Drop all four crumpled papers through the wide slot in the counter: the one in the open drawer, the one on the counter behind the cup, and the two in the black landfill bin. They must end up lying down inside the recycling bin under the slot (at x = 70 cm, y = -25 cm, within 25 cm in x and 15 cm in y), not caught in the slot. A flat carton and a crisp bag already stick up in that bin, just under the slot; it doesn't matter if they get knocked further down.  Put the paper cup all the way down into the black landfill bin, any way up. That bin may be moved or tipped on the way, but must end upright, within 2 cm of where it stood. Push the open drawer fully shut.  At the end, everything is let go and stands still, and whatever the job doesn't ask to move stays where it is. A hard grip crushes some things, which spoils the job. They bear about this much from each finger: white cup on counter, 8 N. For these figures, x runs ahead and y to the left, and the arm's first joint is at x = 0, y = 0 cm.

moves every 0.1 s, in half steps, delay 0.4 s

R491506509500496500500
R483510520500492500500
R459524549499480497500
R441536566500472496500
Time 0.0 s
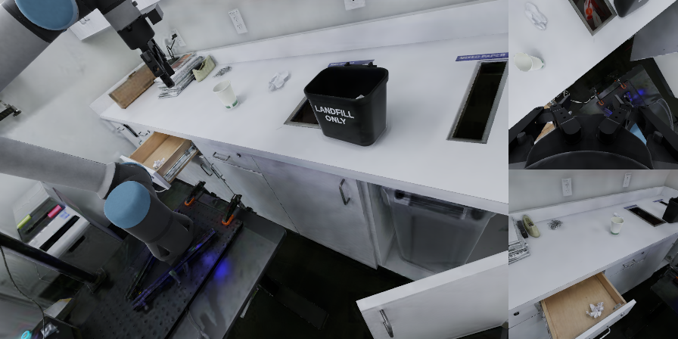C541 R416554420501600503525502403085

R418552590500460496500
R408560601500456496500
R398566607498454495500
R396566602498454495500
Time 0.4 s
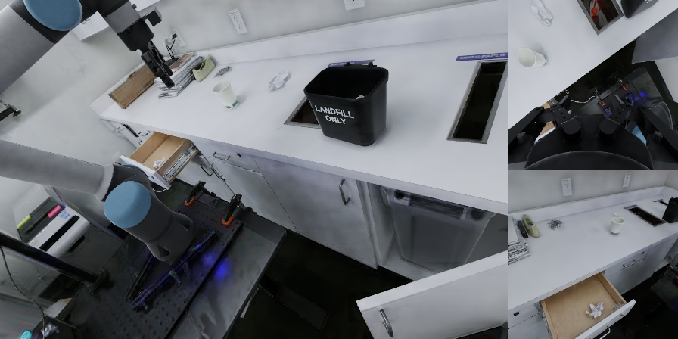C541 R410557428503600503535502406085

R392568595498454495500
R391570594498454495500
R387574588498456495500
R385574583498456495500
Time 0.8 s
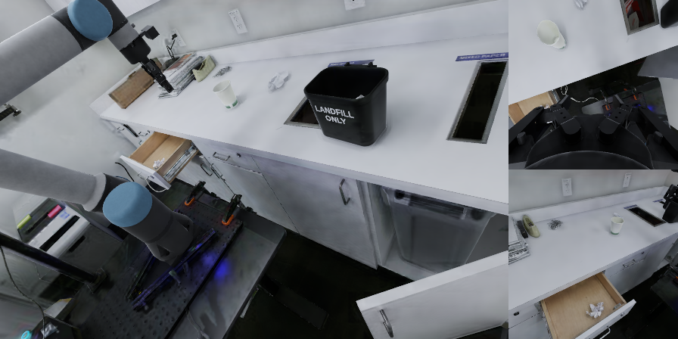C541 R393567447505600505560500420085

R382576576498456495500
R380578571499456493500
R378580563499458493500
R374580557498458495500
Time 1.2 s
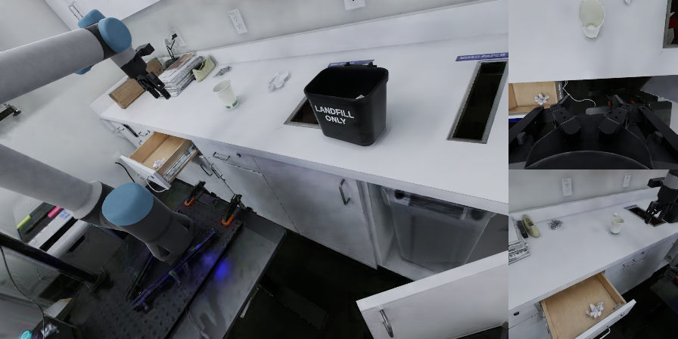C541 R373580464507600507580498440085

R371580546498460495500
R369582541498462495500
R369584532500464496500
R368586529500464496500
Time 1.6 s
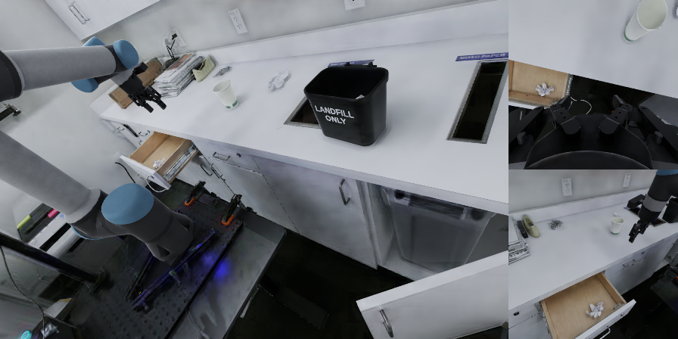C541 R351594477510599509593494464085

R371588524500466496500
R373592524498466495500
R391600525498472495500
R408608527500474496500
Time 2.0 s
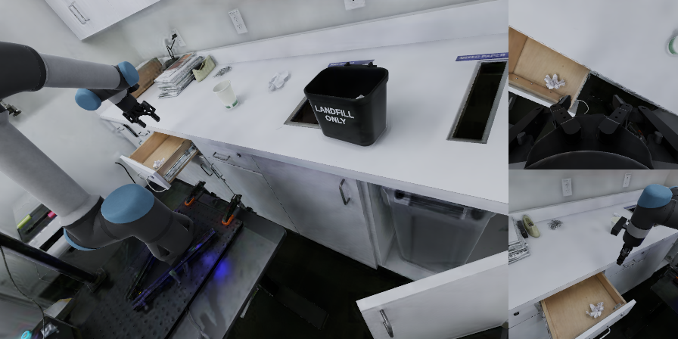C541 R327608484510599511599492487085

R437612526499484497500
R454610524499488497500
R476608521498494499500
R484606519
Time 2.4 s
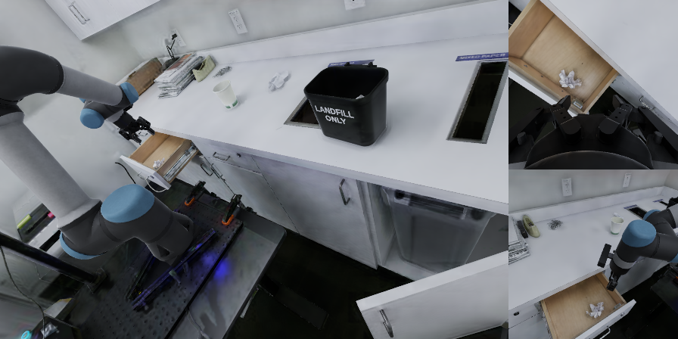C541 R306626489511599513599488506085

R494582515
R497558510
R501528503
R500514500
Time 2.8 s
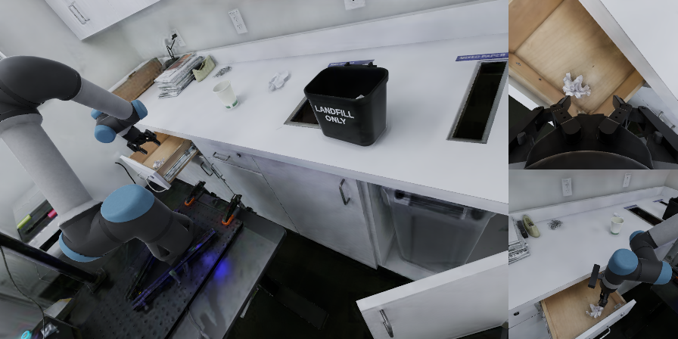C541 R300645493510599514599488512085

R501504498
R501504498
R502504496
R502504496
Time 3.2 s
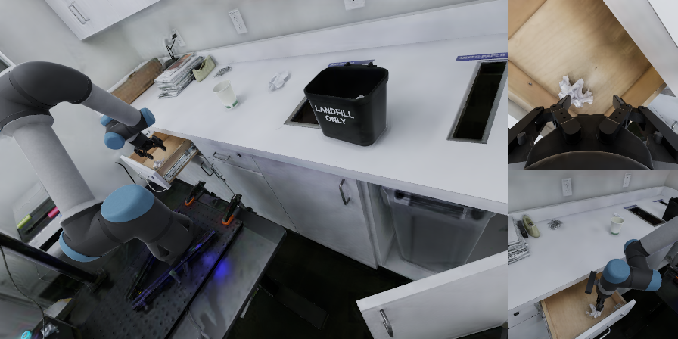C541 R299652495510599514599488512085

R502504496
R501504498
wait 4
R502514501500496500500
R504526502500494500500
R505536503499494497500
R504538505499496497500
R504536505
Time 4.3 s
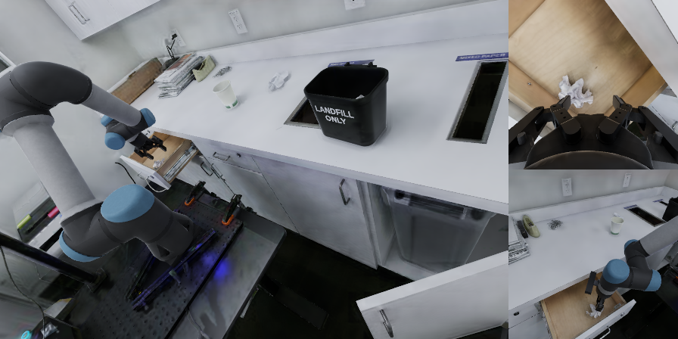C541 R299653495511599513599488512085

R504530506
R507514513
R512506520
R519500528
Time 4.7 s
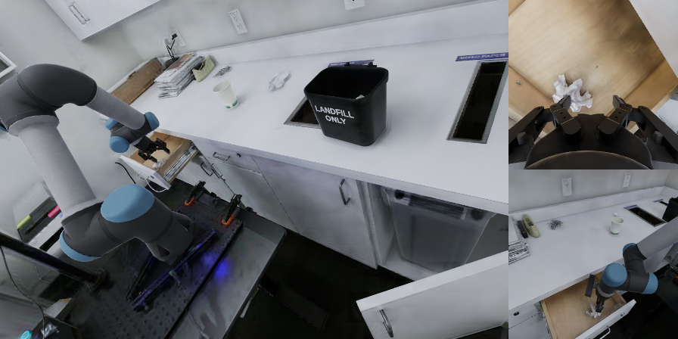C541 R300660495511599513598487516085

R522500532
R524500532
R525500535
R523500530
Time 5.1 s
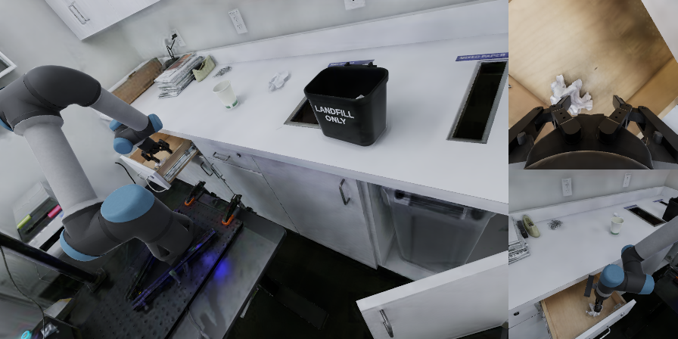C541 R302662498511599513598487516085

R520500526
R509490514
R502480505
R487464495496490503500
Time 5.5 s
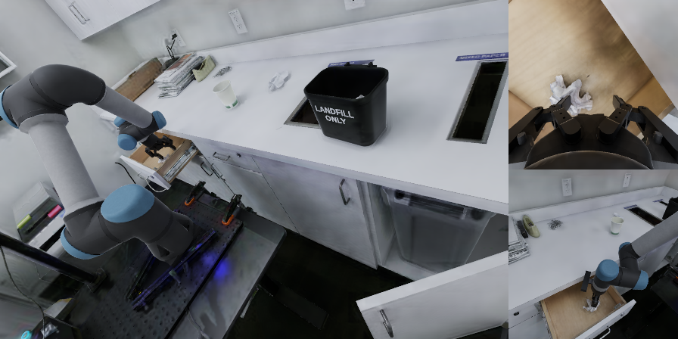C541 R307662504511598513598487516085

R477452493495482504500
R459460488489464508500
R449474485485454508500
R446486486484450510500
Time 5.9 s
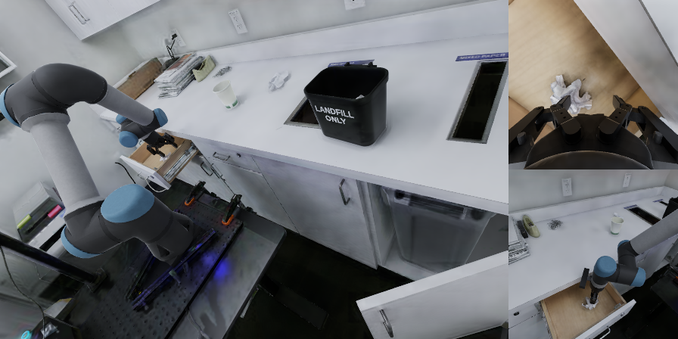C541 R308660504511599512598487517085

R452488489485454508500
R465492493490466506500
R473494495494478504500
R486496497499490502500
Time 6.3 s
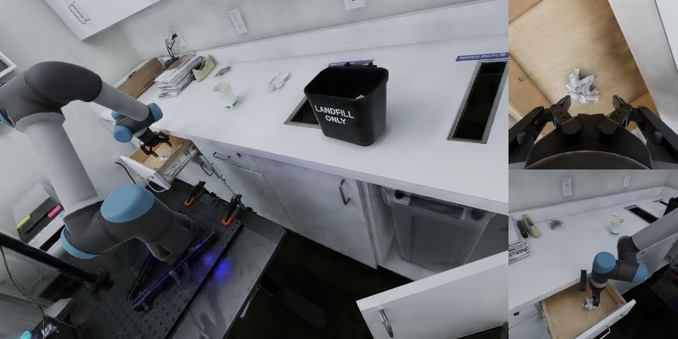C541 R300655501504600504591495542085

R491498500
R495498502
R495498502
R495498502
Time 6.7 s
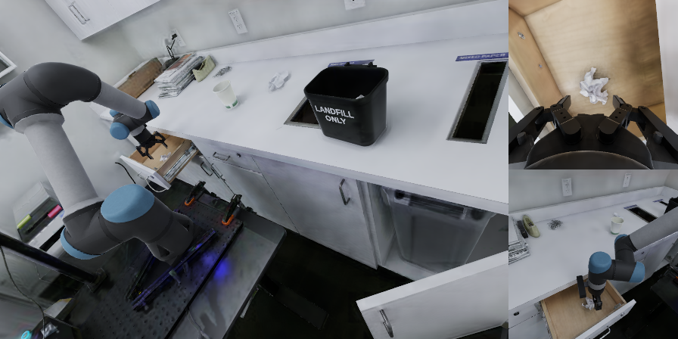C541 R296655500500600500583500556085

R496498503
hold
hold
hold
hold
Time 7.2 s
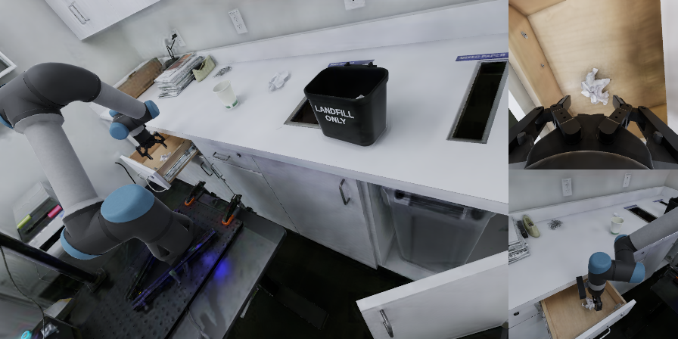C541 R295655500500600500582500557085

R500498509500498500500
R500498518500494500500
R499498524500492500500
R501500525500492500500
R502510517
R504522509
R504534500
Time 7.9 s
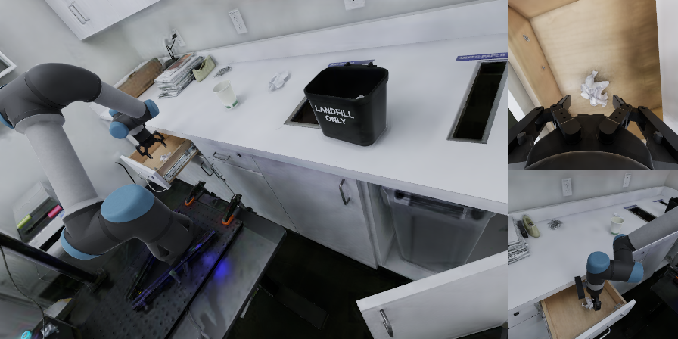C541 R295654503500600500580500559085

R504536500
R504540500
R504542500
R504540500
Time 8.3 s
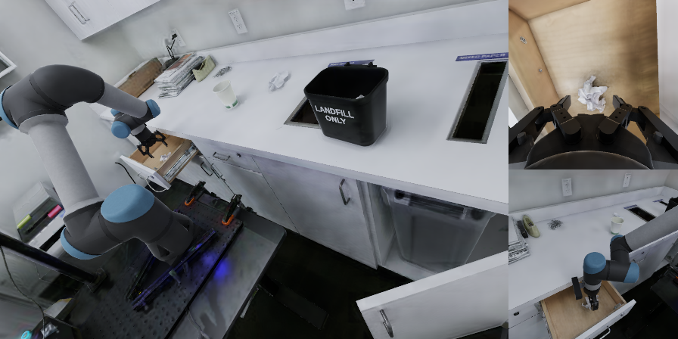C541 R294657505500600500579500561085

R504536500
R504522500497500501460
R504510500499500502460
R504502500500500500460
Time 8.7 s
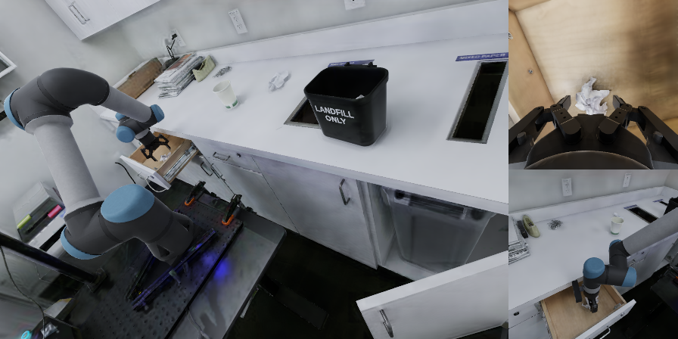C541 R294664505500600500579500561085

R504502500500502500460
R504500500498502499460
R503500499500502500460
R503500499500500500460
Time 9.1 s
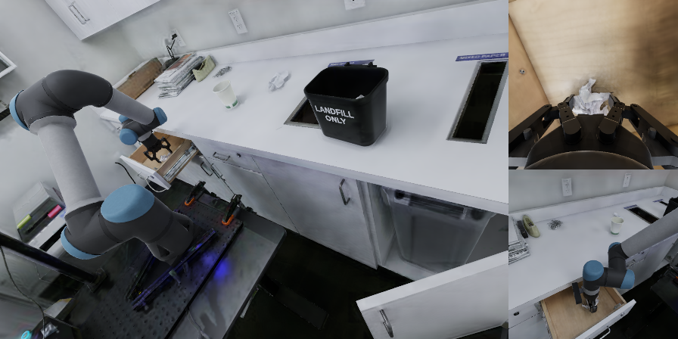C541 R295667505500600500579500561062

hold
hold
hold
hold
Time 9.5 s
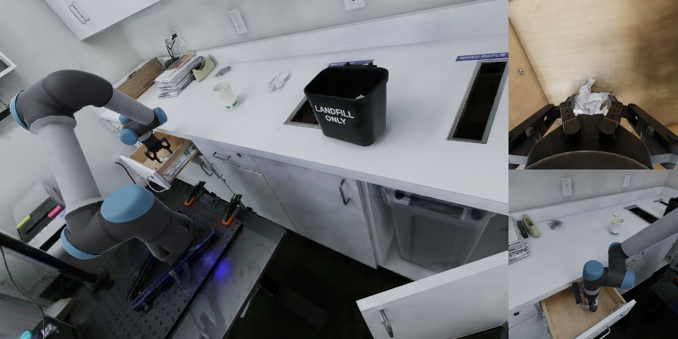C541 R295667505500600500579500561062

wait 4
R500484500
R499468502
R499428502
R499400502
R499374502
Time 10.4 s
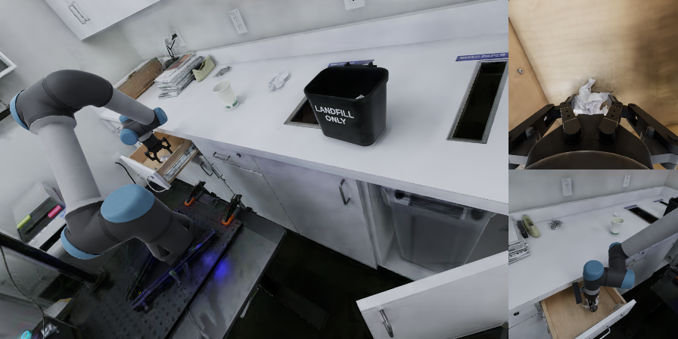C541 R295667505500600499579500561062

R499370502
R504368502
R507368504
R527372505502506501490
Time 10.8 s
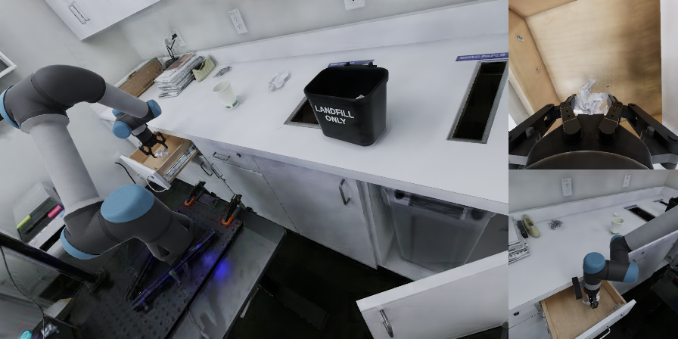C541 R295651505500600499579501561062

R543374504502508501490
R580384503502516501490
R605390502500520500490
R634408502500526500490
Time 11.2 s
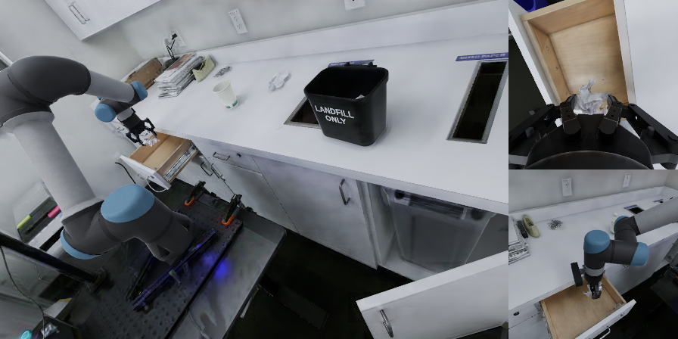C541 R297628505500600499580501560062

R646422501500526500490
R654436498503528499490
R656438495501528498490
R657448488500530500490
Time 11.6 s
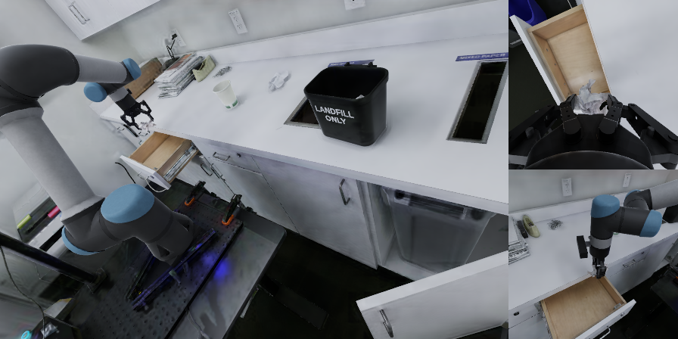C541 R315608505500600499587501550062

R659456483500530500490
R661468475502530501490
R661474471500530500490
R662484464500530500490
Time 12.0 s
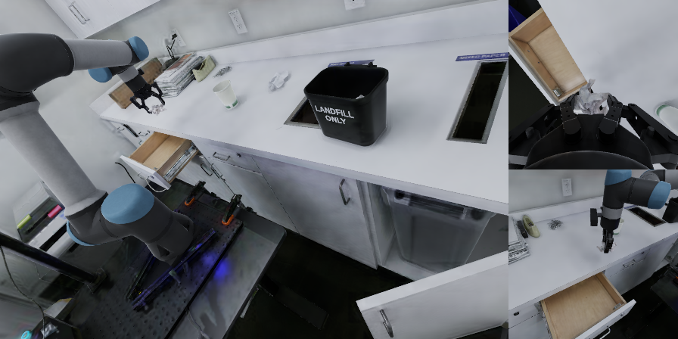C541 R343597504500600499594500534062

R661490462500530500490
R660498456500530500490
R659500454500530500490
R658508451500530500490
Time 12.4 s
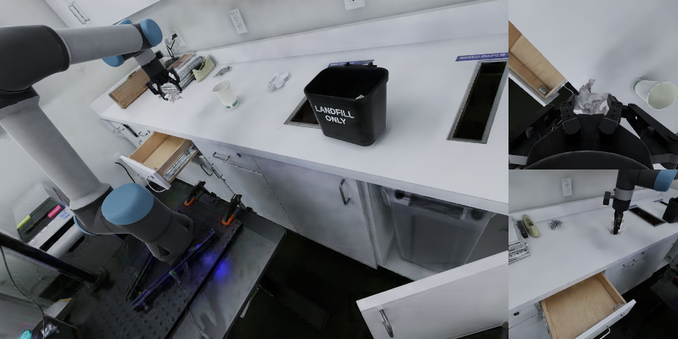C541 R373592499500600499599500514062

R657512448500530500490
R655516447500530500490
R654518445501530498490
R654522445501530498490
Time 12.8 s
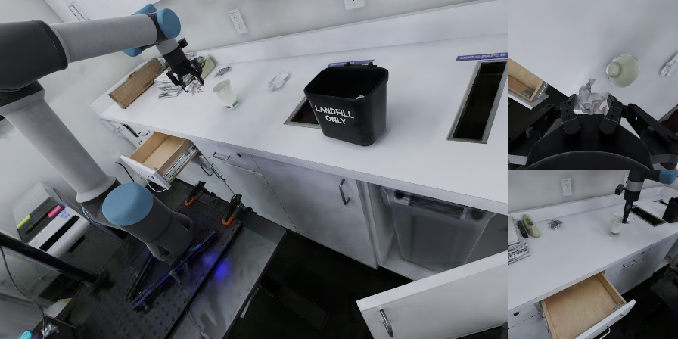C541 R403592491500600499600500495062

R655526443500530500490
R655526443500530500490
R657524444500530500490
R656524445500530500490
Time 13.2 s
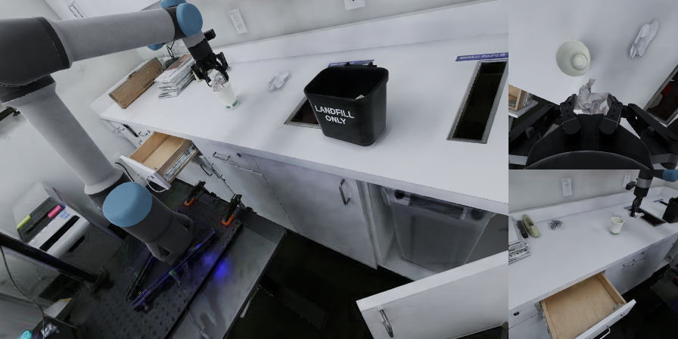C541 R432594481500600500597500476062

R656526445500530500490
R656528445500528500490
R656530445500528500490
R639542452500522500490
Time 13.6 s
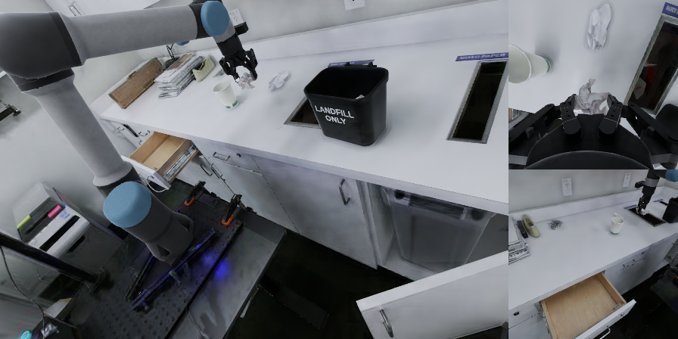C541 R460598470500600499590500457062

R619554458500518500490
R594568465500512500490
R583574471500508500490
R570582478
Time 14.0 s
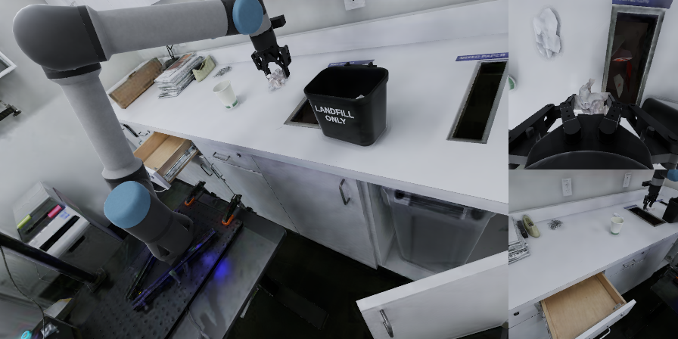C541 R488604460500600499581500442062

R563586478
R547570484
R533550488
R517524498501500498523
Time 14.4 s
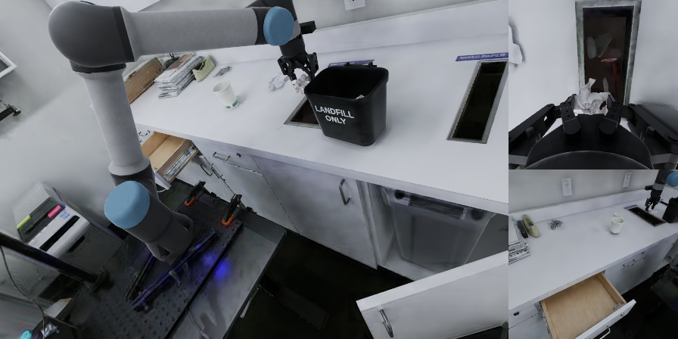C541 R504616454499600499578500437062

R509512500501500498523
R504504502500500500523
R502504501500500500516
R502504501
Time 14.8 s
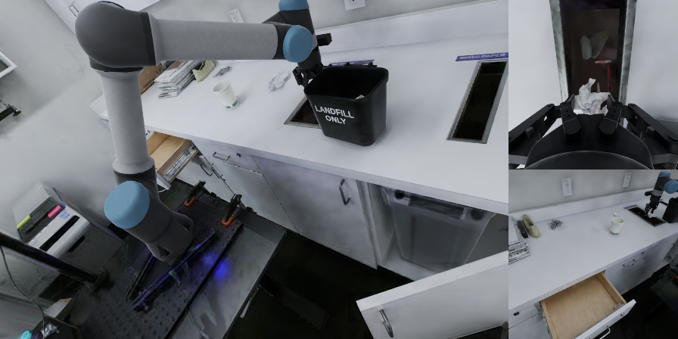C541 R510626451500600500578500437062

hold
hold
hold
hold
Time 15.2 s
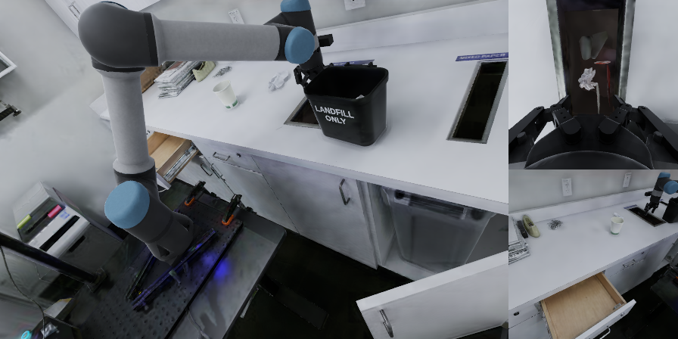C541 R511626451500600500578500437085

hold
hold
hold
hold
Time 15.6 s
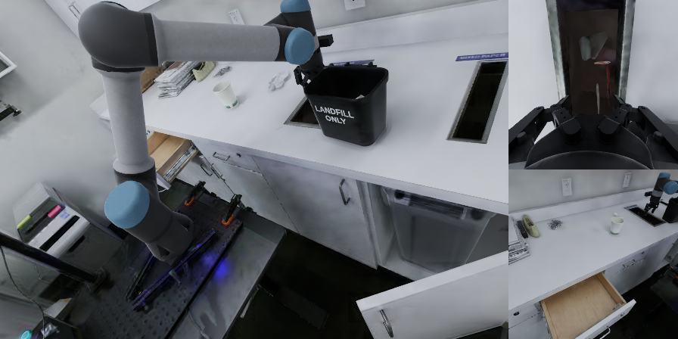C541 R511627451500600500578500437085

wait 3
R494488504
R489478508
R475452523
R465432538
R448430575500498500500
R442440600500496500500
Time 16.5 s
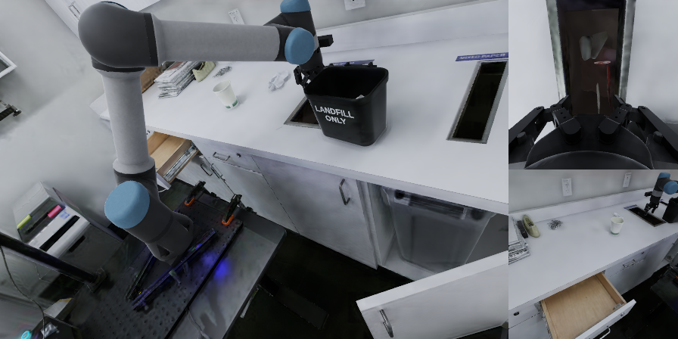C541 R510625452500600500578500437085

R438464625501494498500
R439482628501494498500
R439498633500494500500
R441500632500494500500
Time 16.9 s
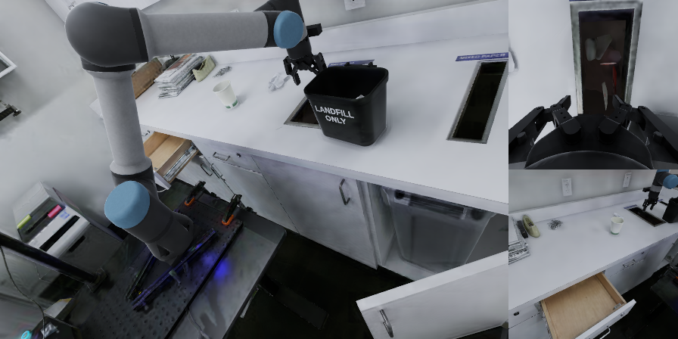C541 R502615463499600499578500438085

R436504629
R429508625500494500500
R425514603
R427518581
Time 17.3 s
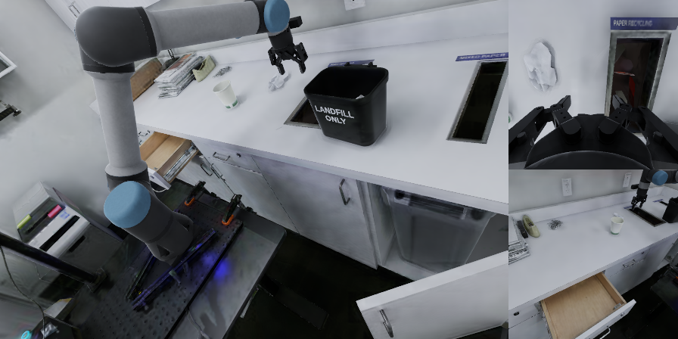C541 R491613486500600500581500441085

R443516549
R460512534
R481506515
R489504508
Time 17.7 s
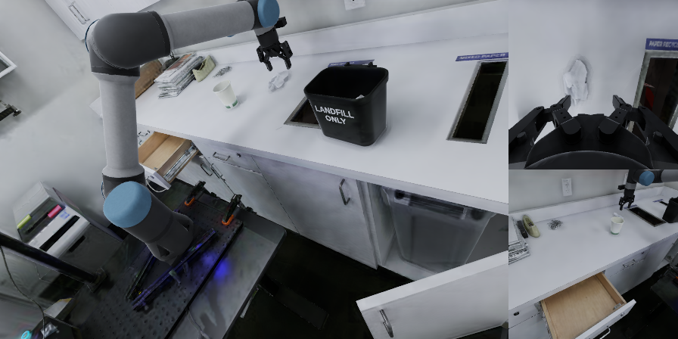C541 R479616506500600499582500443085

R496500503
R496500503
hold
hold
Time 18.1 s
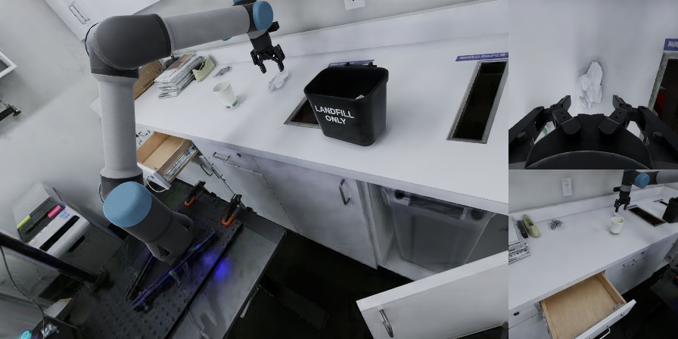C541 R474617509500600499582500443085

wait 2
R503512508
R506524514
R509542518500498500500
R508550515
R504548509
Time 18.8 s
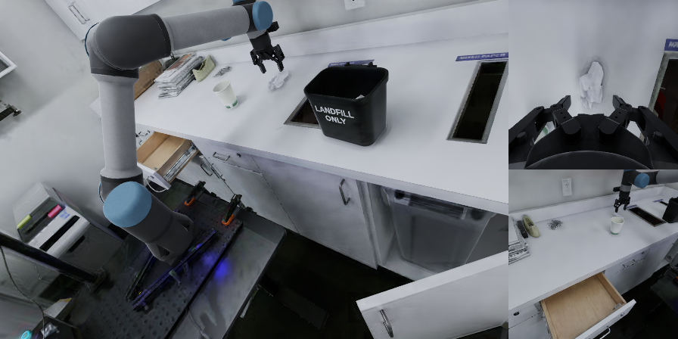C541 R474617510500600499582500443085

R503538504
R500520500500500500460
R500510500500500500460
R500502500500500500460
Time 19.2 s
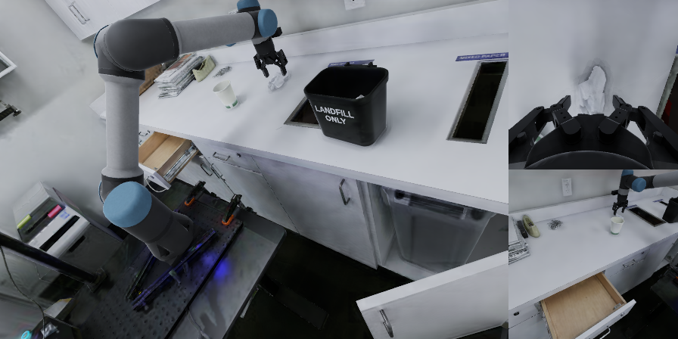C541 R475626513500600499583500444085

R500502500500500500460
R500500500500500500460
R500500500500500500460
R500500500500500500460
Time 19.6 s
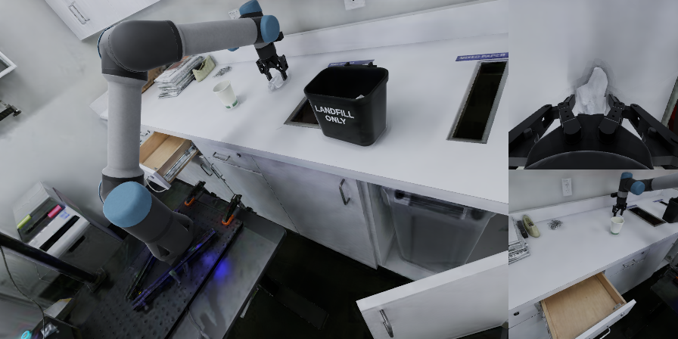C541 R475628513500600500583500444053

R500500500500500500460
hold
hold
hold
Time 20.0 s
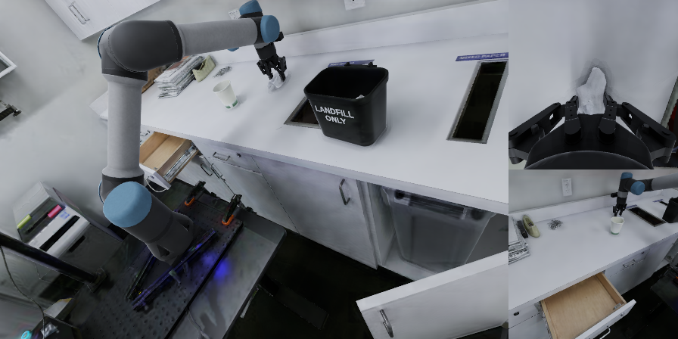C541 R475628513500600500583500444047

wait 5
R501488498
R503476499
R509448487
R516424477
R533426440
R547442414503504499490
R558468383503506499490
R562480375501508498490
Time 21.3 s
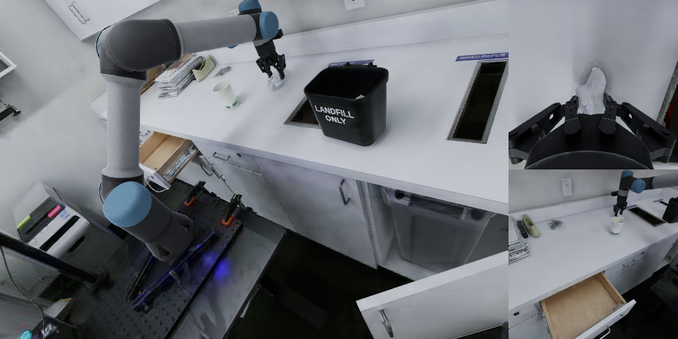C541 R476622511499600499583500444047

R563490368501506498490
R563490368501506498490
R566496372501506498490
R566504376
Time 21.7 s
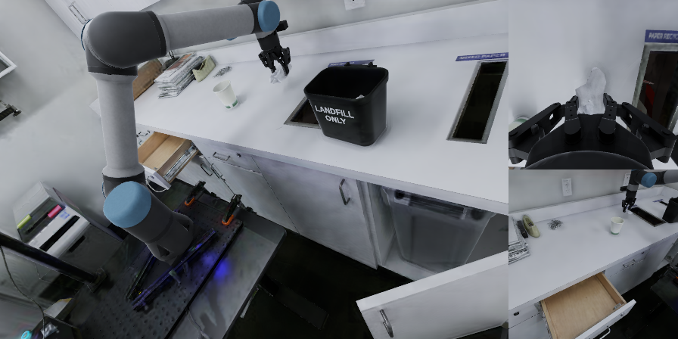C541 R484616492499600500581500441047

R566516394501504498490
R563522409
R562532428
R560540436
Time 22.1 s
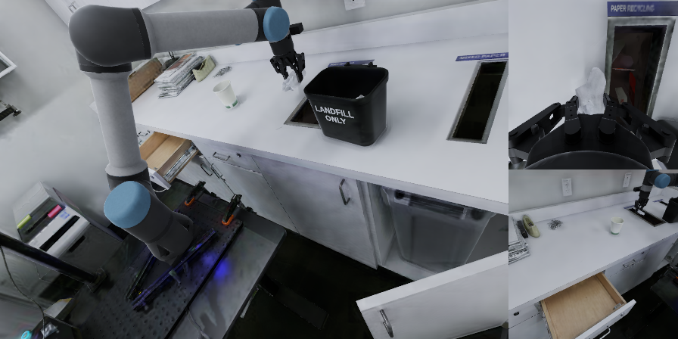C541 R496617469499600500579500439047

R546536458
R533526470
R516512486500502500539
R509504491500502500539
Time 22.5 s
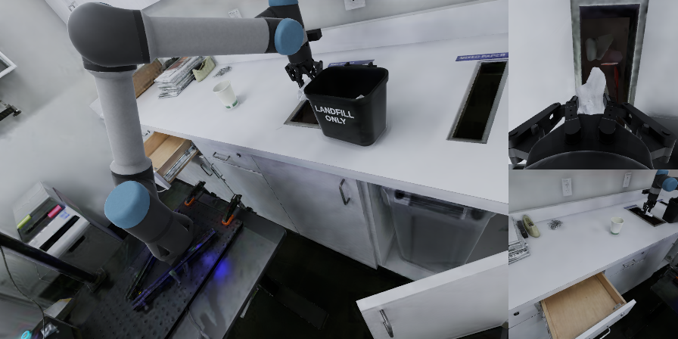C541 R507623455500600500578500438047

R504498497500502500539
R504498497500500500530
R504498497500500500518
R504498497500500500507
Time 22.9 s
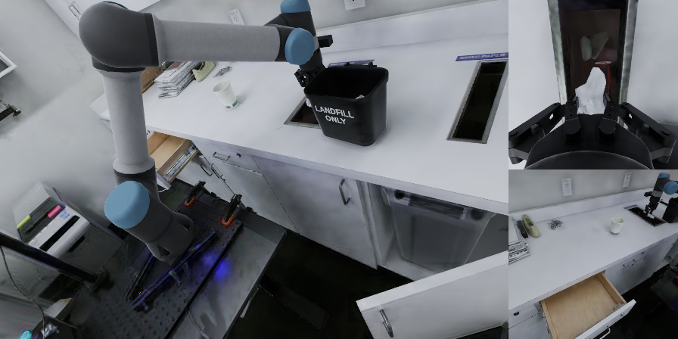C541 R510627452500600500578500438055

hold
hold
hold
hold
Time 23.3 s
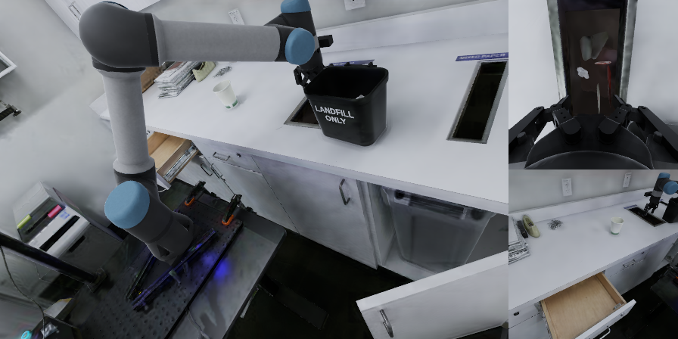C541 R510627452500600500578500438085

hold
hold
hold
hold
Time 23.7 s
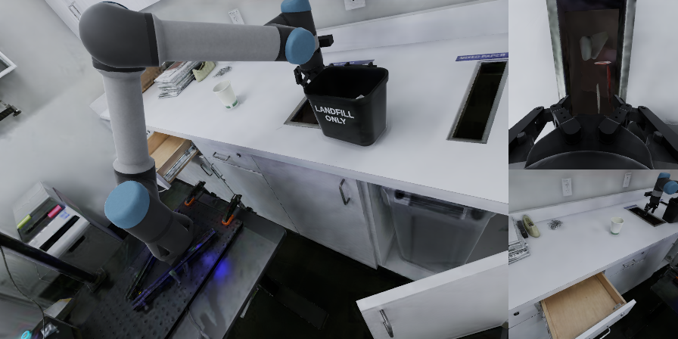C541 R511627451500600500578500437085

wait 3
R496488498500500500460
R491476495502498501460
R478444491504492500460
R467420485509488500475
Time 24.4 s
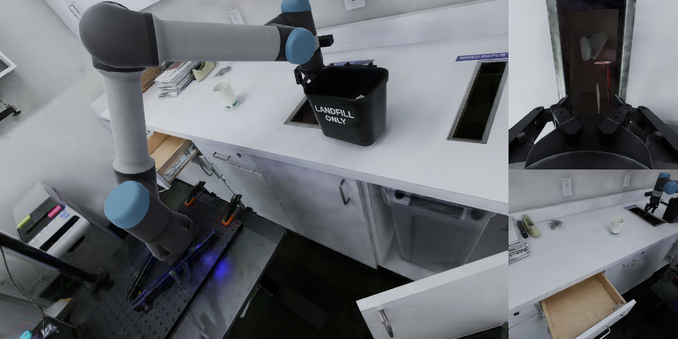C541 R511627451500600500578500437085

R456388477514480498490
R450374470521474498500
R444368460529462497500
R444372456532454499500
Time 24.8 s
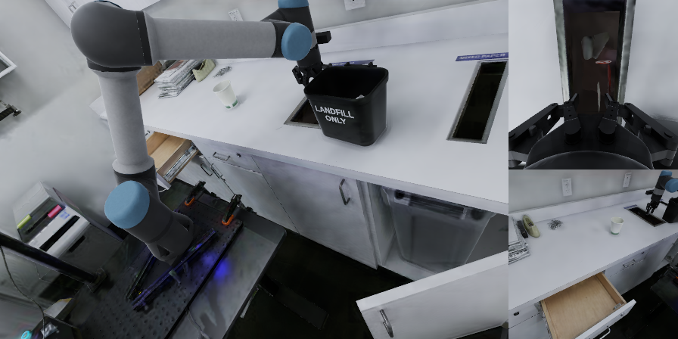C541 R508619450499600502580502441042

R454386445535448498500
R465400437538446497500
R489426420539446498500
R506442409539446498500
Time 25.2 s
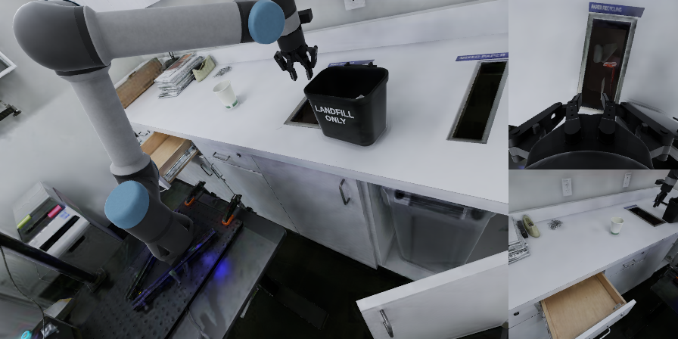C541 R498596444498598518591510460042

R532466395538446497500
R542476389538446497500
R557488381538446497500
R560494378539446498500
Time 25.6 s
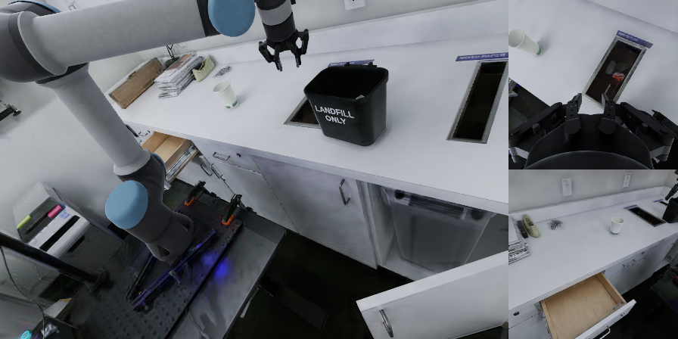C541 R496582430488591539599514497042

R567500375539446498500
R566502376538446497500
R559504389533452497500
R551504400528458499500
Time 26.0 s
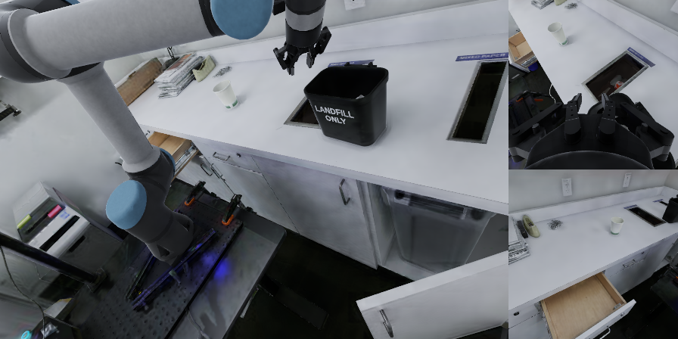C541 R505579408473580554594509534042

R535502432521472499500
R524502454513482500500
R509502482507492499500
R505502491
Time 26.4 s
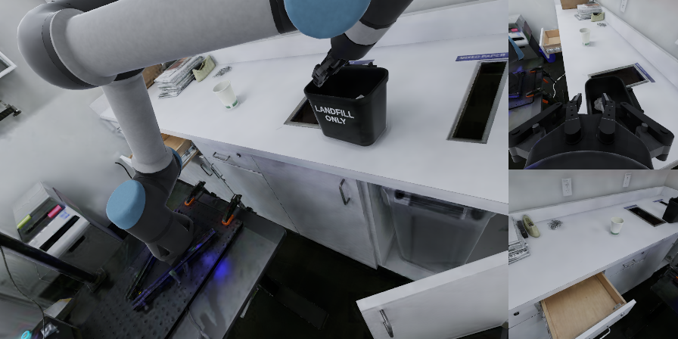C541 R516579388456567559578497562042

hold
hold
hold
R496510503
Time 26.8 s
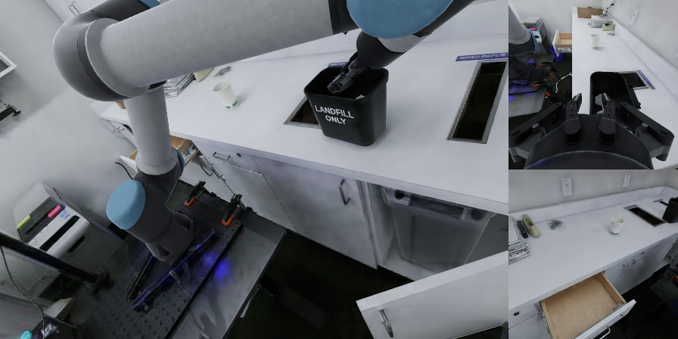C541 R519579382451564560573493568042

R495518504
R492534507
R490544511
R487548516
R487544516
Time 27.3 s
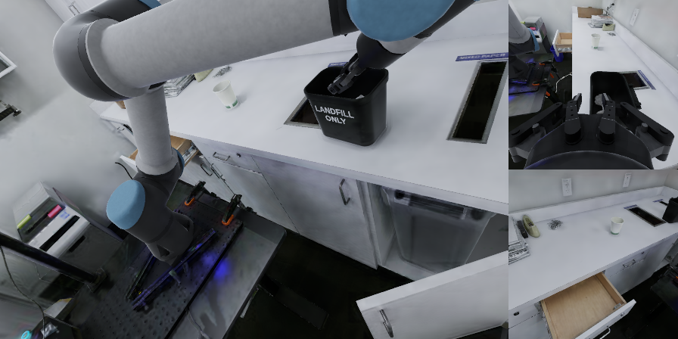C541 R519581382451564560573493568042

R490532515
R492524512
R495510509498500499460
R496502507498500499460
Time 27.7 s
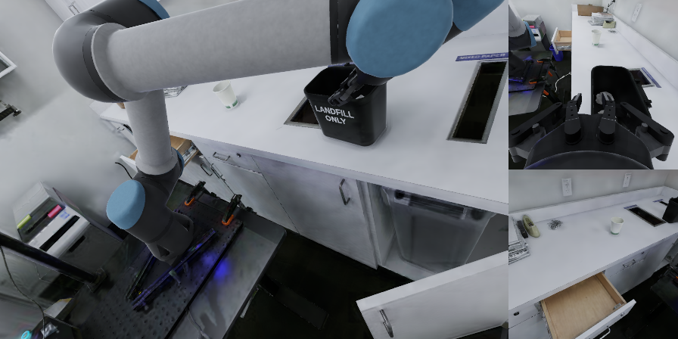C541 R517590384451564560573493568042

R497496505498500499460
R497496505500500500475
R498496504500500500490
R498496504500500500493
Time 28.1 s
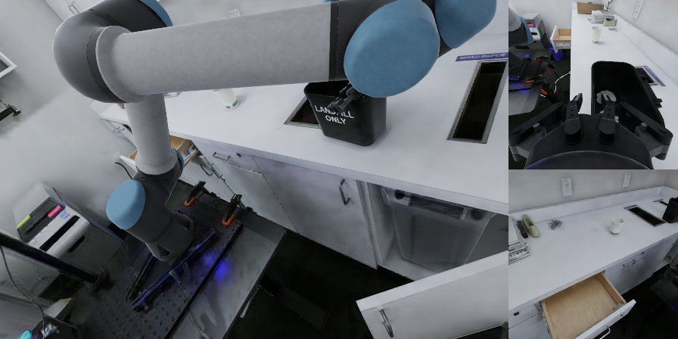C541 R516594385451564559573494568025

R499496502500500500493
R499496502500500500493
hold
hold
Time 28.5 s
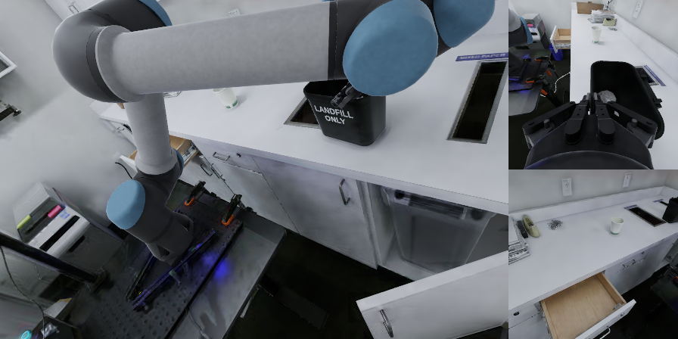C541 R516593385451564559573494568007

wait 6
R501488503497500496493
R502474505496500495493
R500458518483502485493
R499450529473504477493
R496450543459506466493
R496458547457508462493
R491472552451508459493
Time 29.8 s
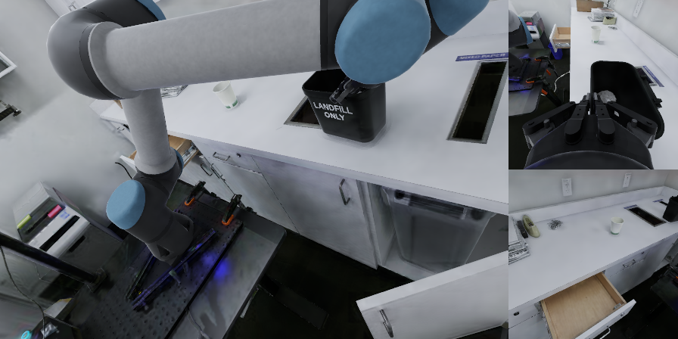C541 R516589386453567557573494568007

R489480553452508462493
R484494557449508463493
R483502559451510464493
R479514563449510463493
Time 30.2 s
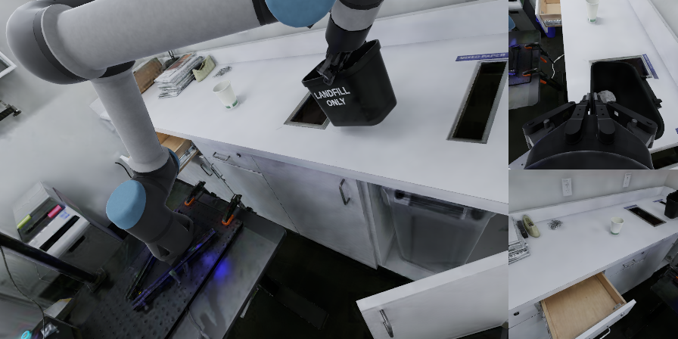C541 R516581395474589538575494566007

R478522565449510463493
R475528566449510465493
R473530565449510465493
R472530562451508468493
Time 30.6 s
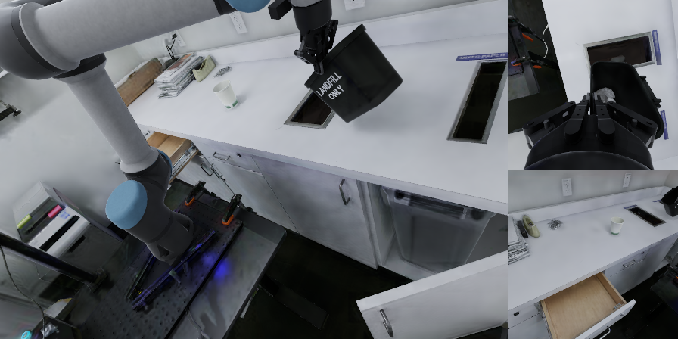C541 R513580406499600508578496563007

R473534561454508472493
R475534557456508473493
R475536557456508473493
R476534555455506474493
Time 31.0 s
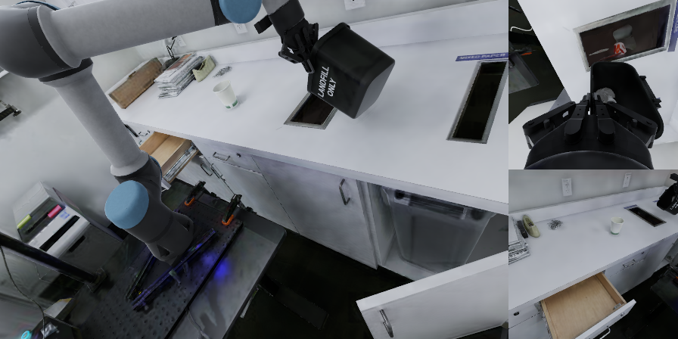C541 R508584418521595475580498559007

R477534553454506476493
R479530545457506478493
R482526540464504479493
R483522536466504483493
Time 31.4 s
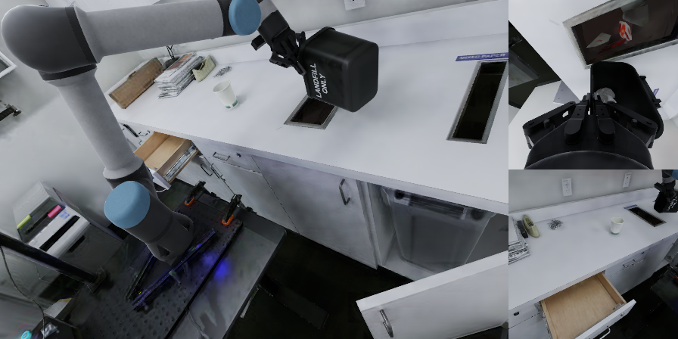C541 R503589429534579449583500556007

R483522536466502483493
R486522536466504483493
R484522535466502483493
R490518529473502486493
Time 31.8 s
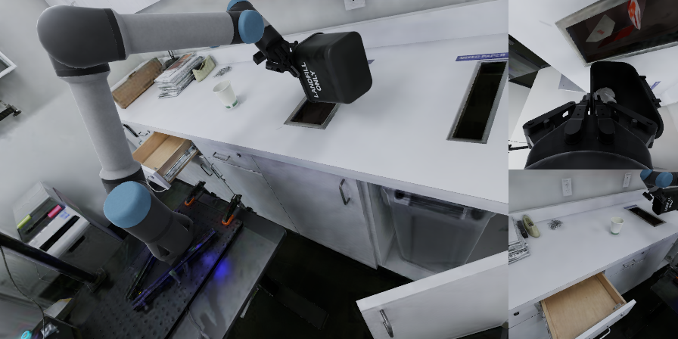C541 R499593437542559431585502553007

R491516522479500489493
R498512513489500495493
R499508506495500497493
R502506501
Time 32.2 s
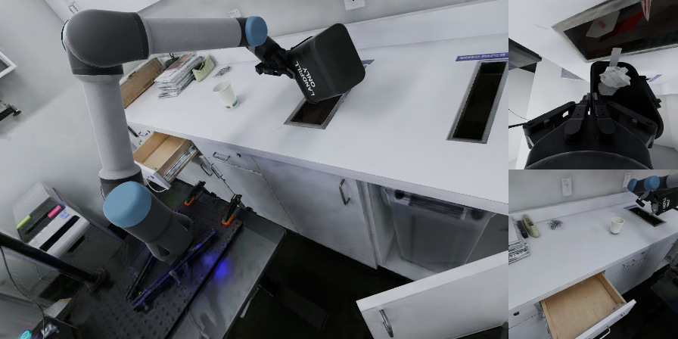C541 R496596443546539420586503551007

R503506499
R502506501
R502506501
R503504499
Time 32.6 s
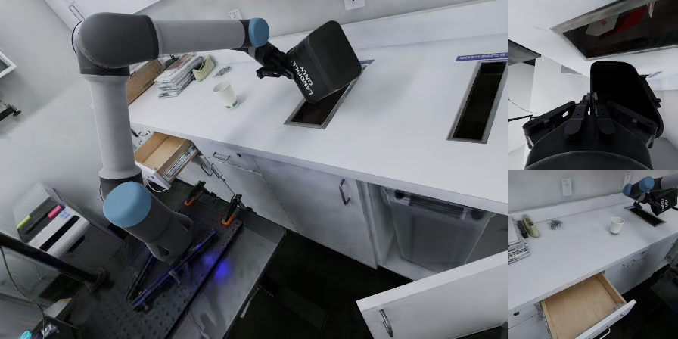C541 R495596445546534418586503550007

hold
hold
hold
hold
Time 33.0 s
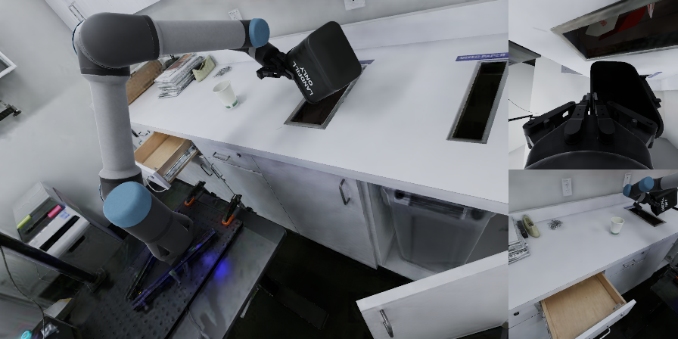C541 R495597445546534418586503550007

R504498493507500504493
R507496486512500506493
R517486466530498516493
R525478452543496522493
R533466432560494533493
R537460424567492537493
R539454415569490540493
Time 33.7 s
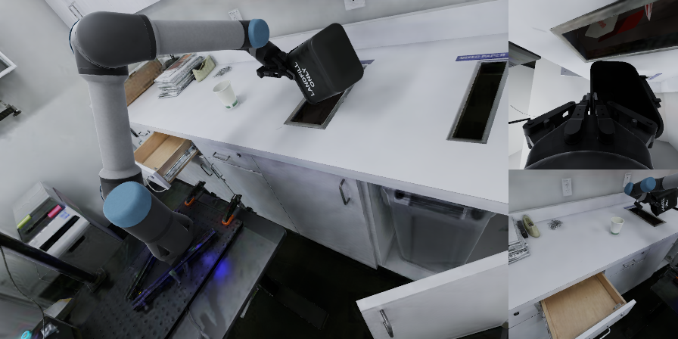C541 R497597443545542421586503551007

R539454412569490540493
R537454411567490541493
R535456410568490542493
R532458411567488541493
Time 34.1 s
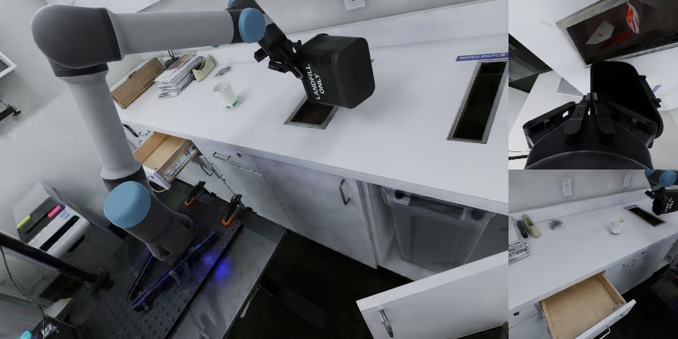C541 R503591429534578448583501556007

R532458411567488544493
R527468417565488545493
R525478421564490546493
R519500429564490546493
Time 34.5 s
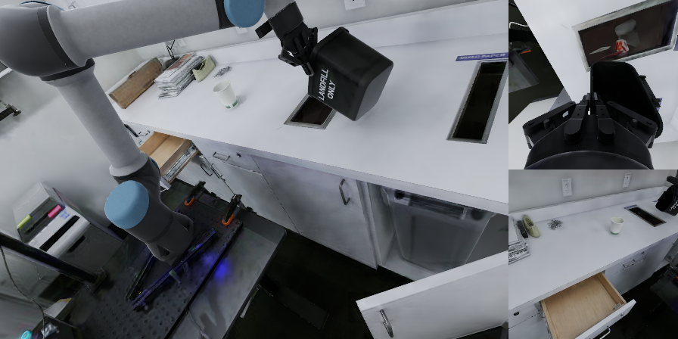C541 R510584413511599489579498561007

R517512432563490548493
R511526443556490544493
R510530449549492541493
R505530464535494529493
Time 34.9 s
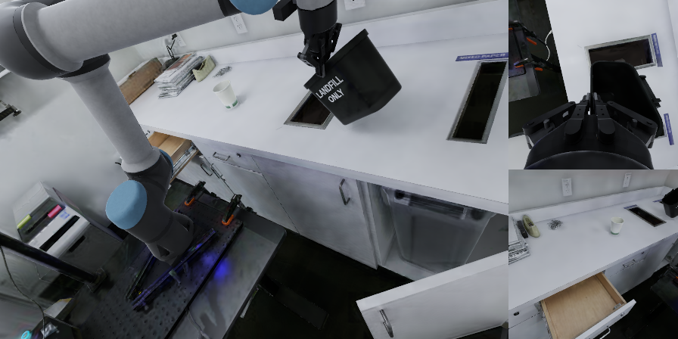C541 R515580398480594529576496565007

R505528473526496520493
R502526483515498510493
R503528486512500508493
R500526491506500505493
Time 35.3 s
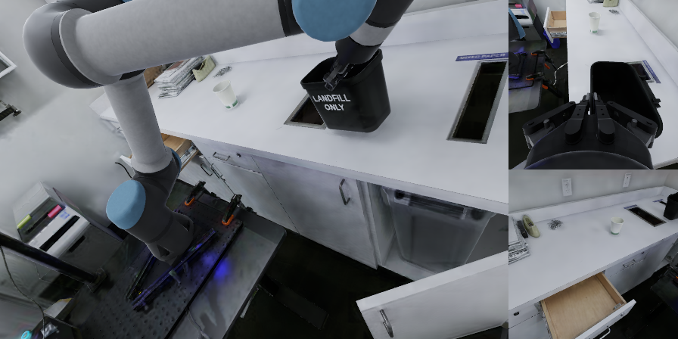C541 R516586388456571554573494568007

R500524496
R500514500500500500532
R500506500500502500532
R500500500500502500531
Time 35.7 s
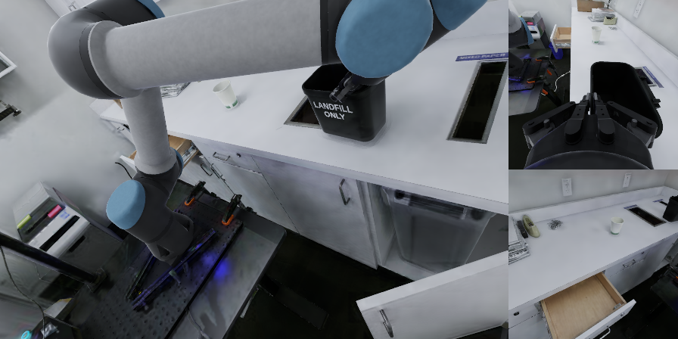C541 R516591385451564559573494568007

R499498502503500499519
R499498502501500498507
hold
hold
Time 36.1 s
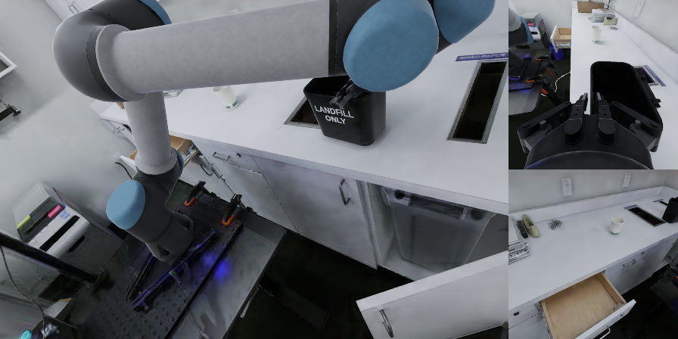C541 R516593385451564559573494568031

hold
hold
hold
hold
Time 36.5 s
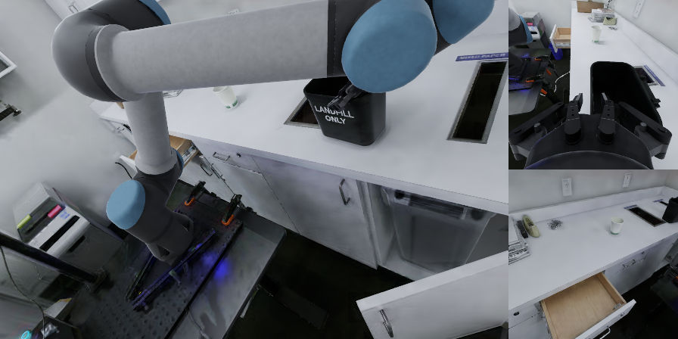C541 R516593385451564559573493568038

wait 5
R501484498
R502470496
R505436496
R504414497497502501500
R482418518489508499500
R459440540481516497500
R423472575471526496500
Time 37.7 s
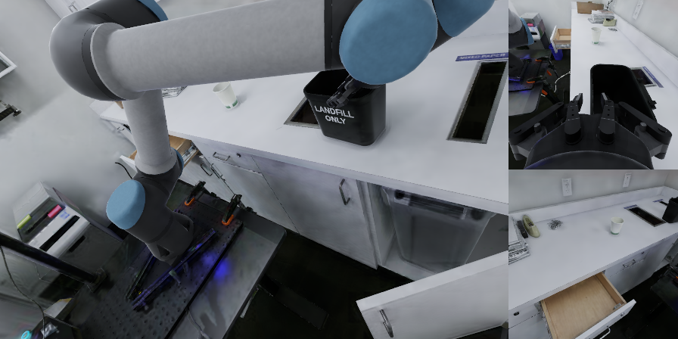C541 R517588385451564559573493568038

R405490597464532495500
R384502616458536494500
R383502618456538493500
R379504618456538493500
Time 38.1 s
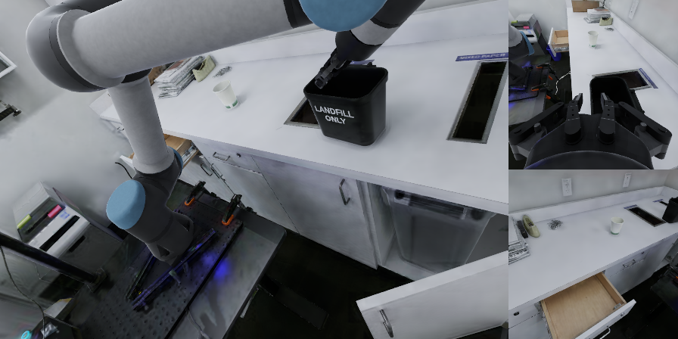C541 R510576391457571556579499561038

R378506615458538494500
R373508612462536494500
R370508609464536495500
R365510601471536496500
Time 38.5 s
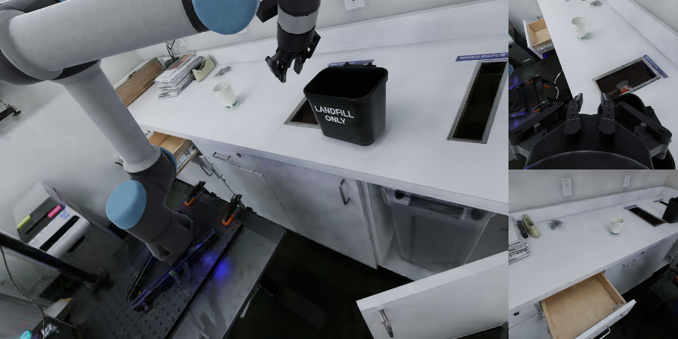C541 R489577412473586543592509539038

R362512598473534495500
R359514591480534494500
R356514588482532495500
R352516581487532495500
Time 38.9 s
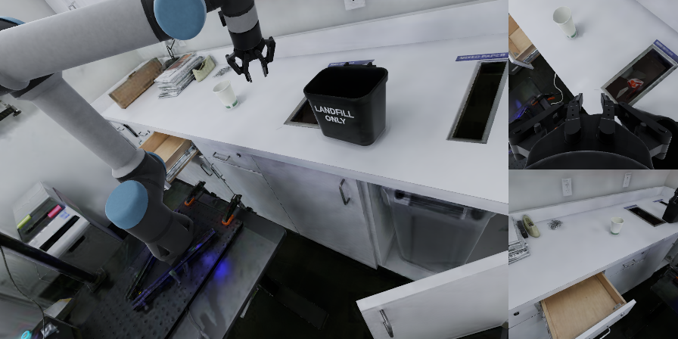C541 R465578432484595527598512514038

R351518581488530496500
R350518573494528495500
R346518572496528495500
R344520566498528495500
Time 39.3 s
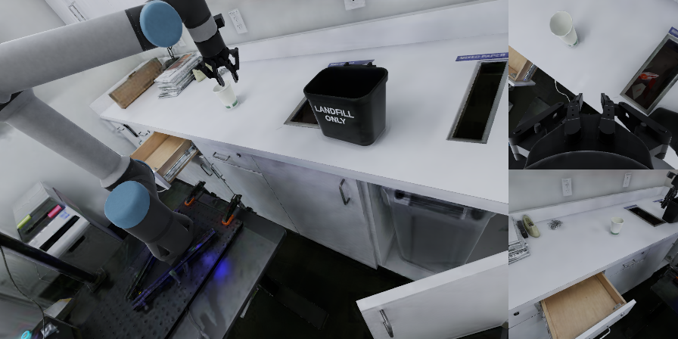C541 R439581448492598519599510491038

R344522563501528494500
R342526558504526493500
R341526555505524494500
R339532550505524494500
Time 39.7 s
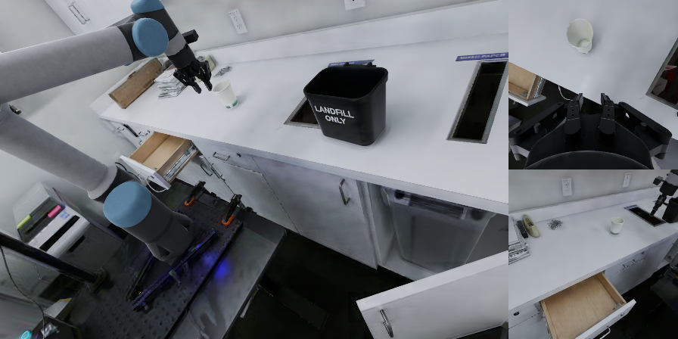C541 R411584461498599517596506473038

R339534546506524492500
R338542536509522491500
R339544529512520490500
R337552515513518489500
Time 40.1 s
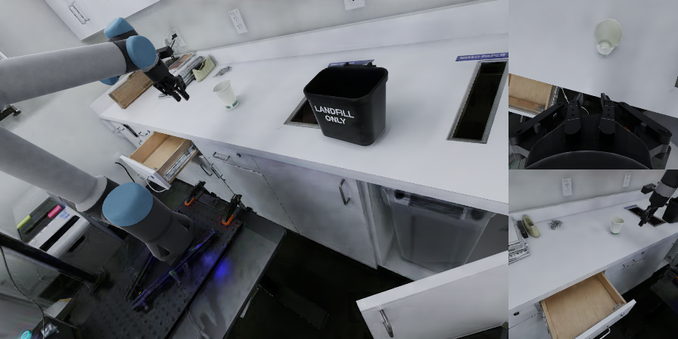C541 R382588472506598520590504458038

R339556507514518487500
R343564491516514486500
R344570480519512485500
R352576460521506481500
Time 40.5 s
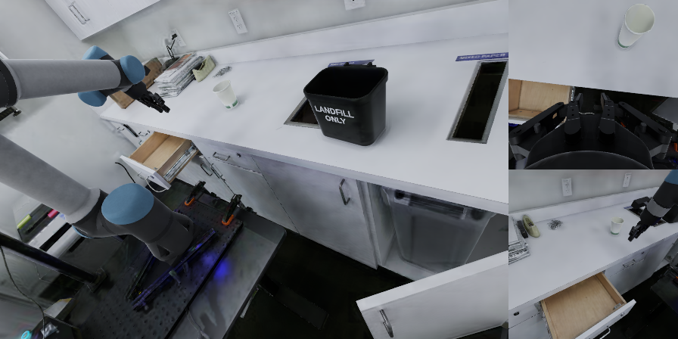C541 R352595478515595526584502446038

R360582448523504481500
R367586434524502479500
R370588429524502479500
R376596430522500480500
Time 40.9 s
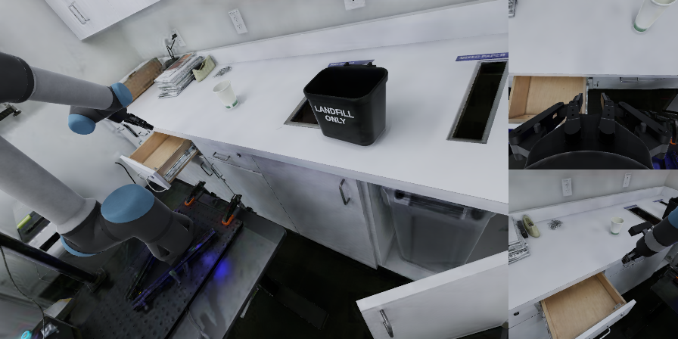C541 R324606475526590536579501439038

R381604434522500480500
R407628457517500484500
R429648472514500489500
R462650494507500495500
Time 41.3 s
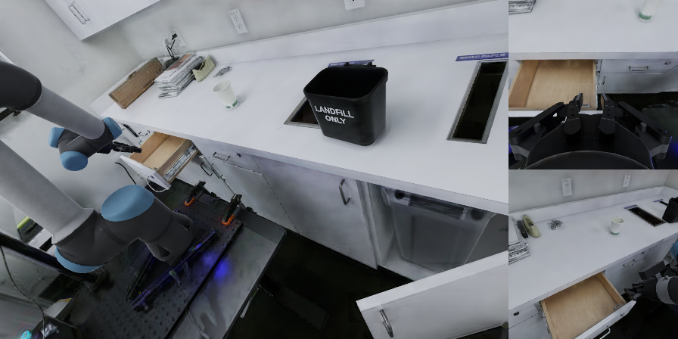C541 R300622462538579549579500438038

R479636502
R494596508
R495568504
R498530504
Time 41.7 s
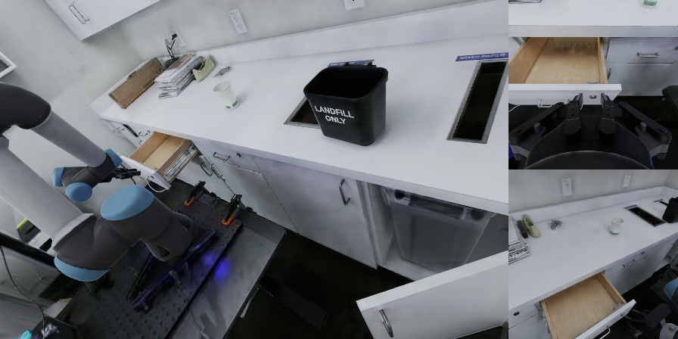C541 R286647456543571556579500438038

R499514502
hold
hold
hold
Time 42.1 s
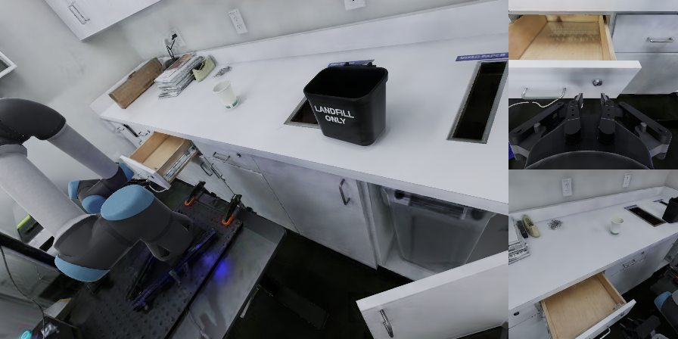C541 R285660457543571556579500438038

hold
R506502510
R511502517
R519504528
R523504530
R528504537
R531502541
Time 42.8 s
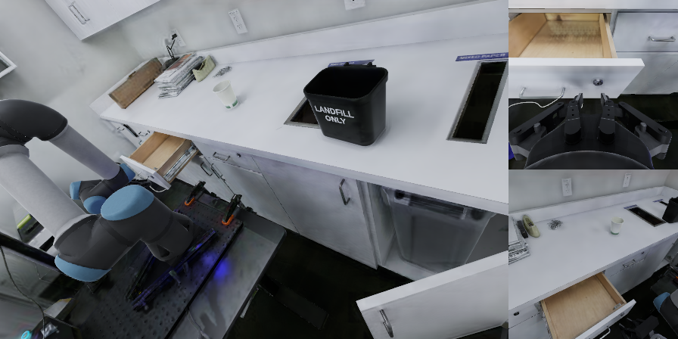C541 R286660459544571556579500438038

R543504556
R555504569
R561504579
R561502579
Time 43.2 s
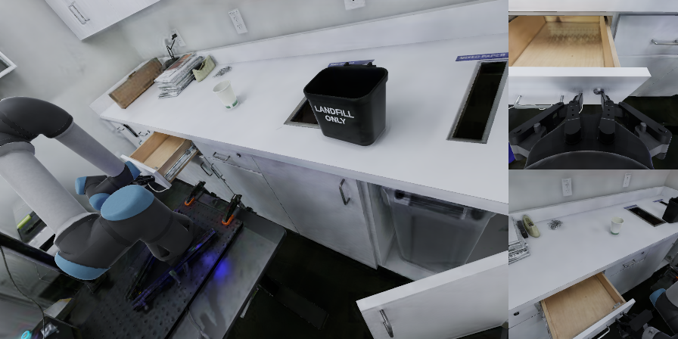C541 R291660465544571556579500438038

R561504579
R562504577
R562504577
R562502577
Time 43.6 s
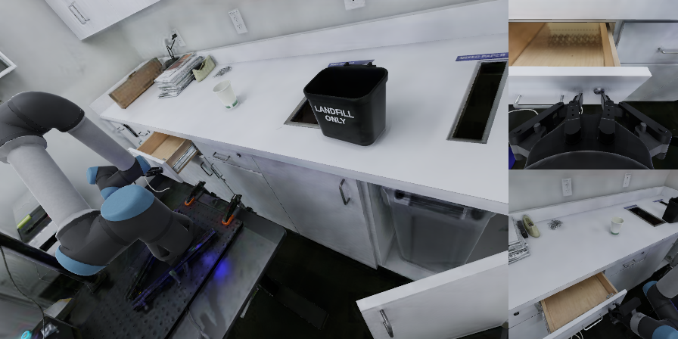C541 R301660478544571556579500438038

R561504579
R562504577
R552504565
R543504551
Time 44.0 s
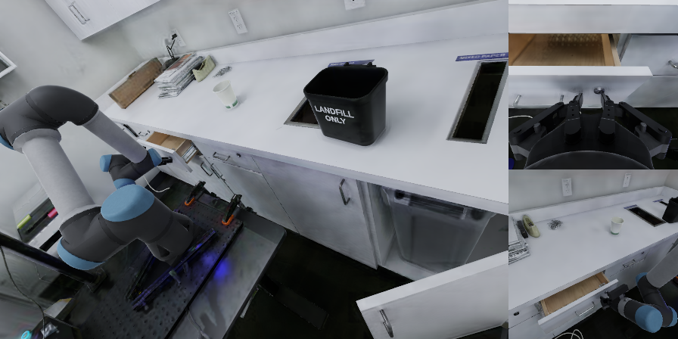C541 R312660492544571556579500438038

R528504537
R523504530
R518502523
R515502519
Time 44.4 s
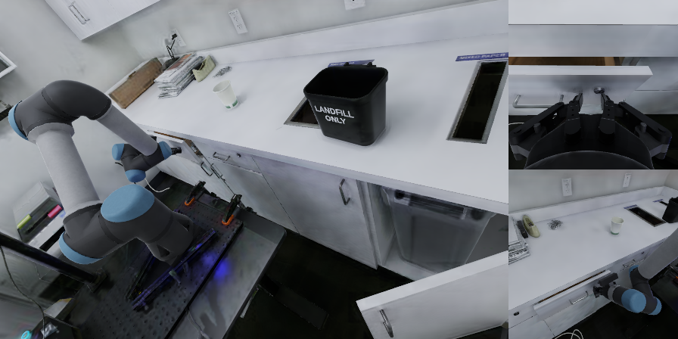C541 R321661504544571556579500438038

R510504512
R504504505
hold
hold
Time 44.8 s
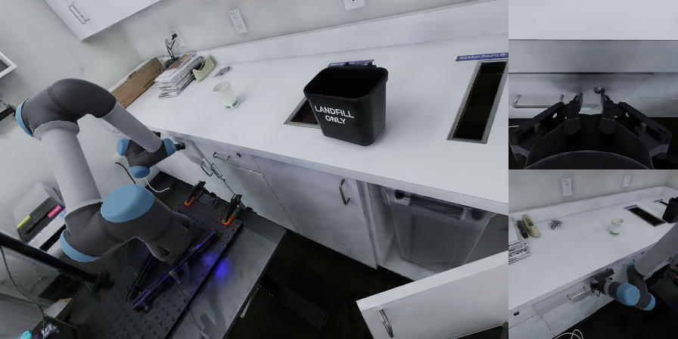C541 R325661509544571556579500438038

R504502502
R504502505
R504502505
R503502504
R503502504
R503502504
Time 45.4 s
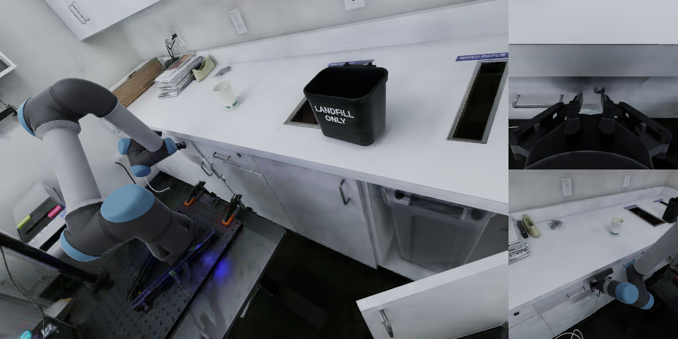C541 R326661509544571556579500438038

R504500505
R504500505
R505500503
R504500502
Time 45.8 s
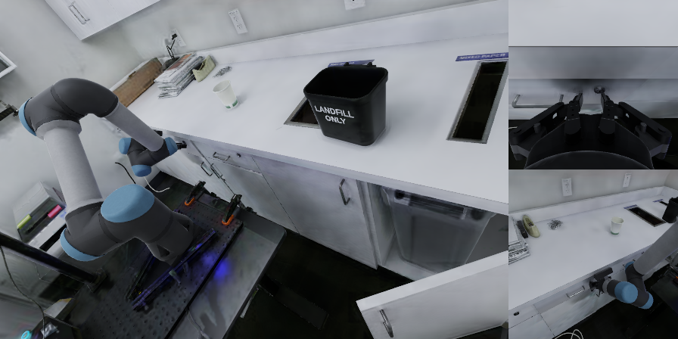C541 R326661510544571556579500438038

R503500504
R503500504
R504502505
R505502503
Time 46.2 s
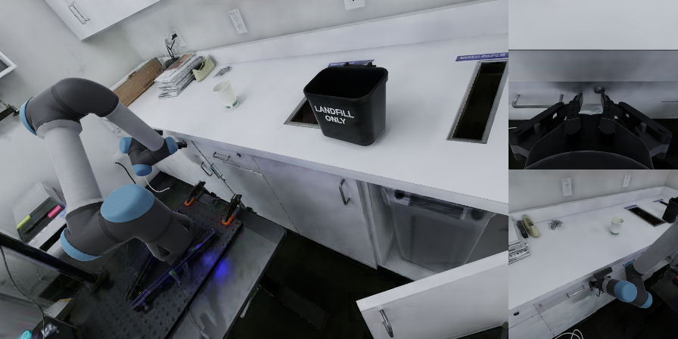C541 R327661511543571556579500438038

R505500503
R500500500
hold
R501498498
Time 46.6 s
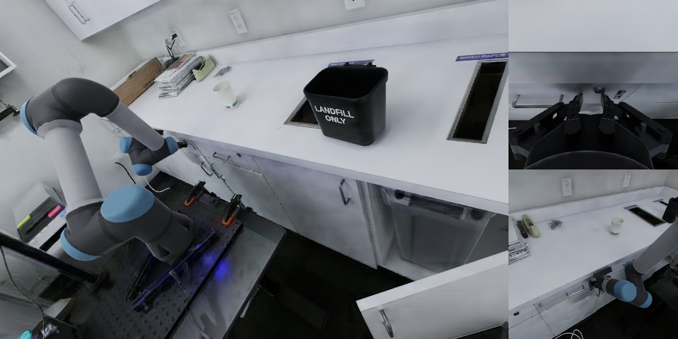C541 R327661511544571556579500438038

R501498498
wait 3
R492494489
R483492480
R465478455
R451466434
R454430427495500504492
R469406434489500508492
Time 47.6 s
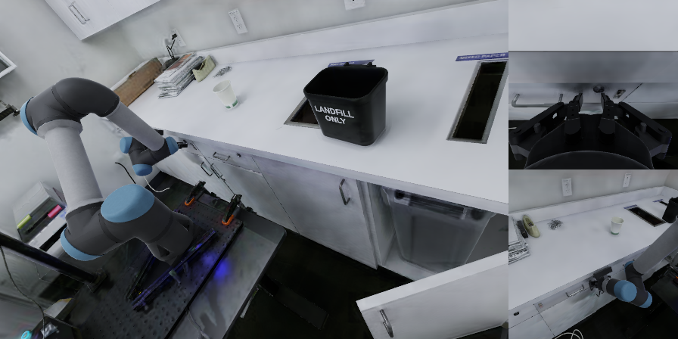C541 R326661510544571556579500438038

R495376453485500512494
R511364465484498514500
R536358478482500518500
R549362480480500517500
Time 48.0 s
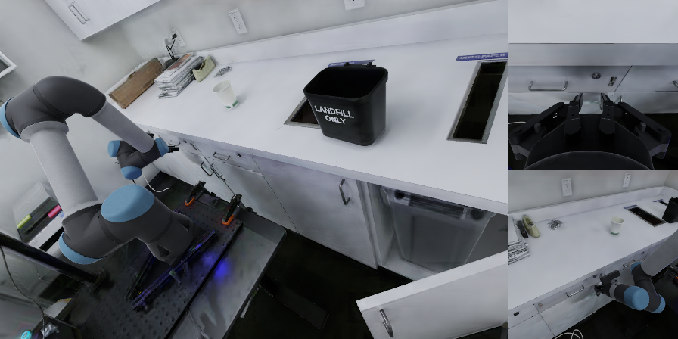C541 R319650498542573553578500438030

R574378487481502519500
R591390489481502519500
R614412498485504521500
R623428501485502520500
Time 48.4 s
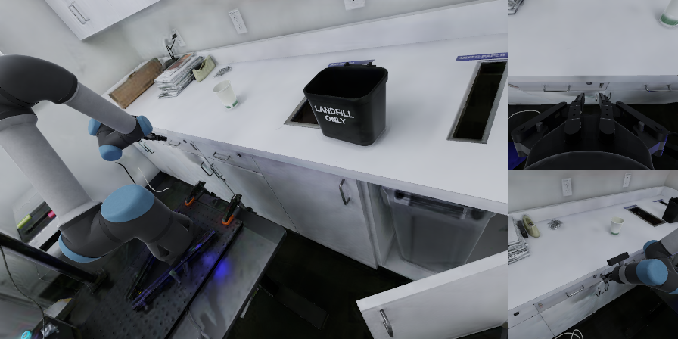C541 R324625493534583544578500438031

R635446509488504519500
R638452508488504519500
R640456511488504519500
R639456509488504519500
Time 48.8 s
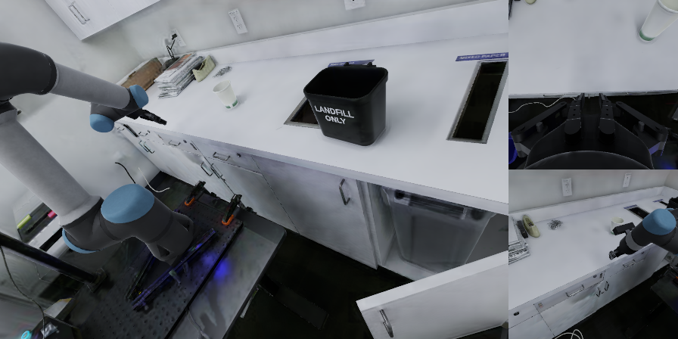C541 R344608492524591534577503436031

R640456511489504517500
R639456511489504517500
R640456511491502518500
R640460511488504519500
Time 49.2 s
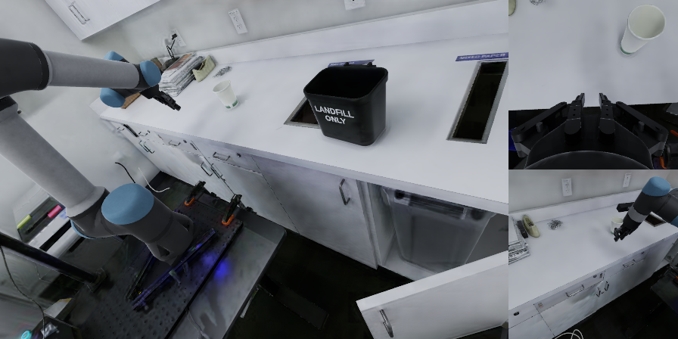C541 R370601494514596525575507434031

R643478511488504519500
R643494511488504519500
R626518509491504518500
R610530509490504515500
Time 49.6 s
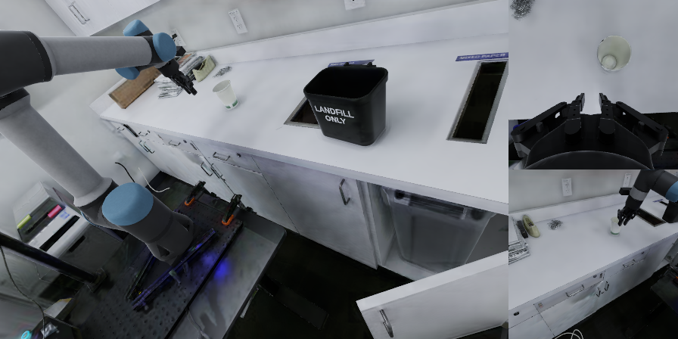C541 R396593496503598519572511432031

R573532506493502510500
R549524505495500506500
R520512501
R508506502
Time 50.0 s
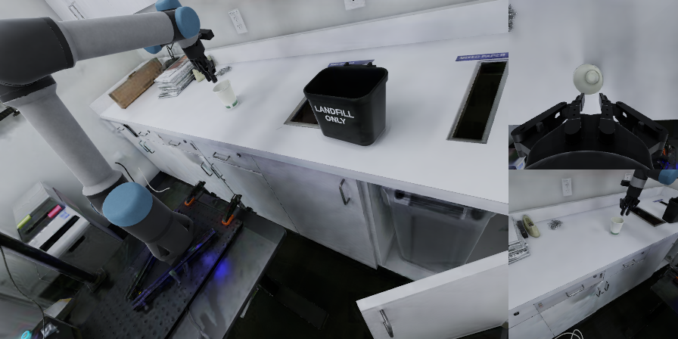C541 R419594497493599512569513429031

hold
hold
R497512501
R497522501
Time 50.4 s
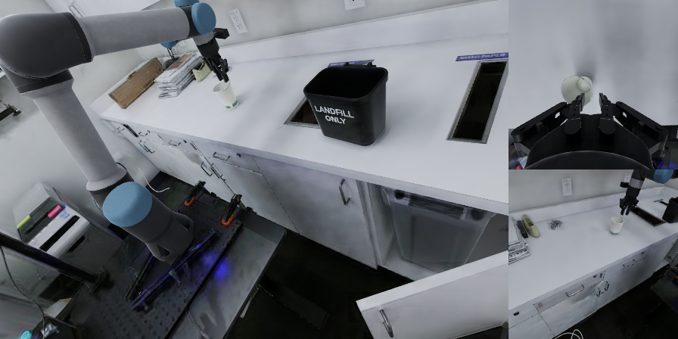C541 R426597498490599509568513428031

R497534501
R496542503
R494546504
R494546504
R492538503
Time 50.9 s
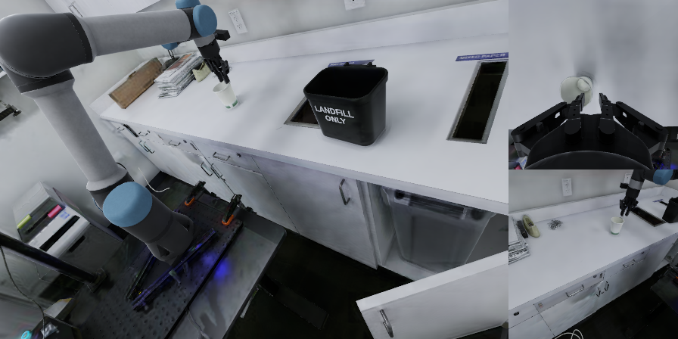C541 R426600498490599510568514428031

R494532504
R494518504502500501476
R495510502502500501476
R496504500500500500479
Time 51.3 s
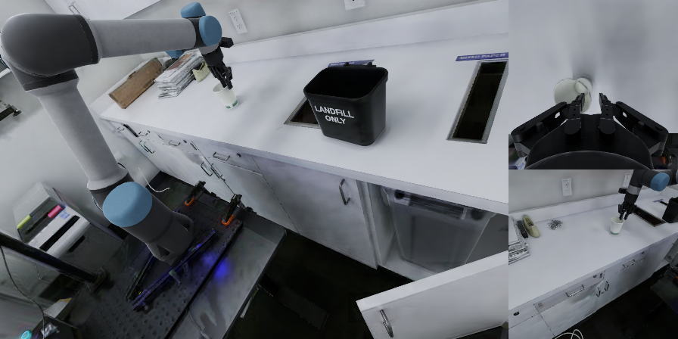C541 R426607498490599510568514428031

R496502498500500500494
hold
hold
hold
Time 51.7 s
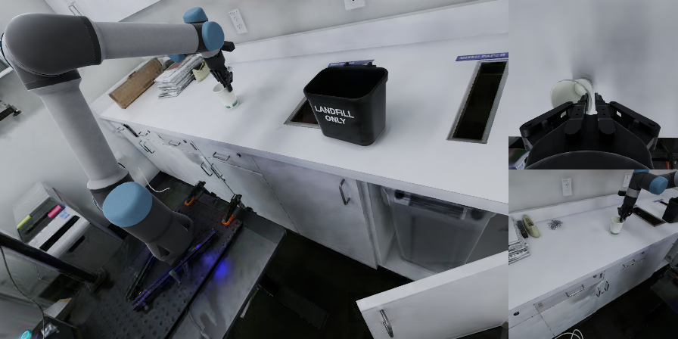C541 R425609499490599510568514428007

hold
hold
hold
hold
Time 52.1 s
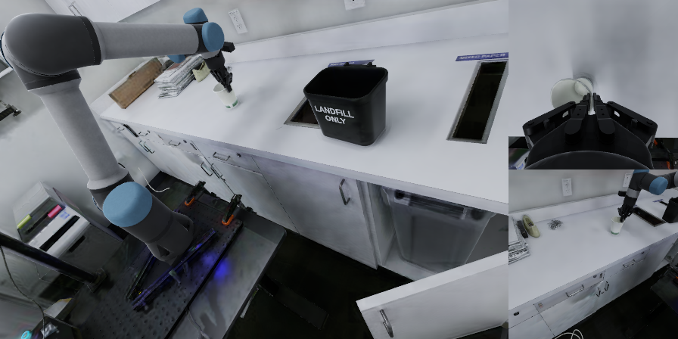C541 R425609498490599510568514428007

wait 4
R500500500504500505500
R499500502511500510500
R500498500523500521500
R503496499528500528500
R507480495533500533500
R510468494534500531500
R514438485529500526500
R519420481523500521500
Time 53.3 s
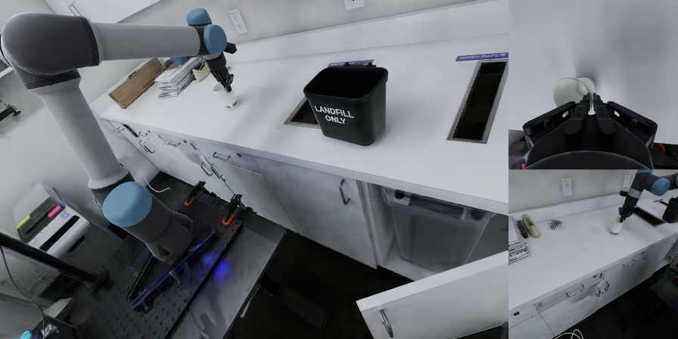C541 R424609498479595522566530431007

R518426482513500514500
R515446488509500509500
R510474494
R506488496
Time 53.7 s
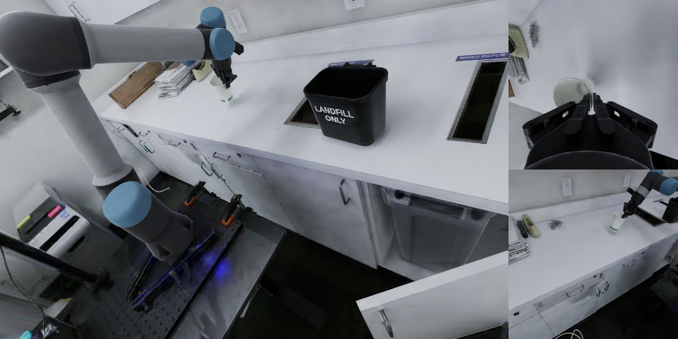C541 R426600496463585538559553439007

R504498500
R504498500
R504498500
R504498500
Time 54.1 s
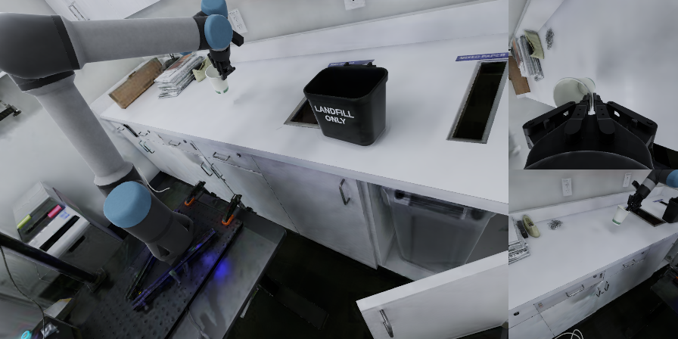C541 R427593495460582541557557441007

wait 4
R505494491
R510488480
R524470454
R532458433
R548444408
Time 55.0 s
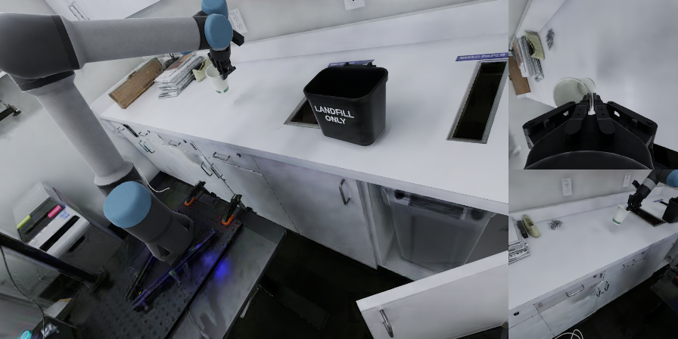C541 R428593494460582541556558441007

R556440396
R566438390499502497500
R570440390
R578446392497500496500
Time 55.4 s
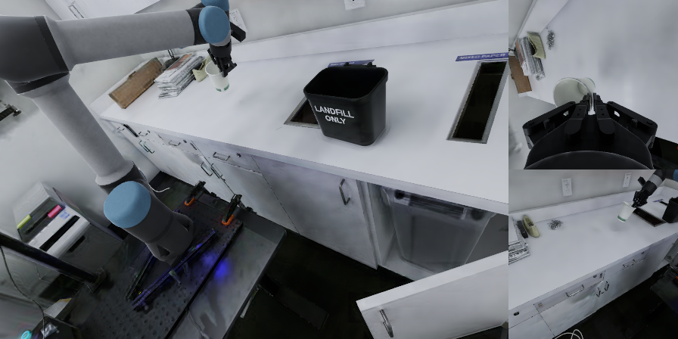C541 R434586484460582541556558441007

R583450392
R590456395496500495500
R592460396
R597466399496500495500
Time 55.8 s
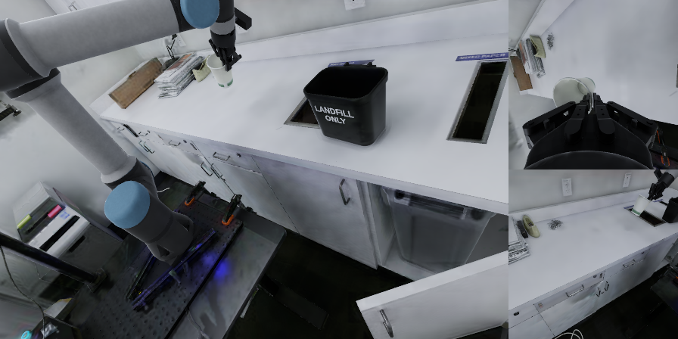C541 R447575463461582541556557440007

R600470401496500495500
R606476404494500495500
R607480406494500495500
R610486408494500495500
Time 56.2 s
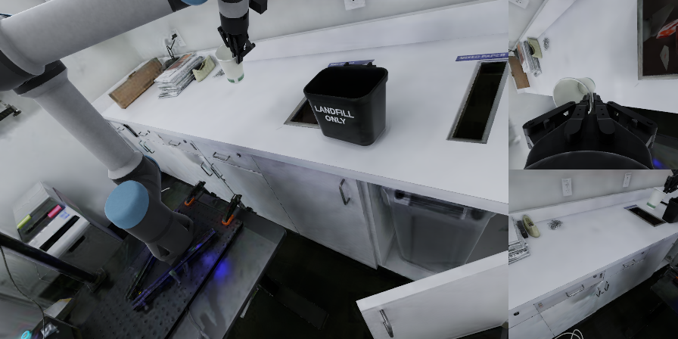C541 R463567444463584540558554439007

R612490409494500495500
R616494411493500496500
R616496414493500496500
R619498417493500496500
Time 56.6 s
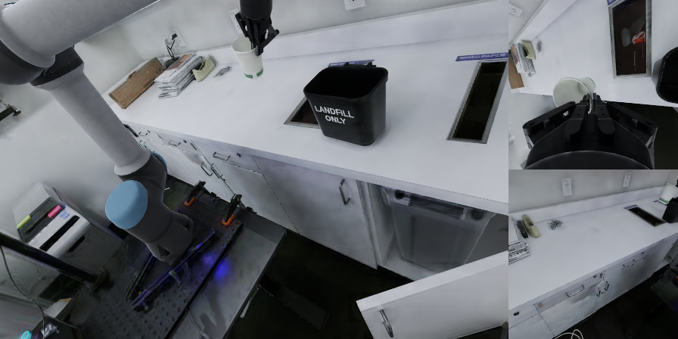C541 R483562427466587537560550437007

R619502417494500495500
R606502426494498495500
R593504433496498495500
R564504454
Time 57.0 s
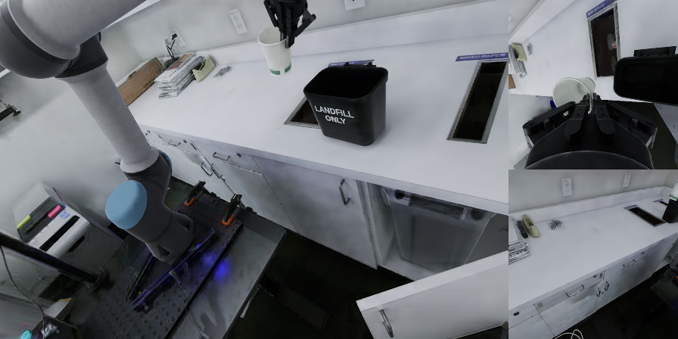C541 R504560411469589533561545435007

R543506468496500498500
R518504487
R508504493
R503504499
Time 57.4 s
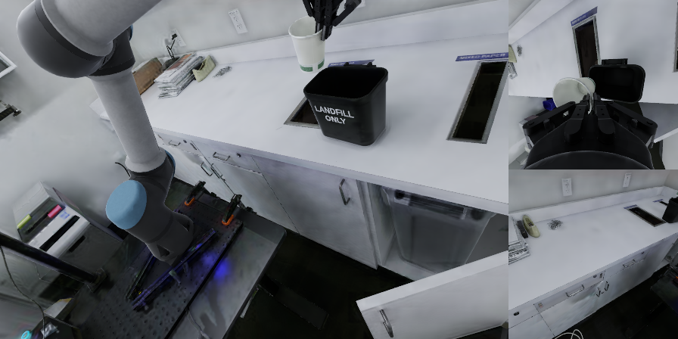C541 R522560399472591531563542435007

R501506498
R501506498
R500504500
hold
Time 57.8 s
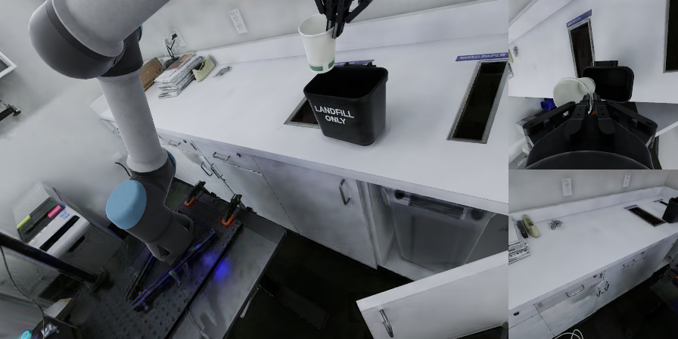C541 R524560398472591529563540434007

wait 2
R502514501498500499500
R502528501496500495500
R501556503489500490500
R500570504485498486500
R500582504483498485500
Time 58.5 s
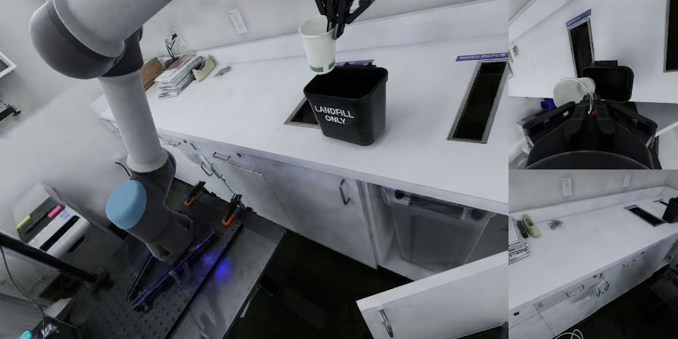C541 R524561397472592529563540434007

R500580504485498486500
R497580505487498486500
R497580505487498486500
R497578505489498487500
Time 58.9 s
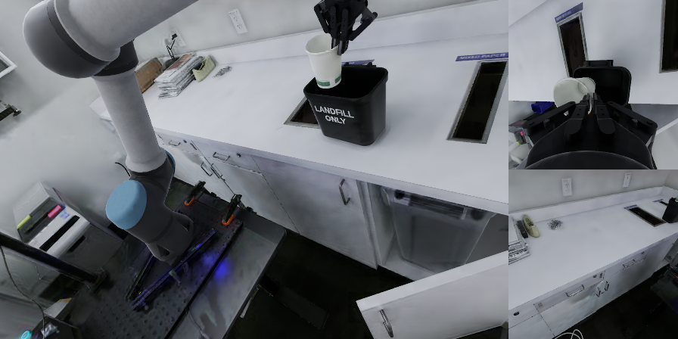C541 R525574397479595521566530431007

R497578505489498490500
R495570504493500492500
R495566504494500495500
R496552503
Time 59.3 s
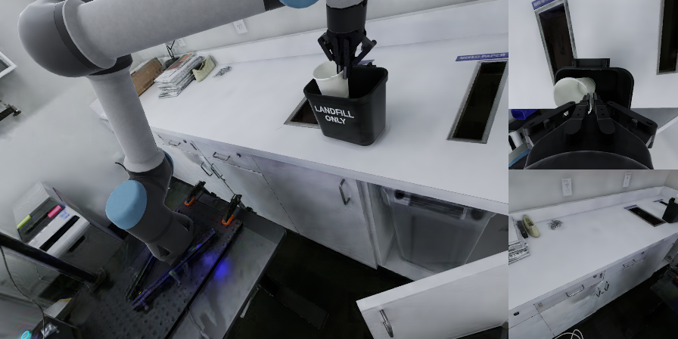C541 R525590398487598513569519430007

R496544503
R496534503
R496532503
R498520504501500498512
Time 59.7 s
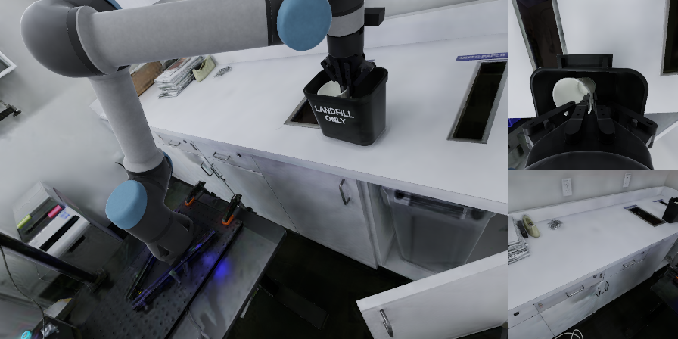C541 R525602398490599509570513429007

R498510504500500500512
R498502504500500500510
hold
hold
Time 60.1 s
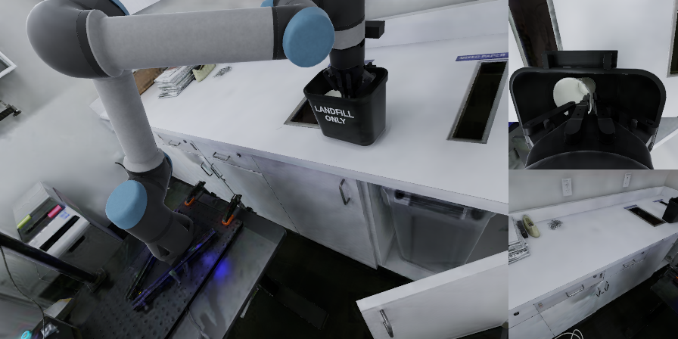C541 R525607398491599509570513429009

hold
hold
hold
hold
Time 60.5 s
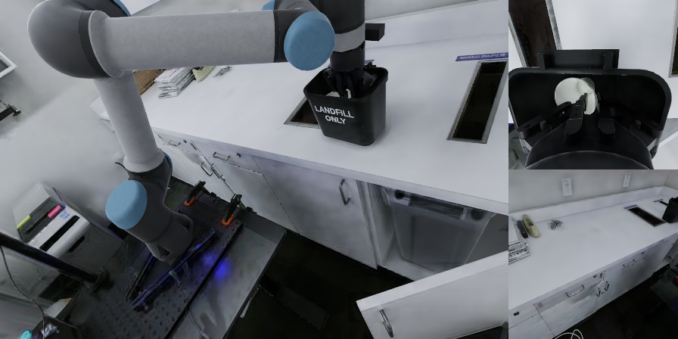C541 R525608399491599509570513429019

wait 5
R500486500
R500472500
R500440500
R501416498
R499398497
R497394496
R479392489500500500540
R463388481500500500540
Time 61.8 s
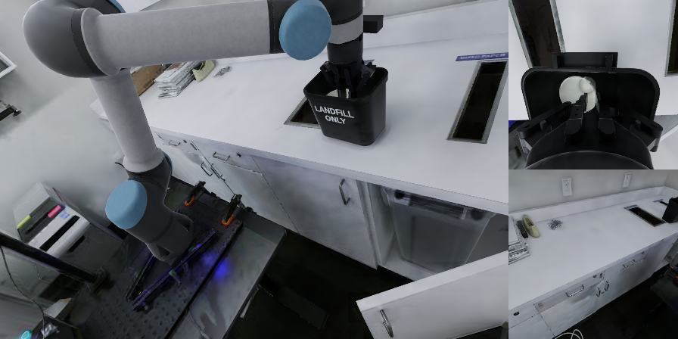C541 R524599399491599509570513429019

R447400473501500498540
R442408468501500498540
R453436474500500500540
R469456482500500500528
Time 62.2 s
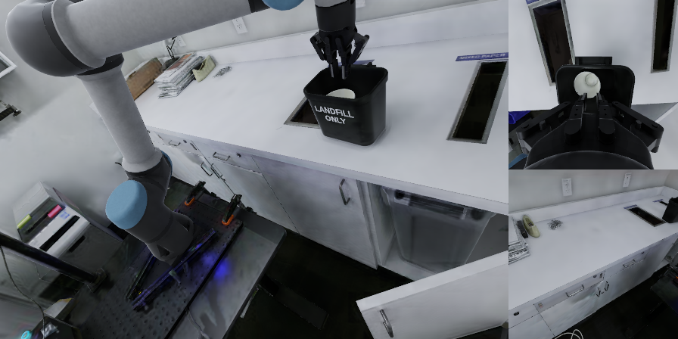C541 R520580397490599509570513429033

R488484489500500500516
R496492491498500499505
R500500496
R502500496
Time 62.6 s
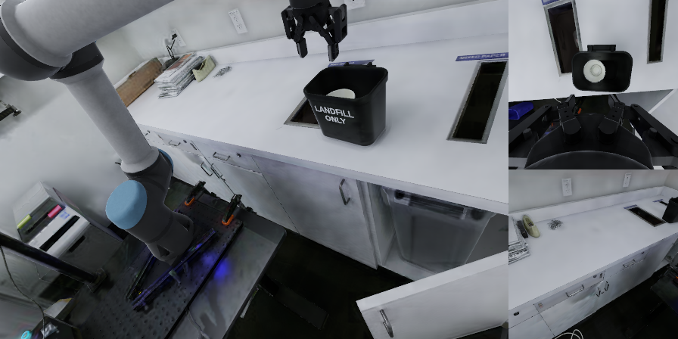C541 R512567394491599509570513430080

hold
hold
hold
hold
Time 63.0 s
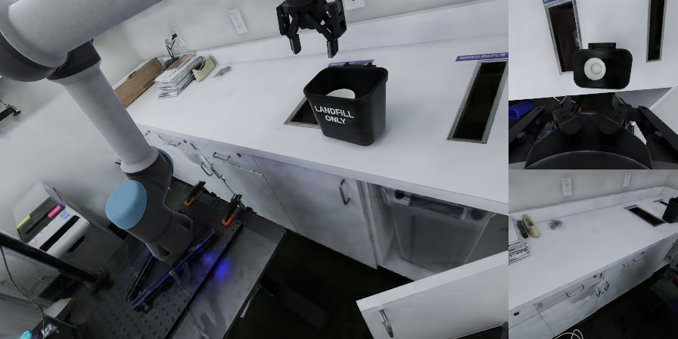C541 R511566393491599509570512430085

hold
hold
hold
hold
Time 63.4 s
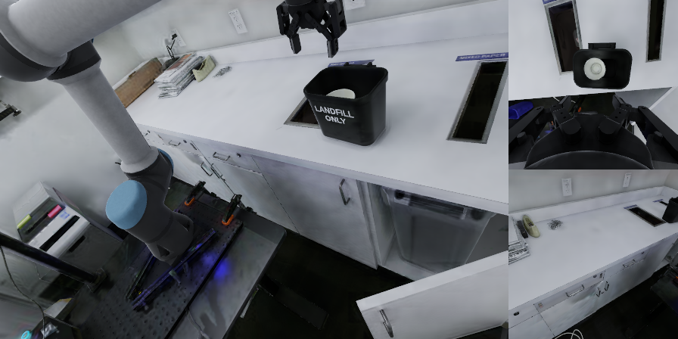C541 R511566393491599508570512430085

hold
hold
hold
hold
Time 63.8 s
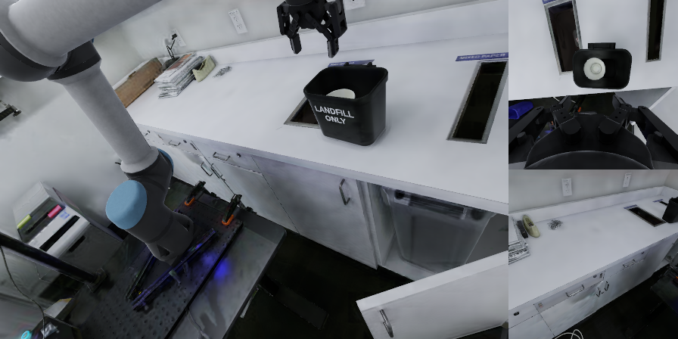C541 R511566393491599508570512430085

hold
hold
hold
hold
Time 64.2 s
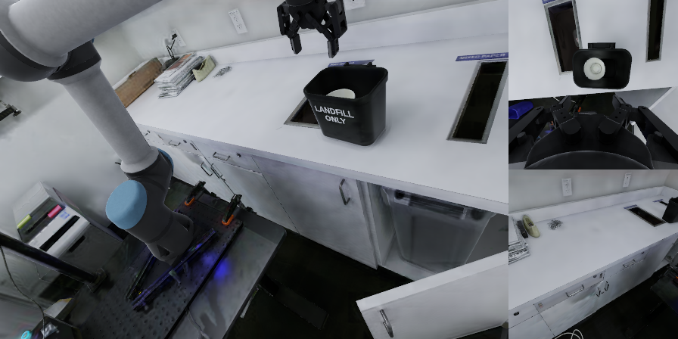C541 R511566393491599508570512430085

done
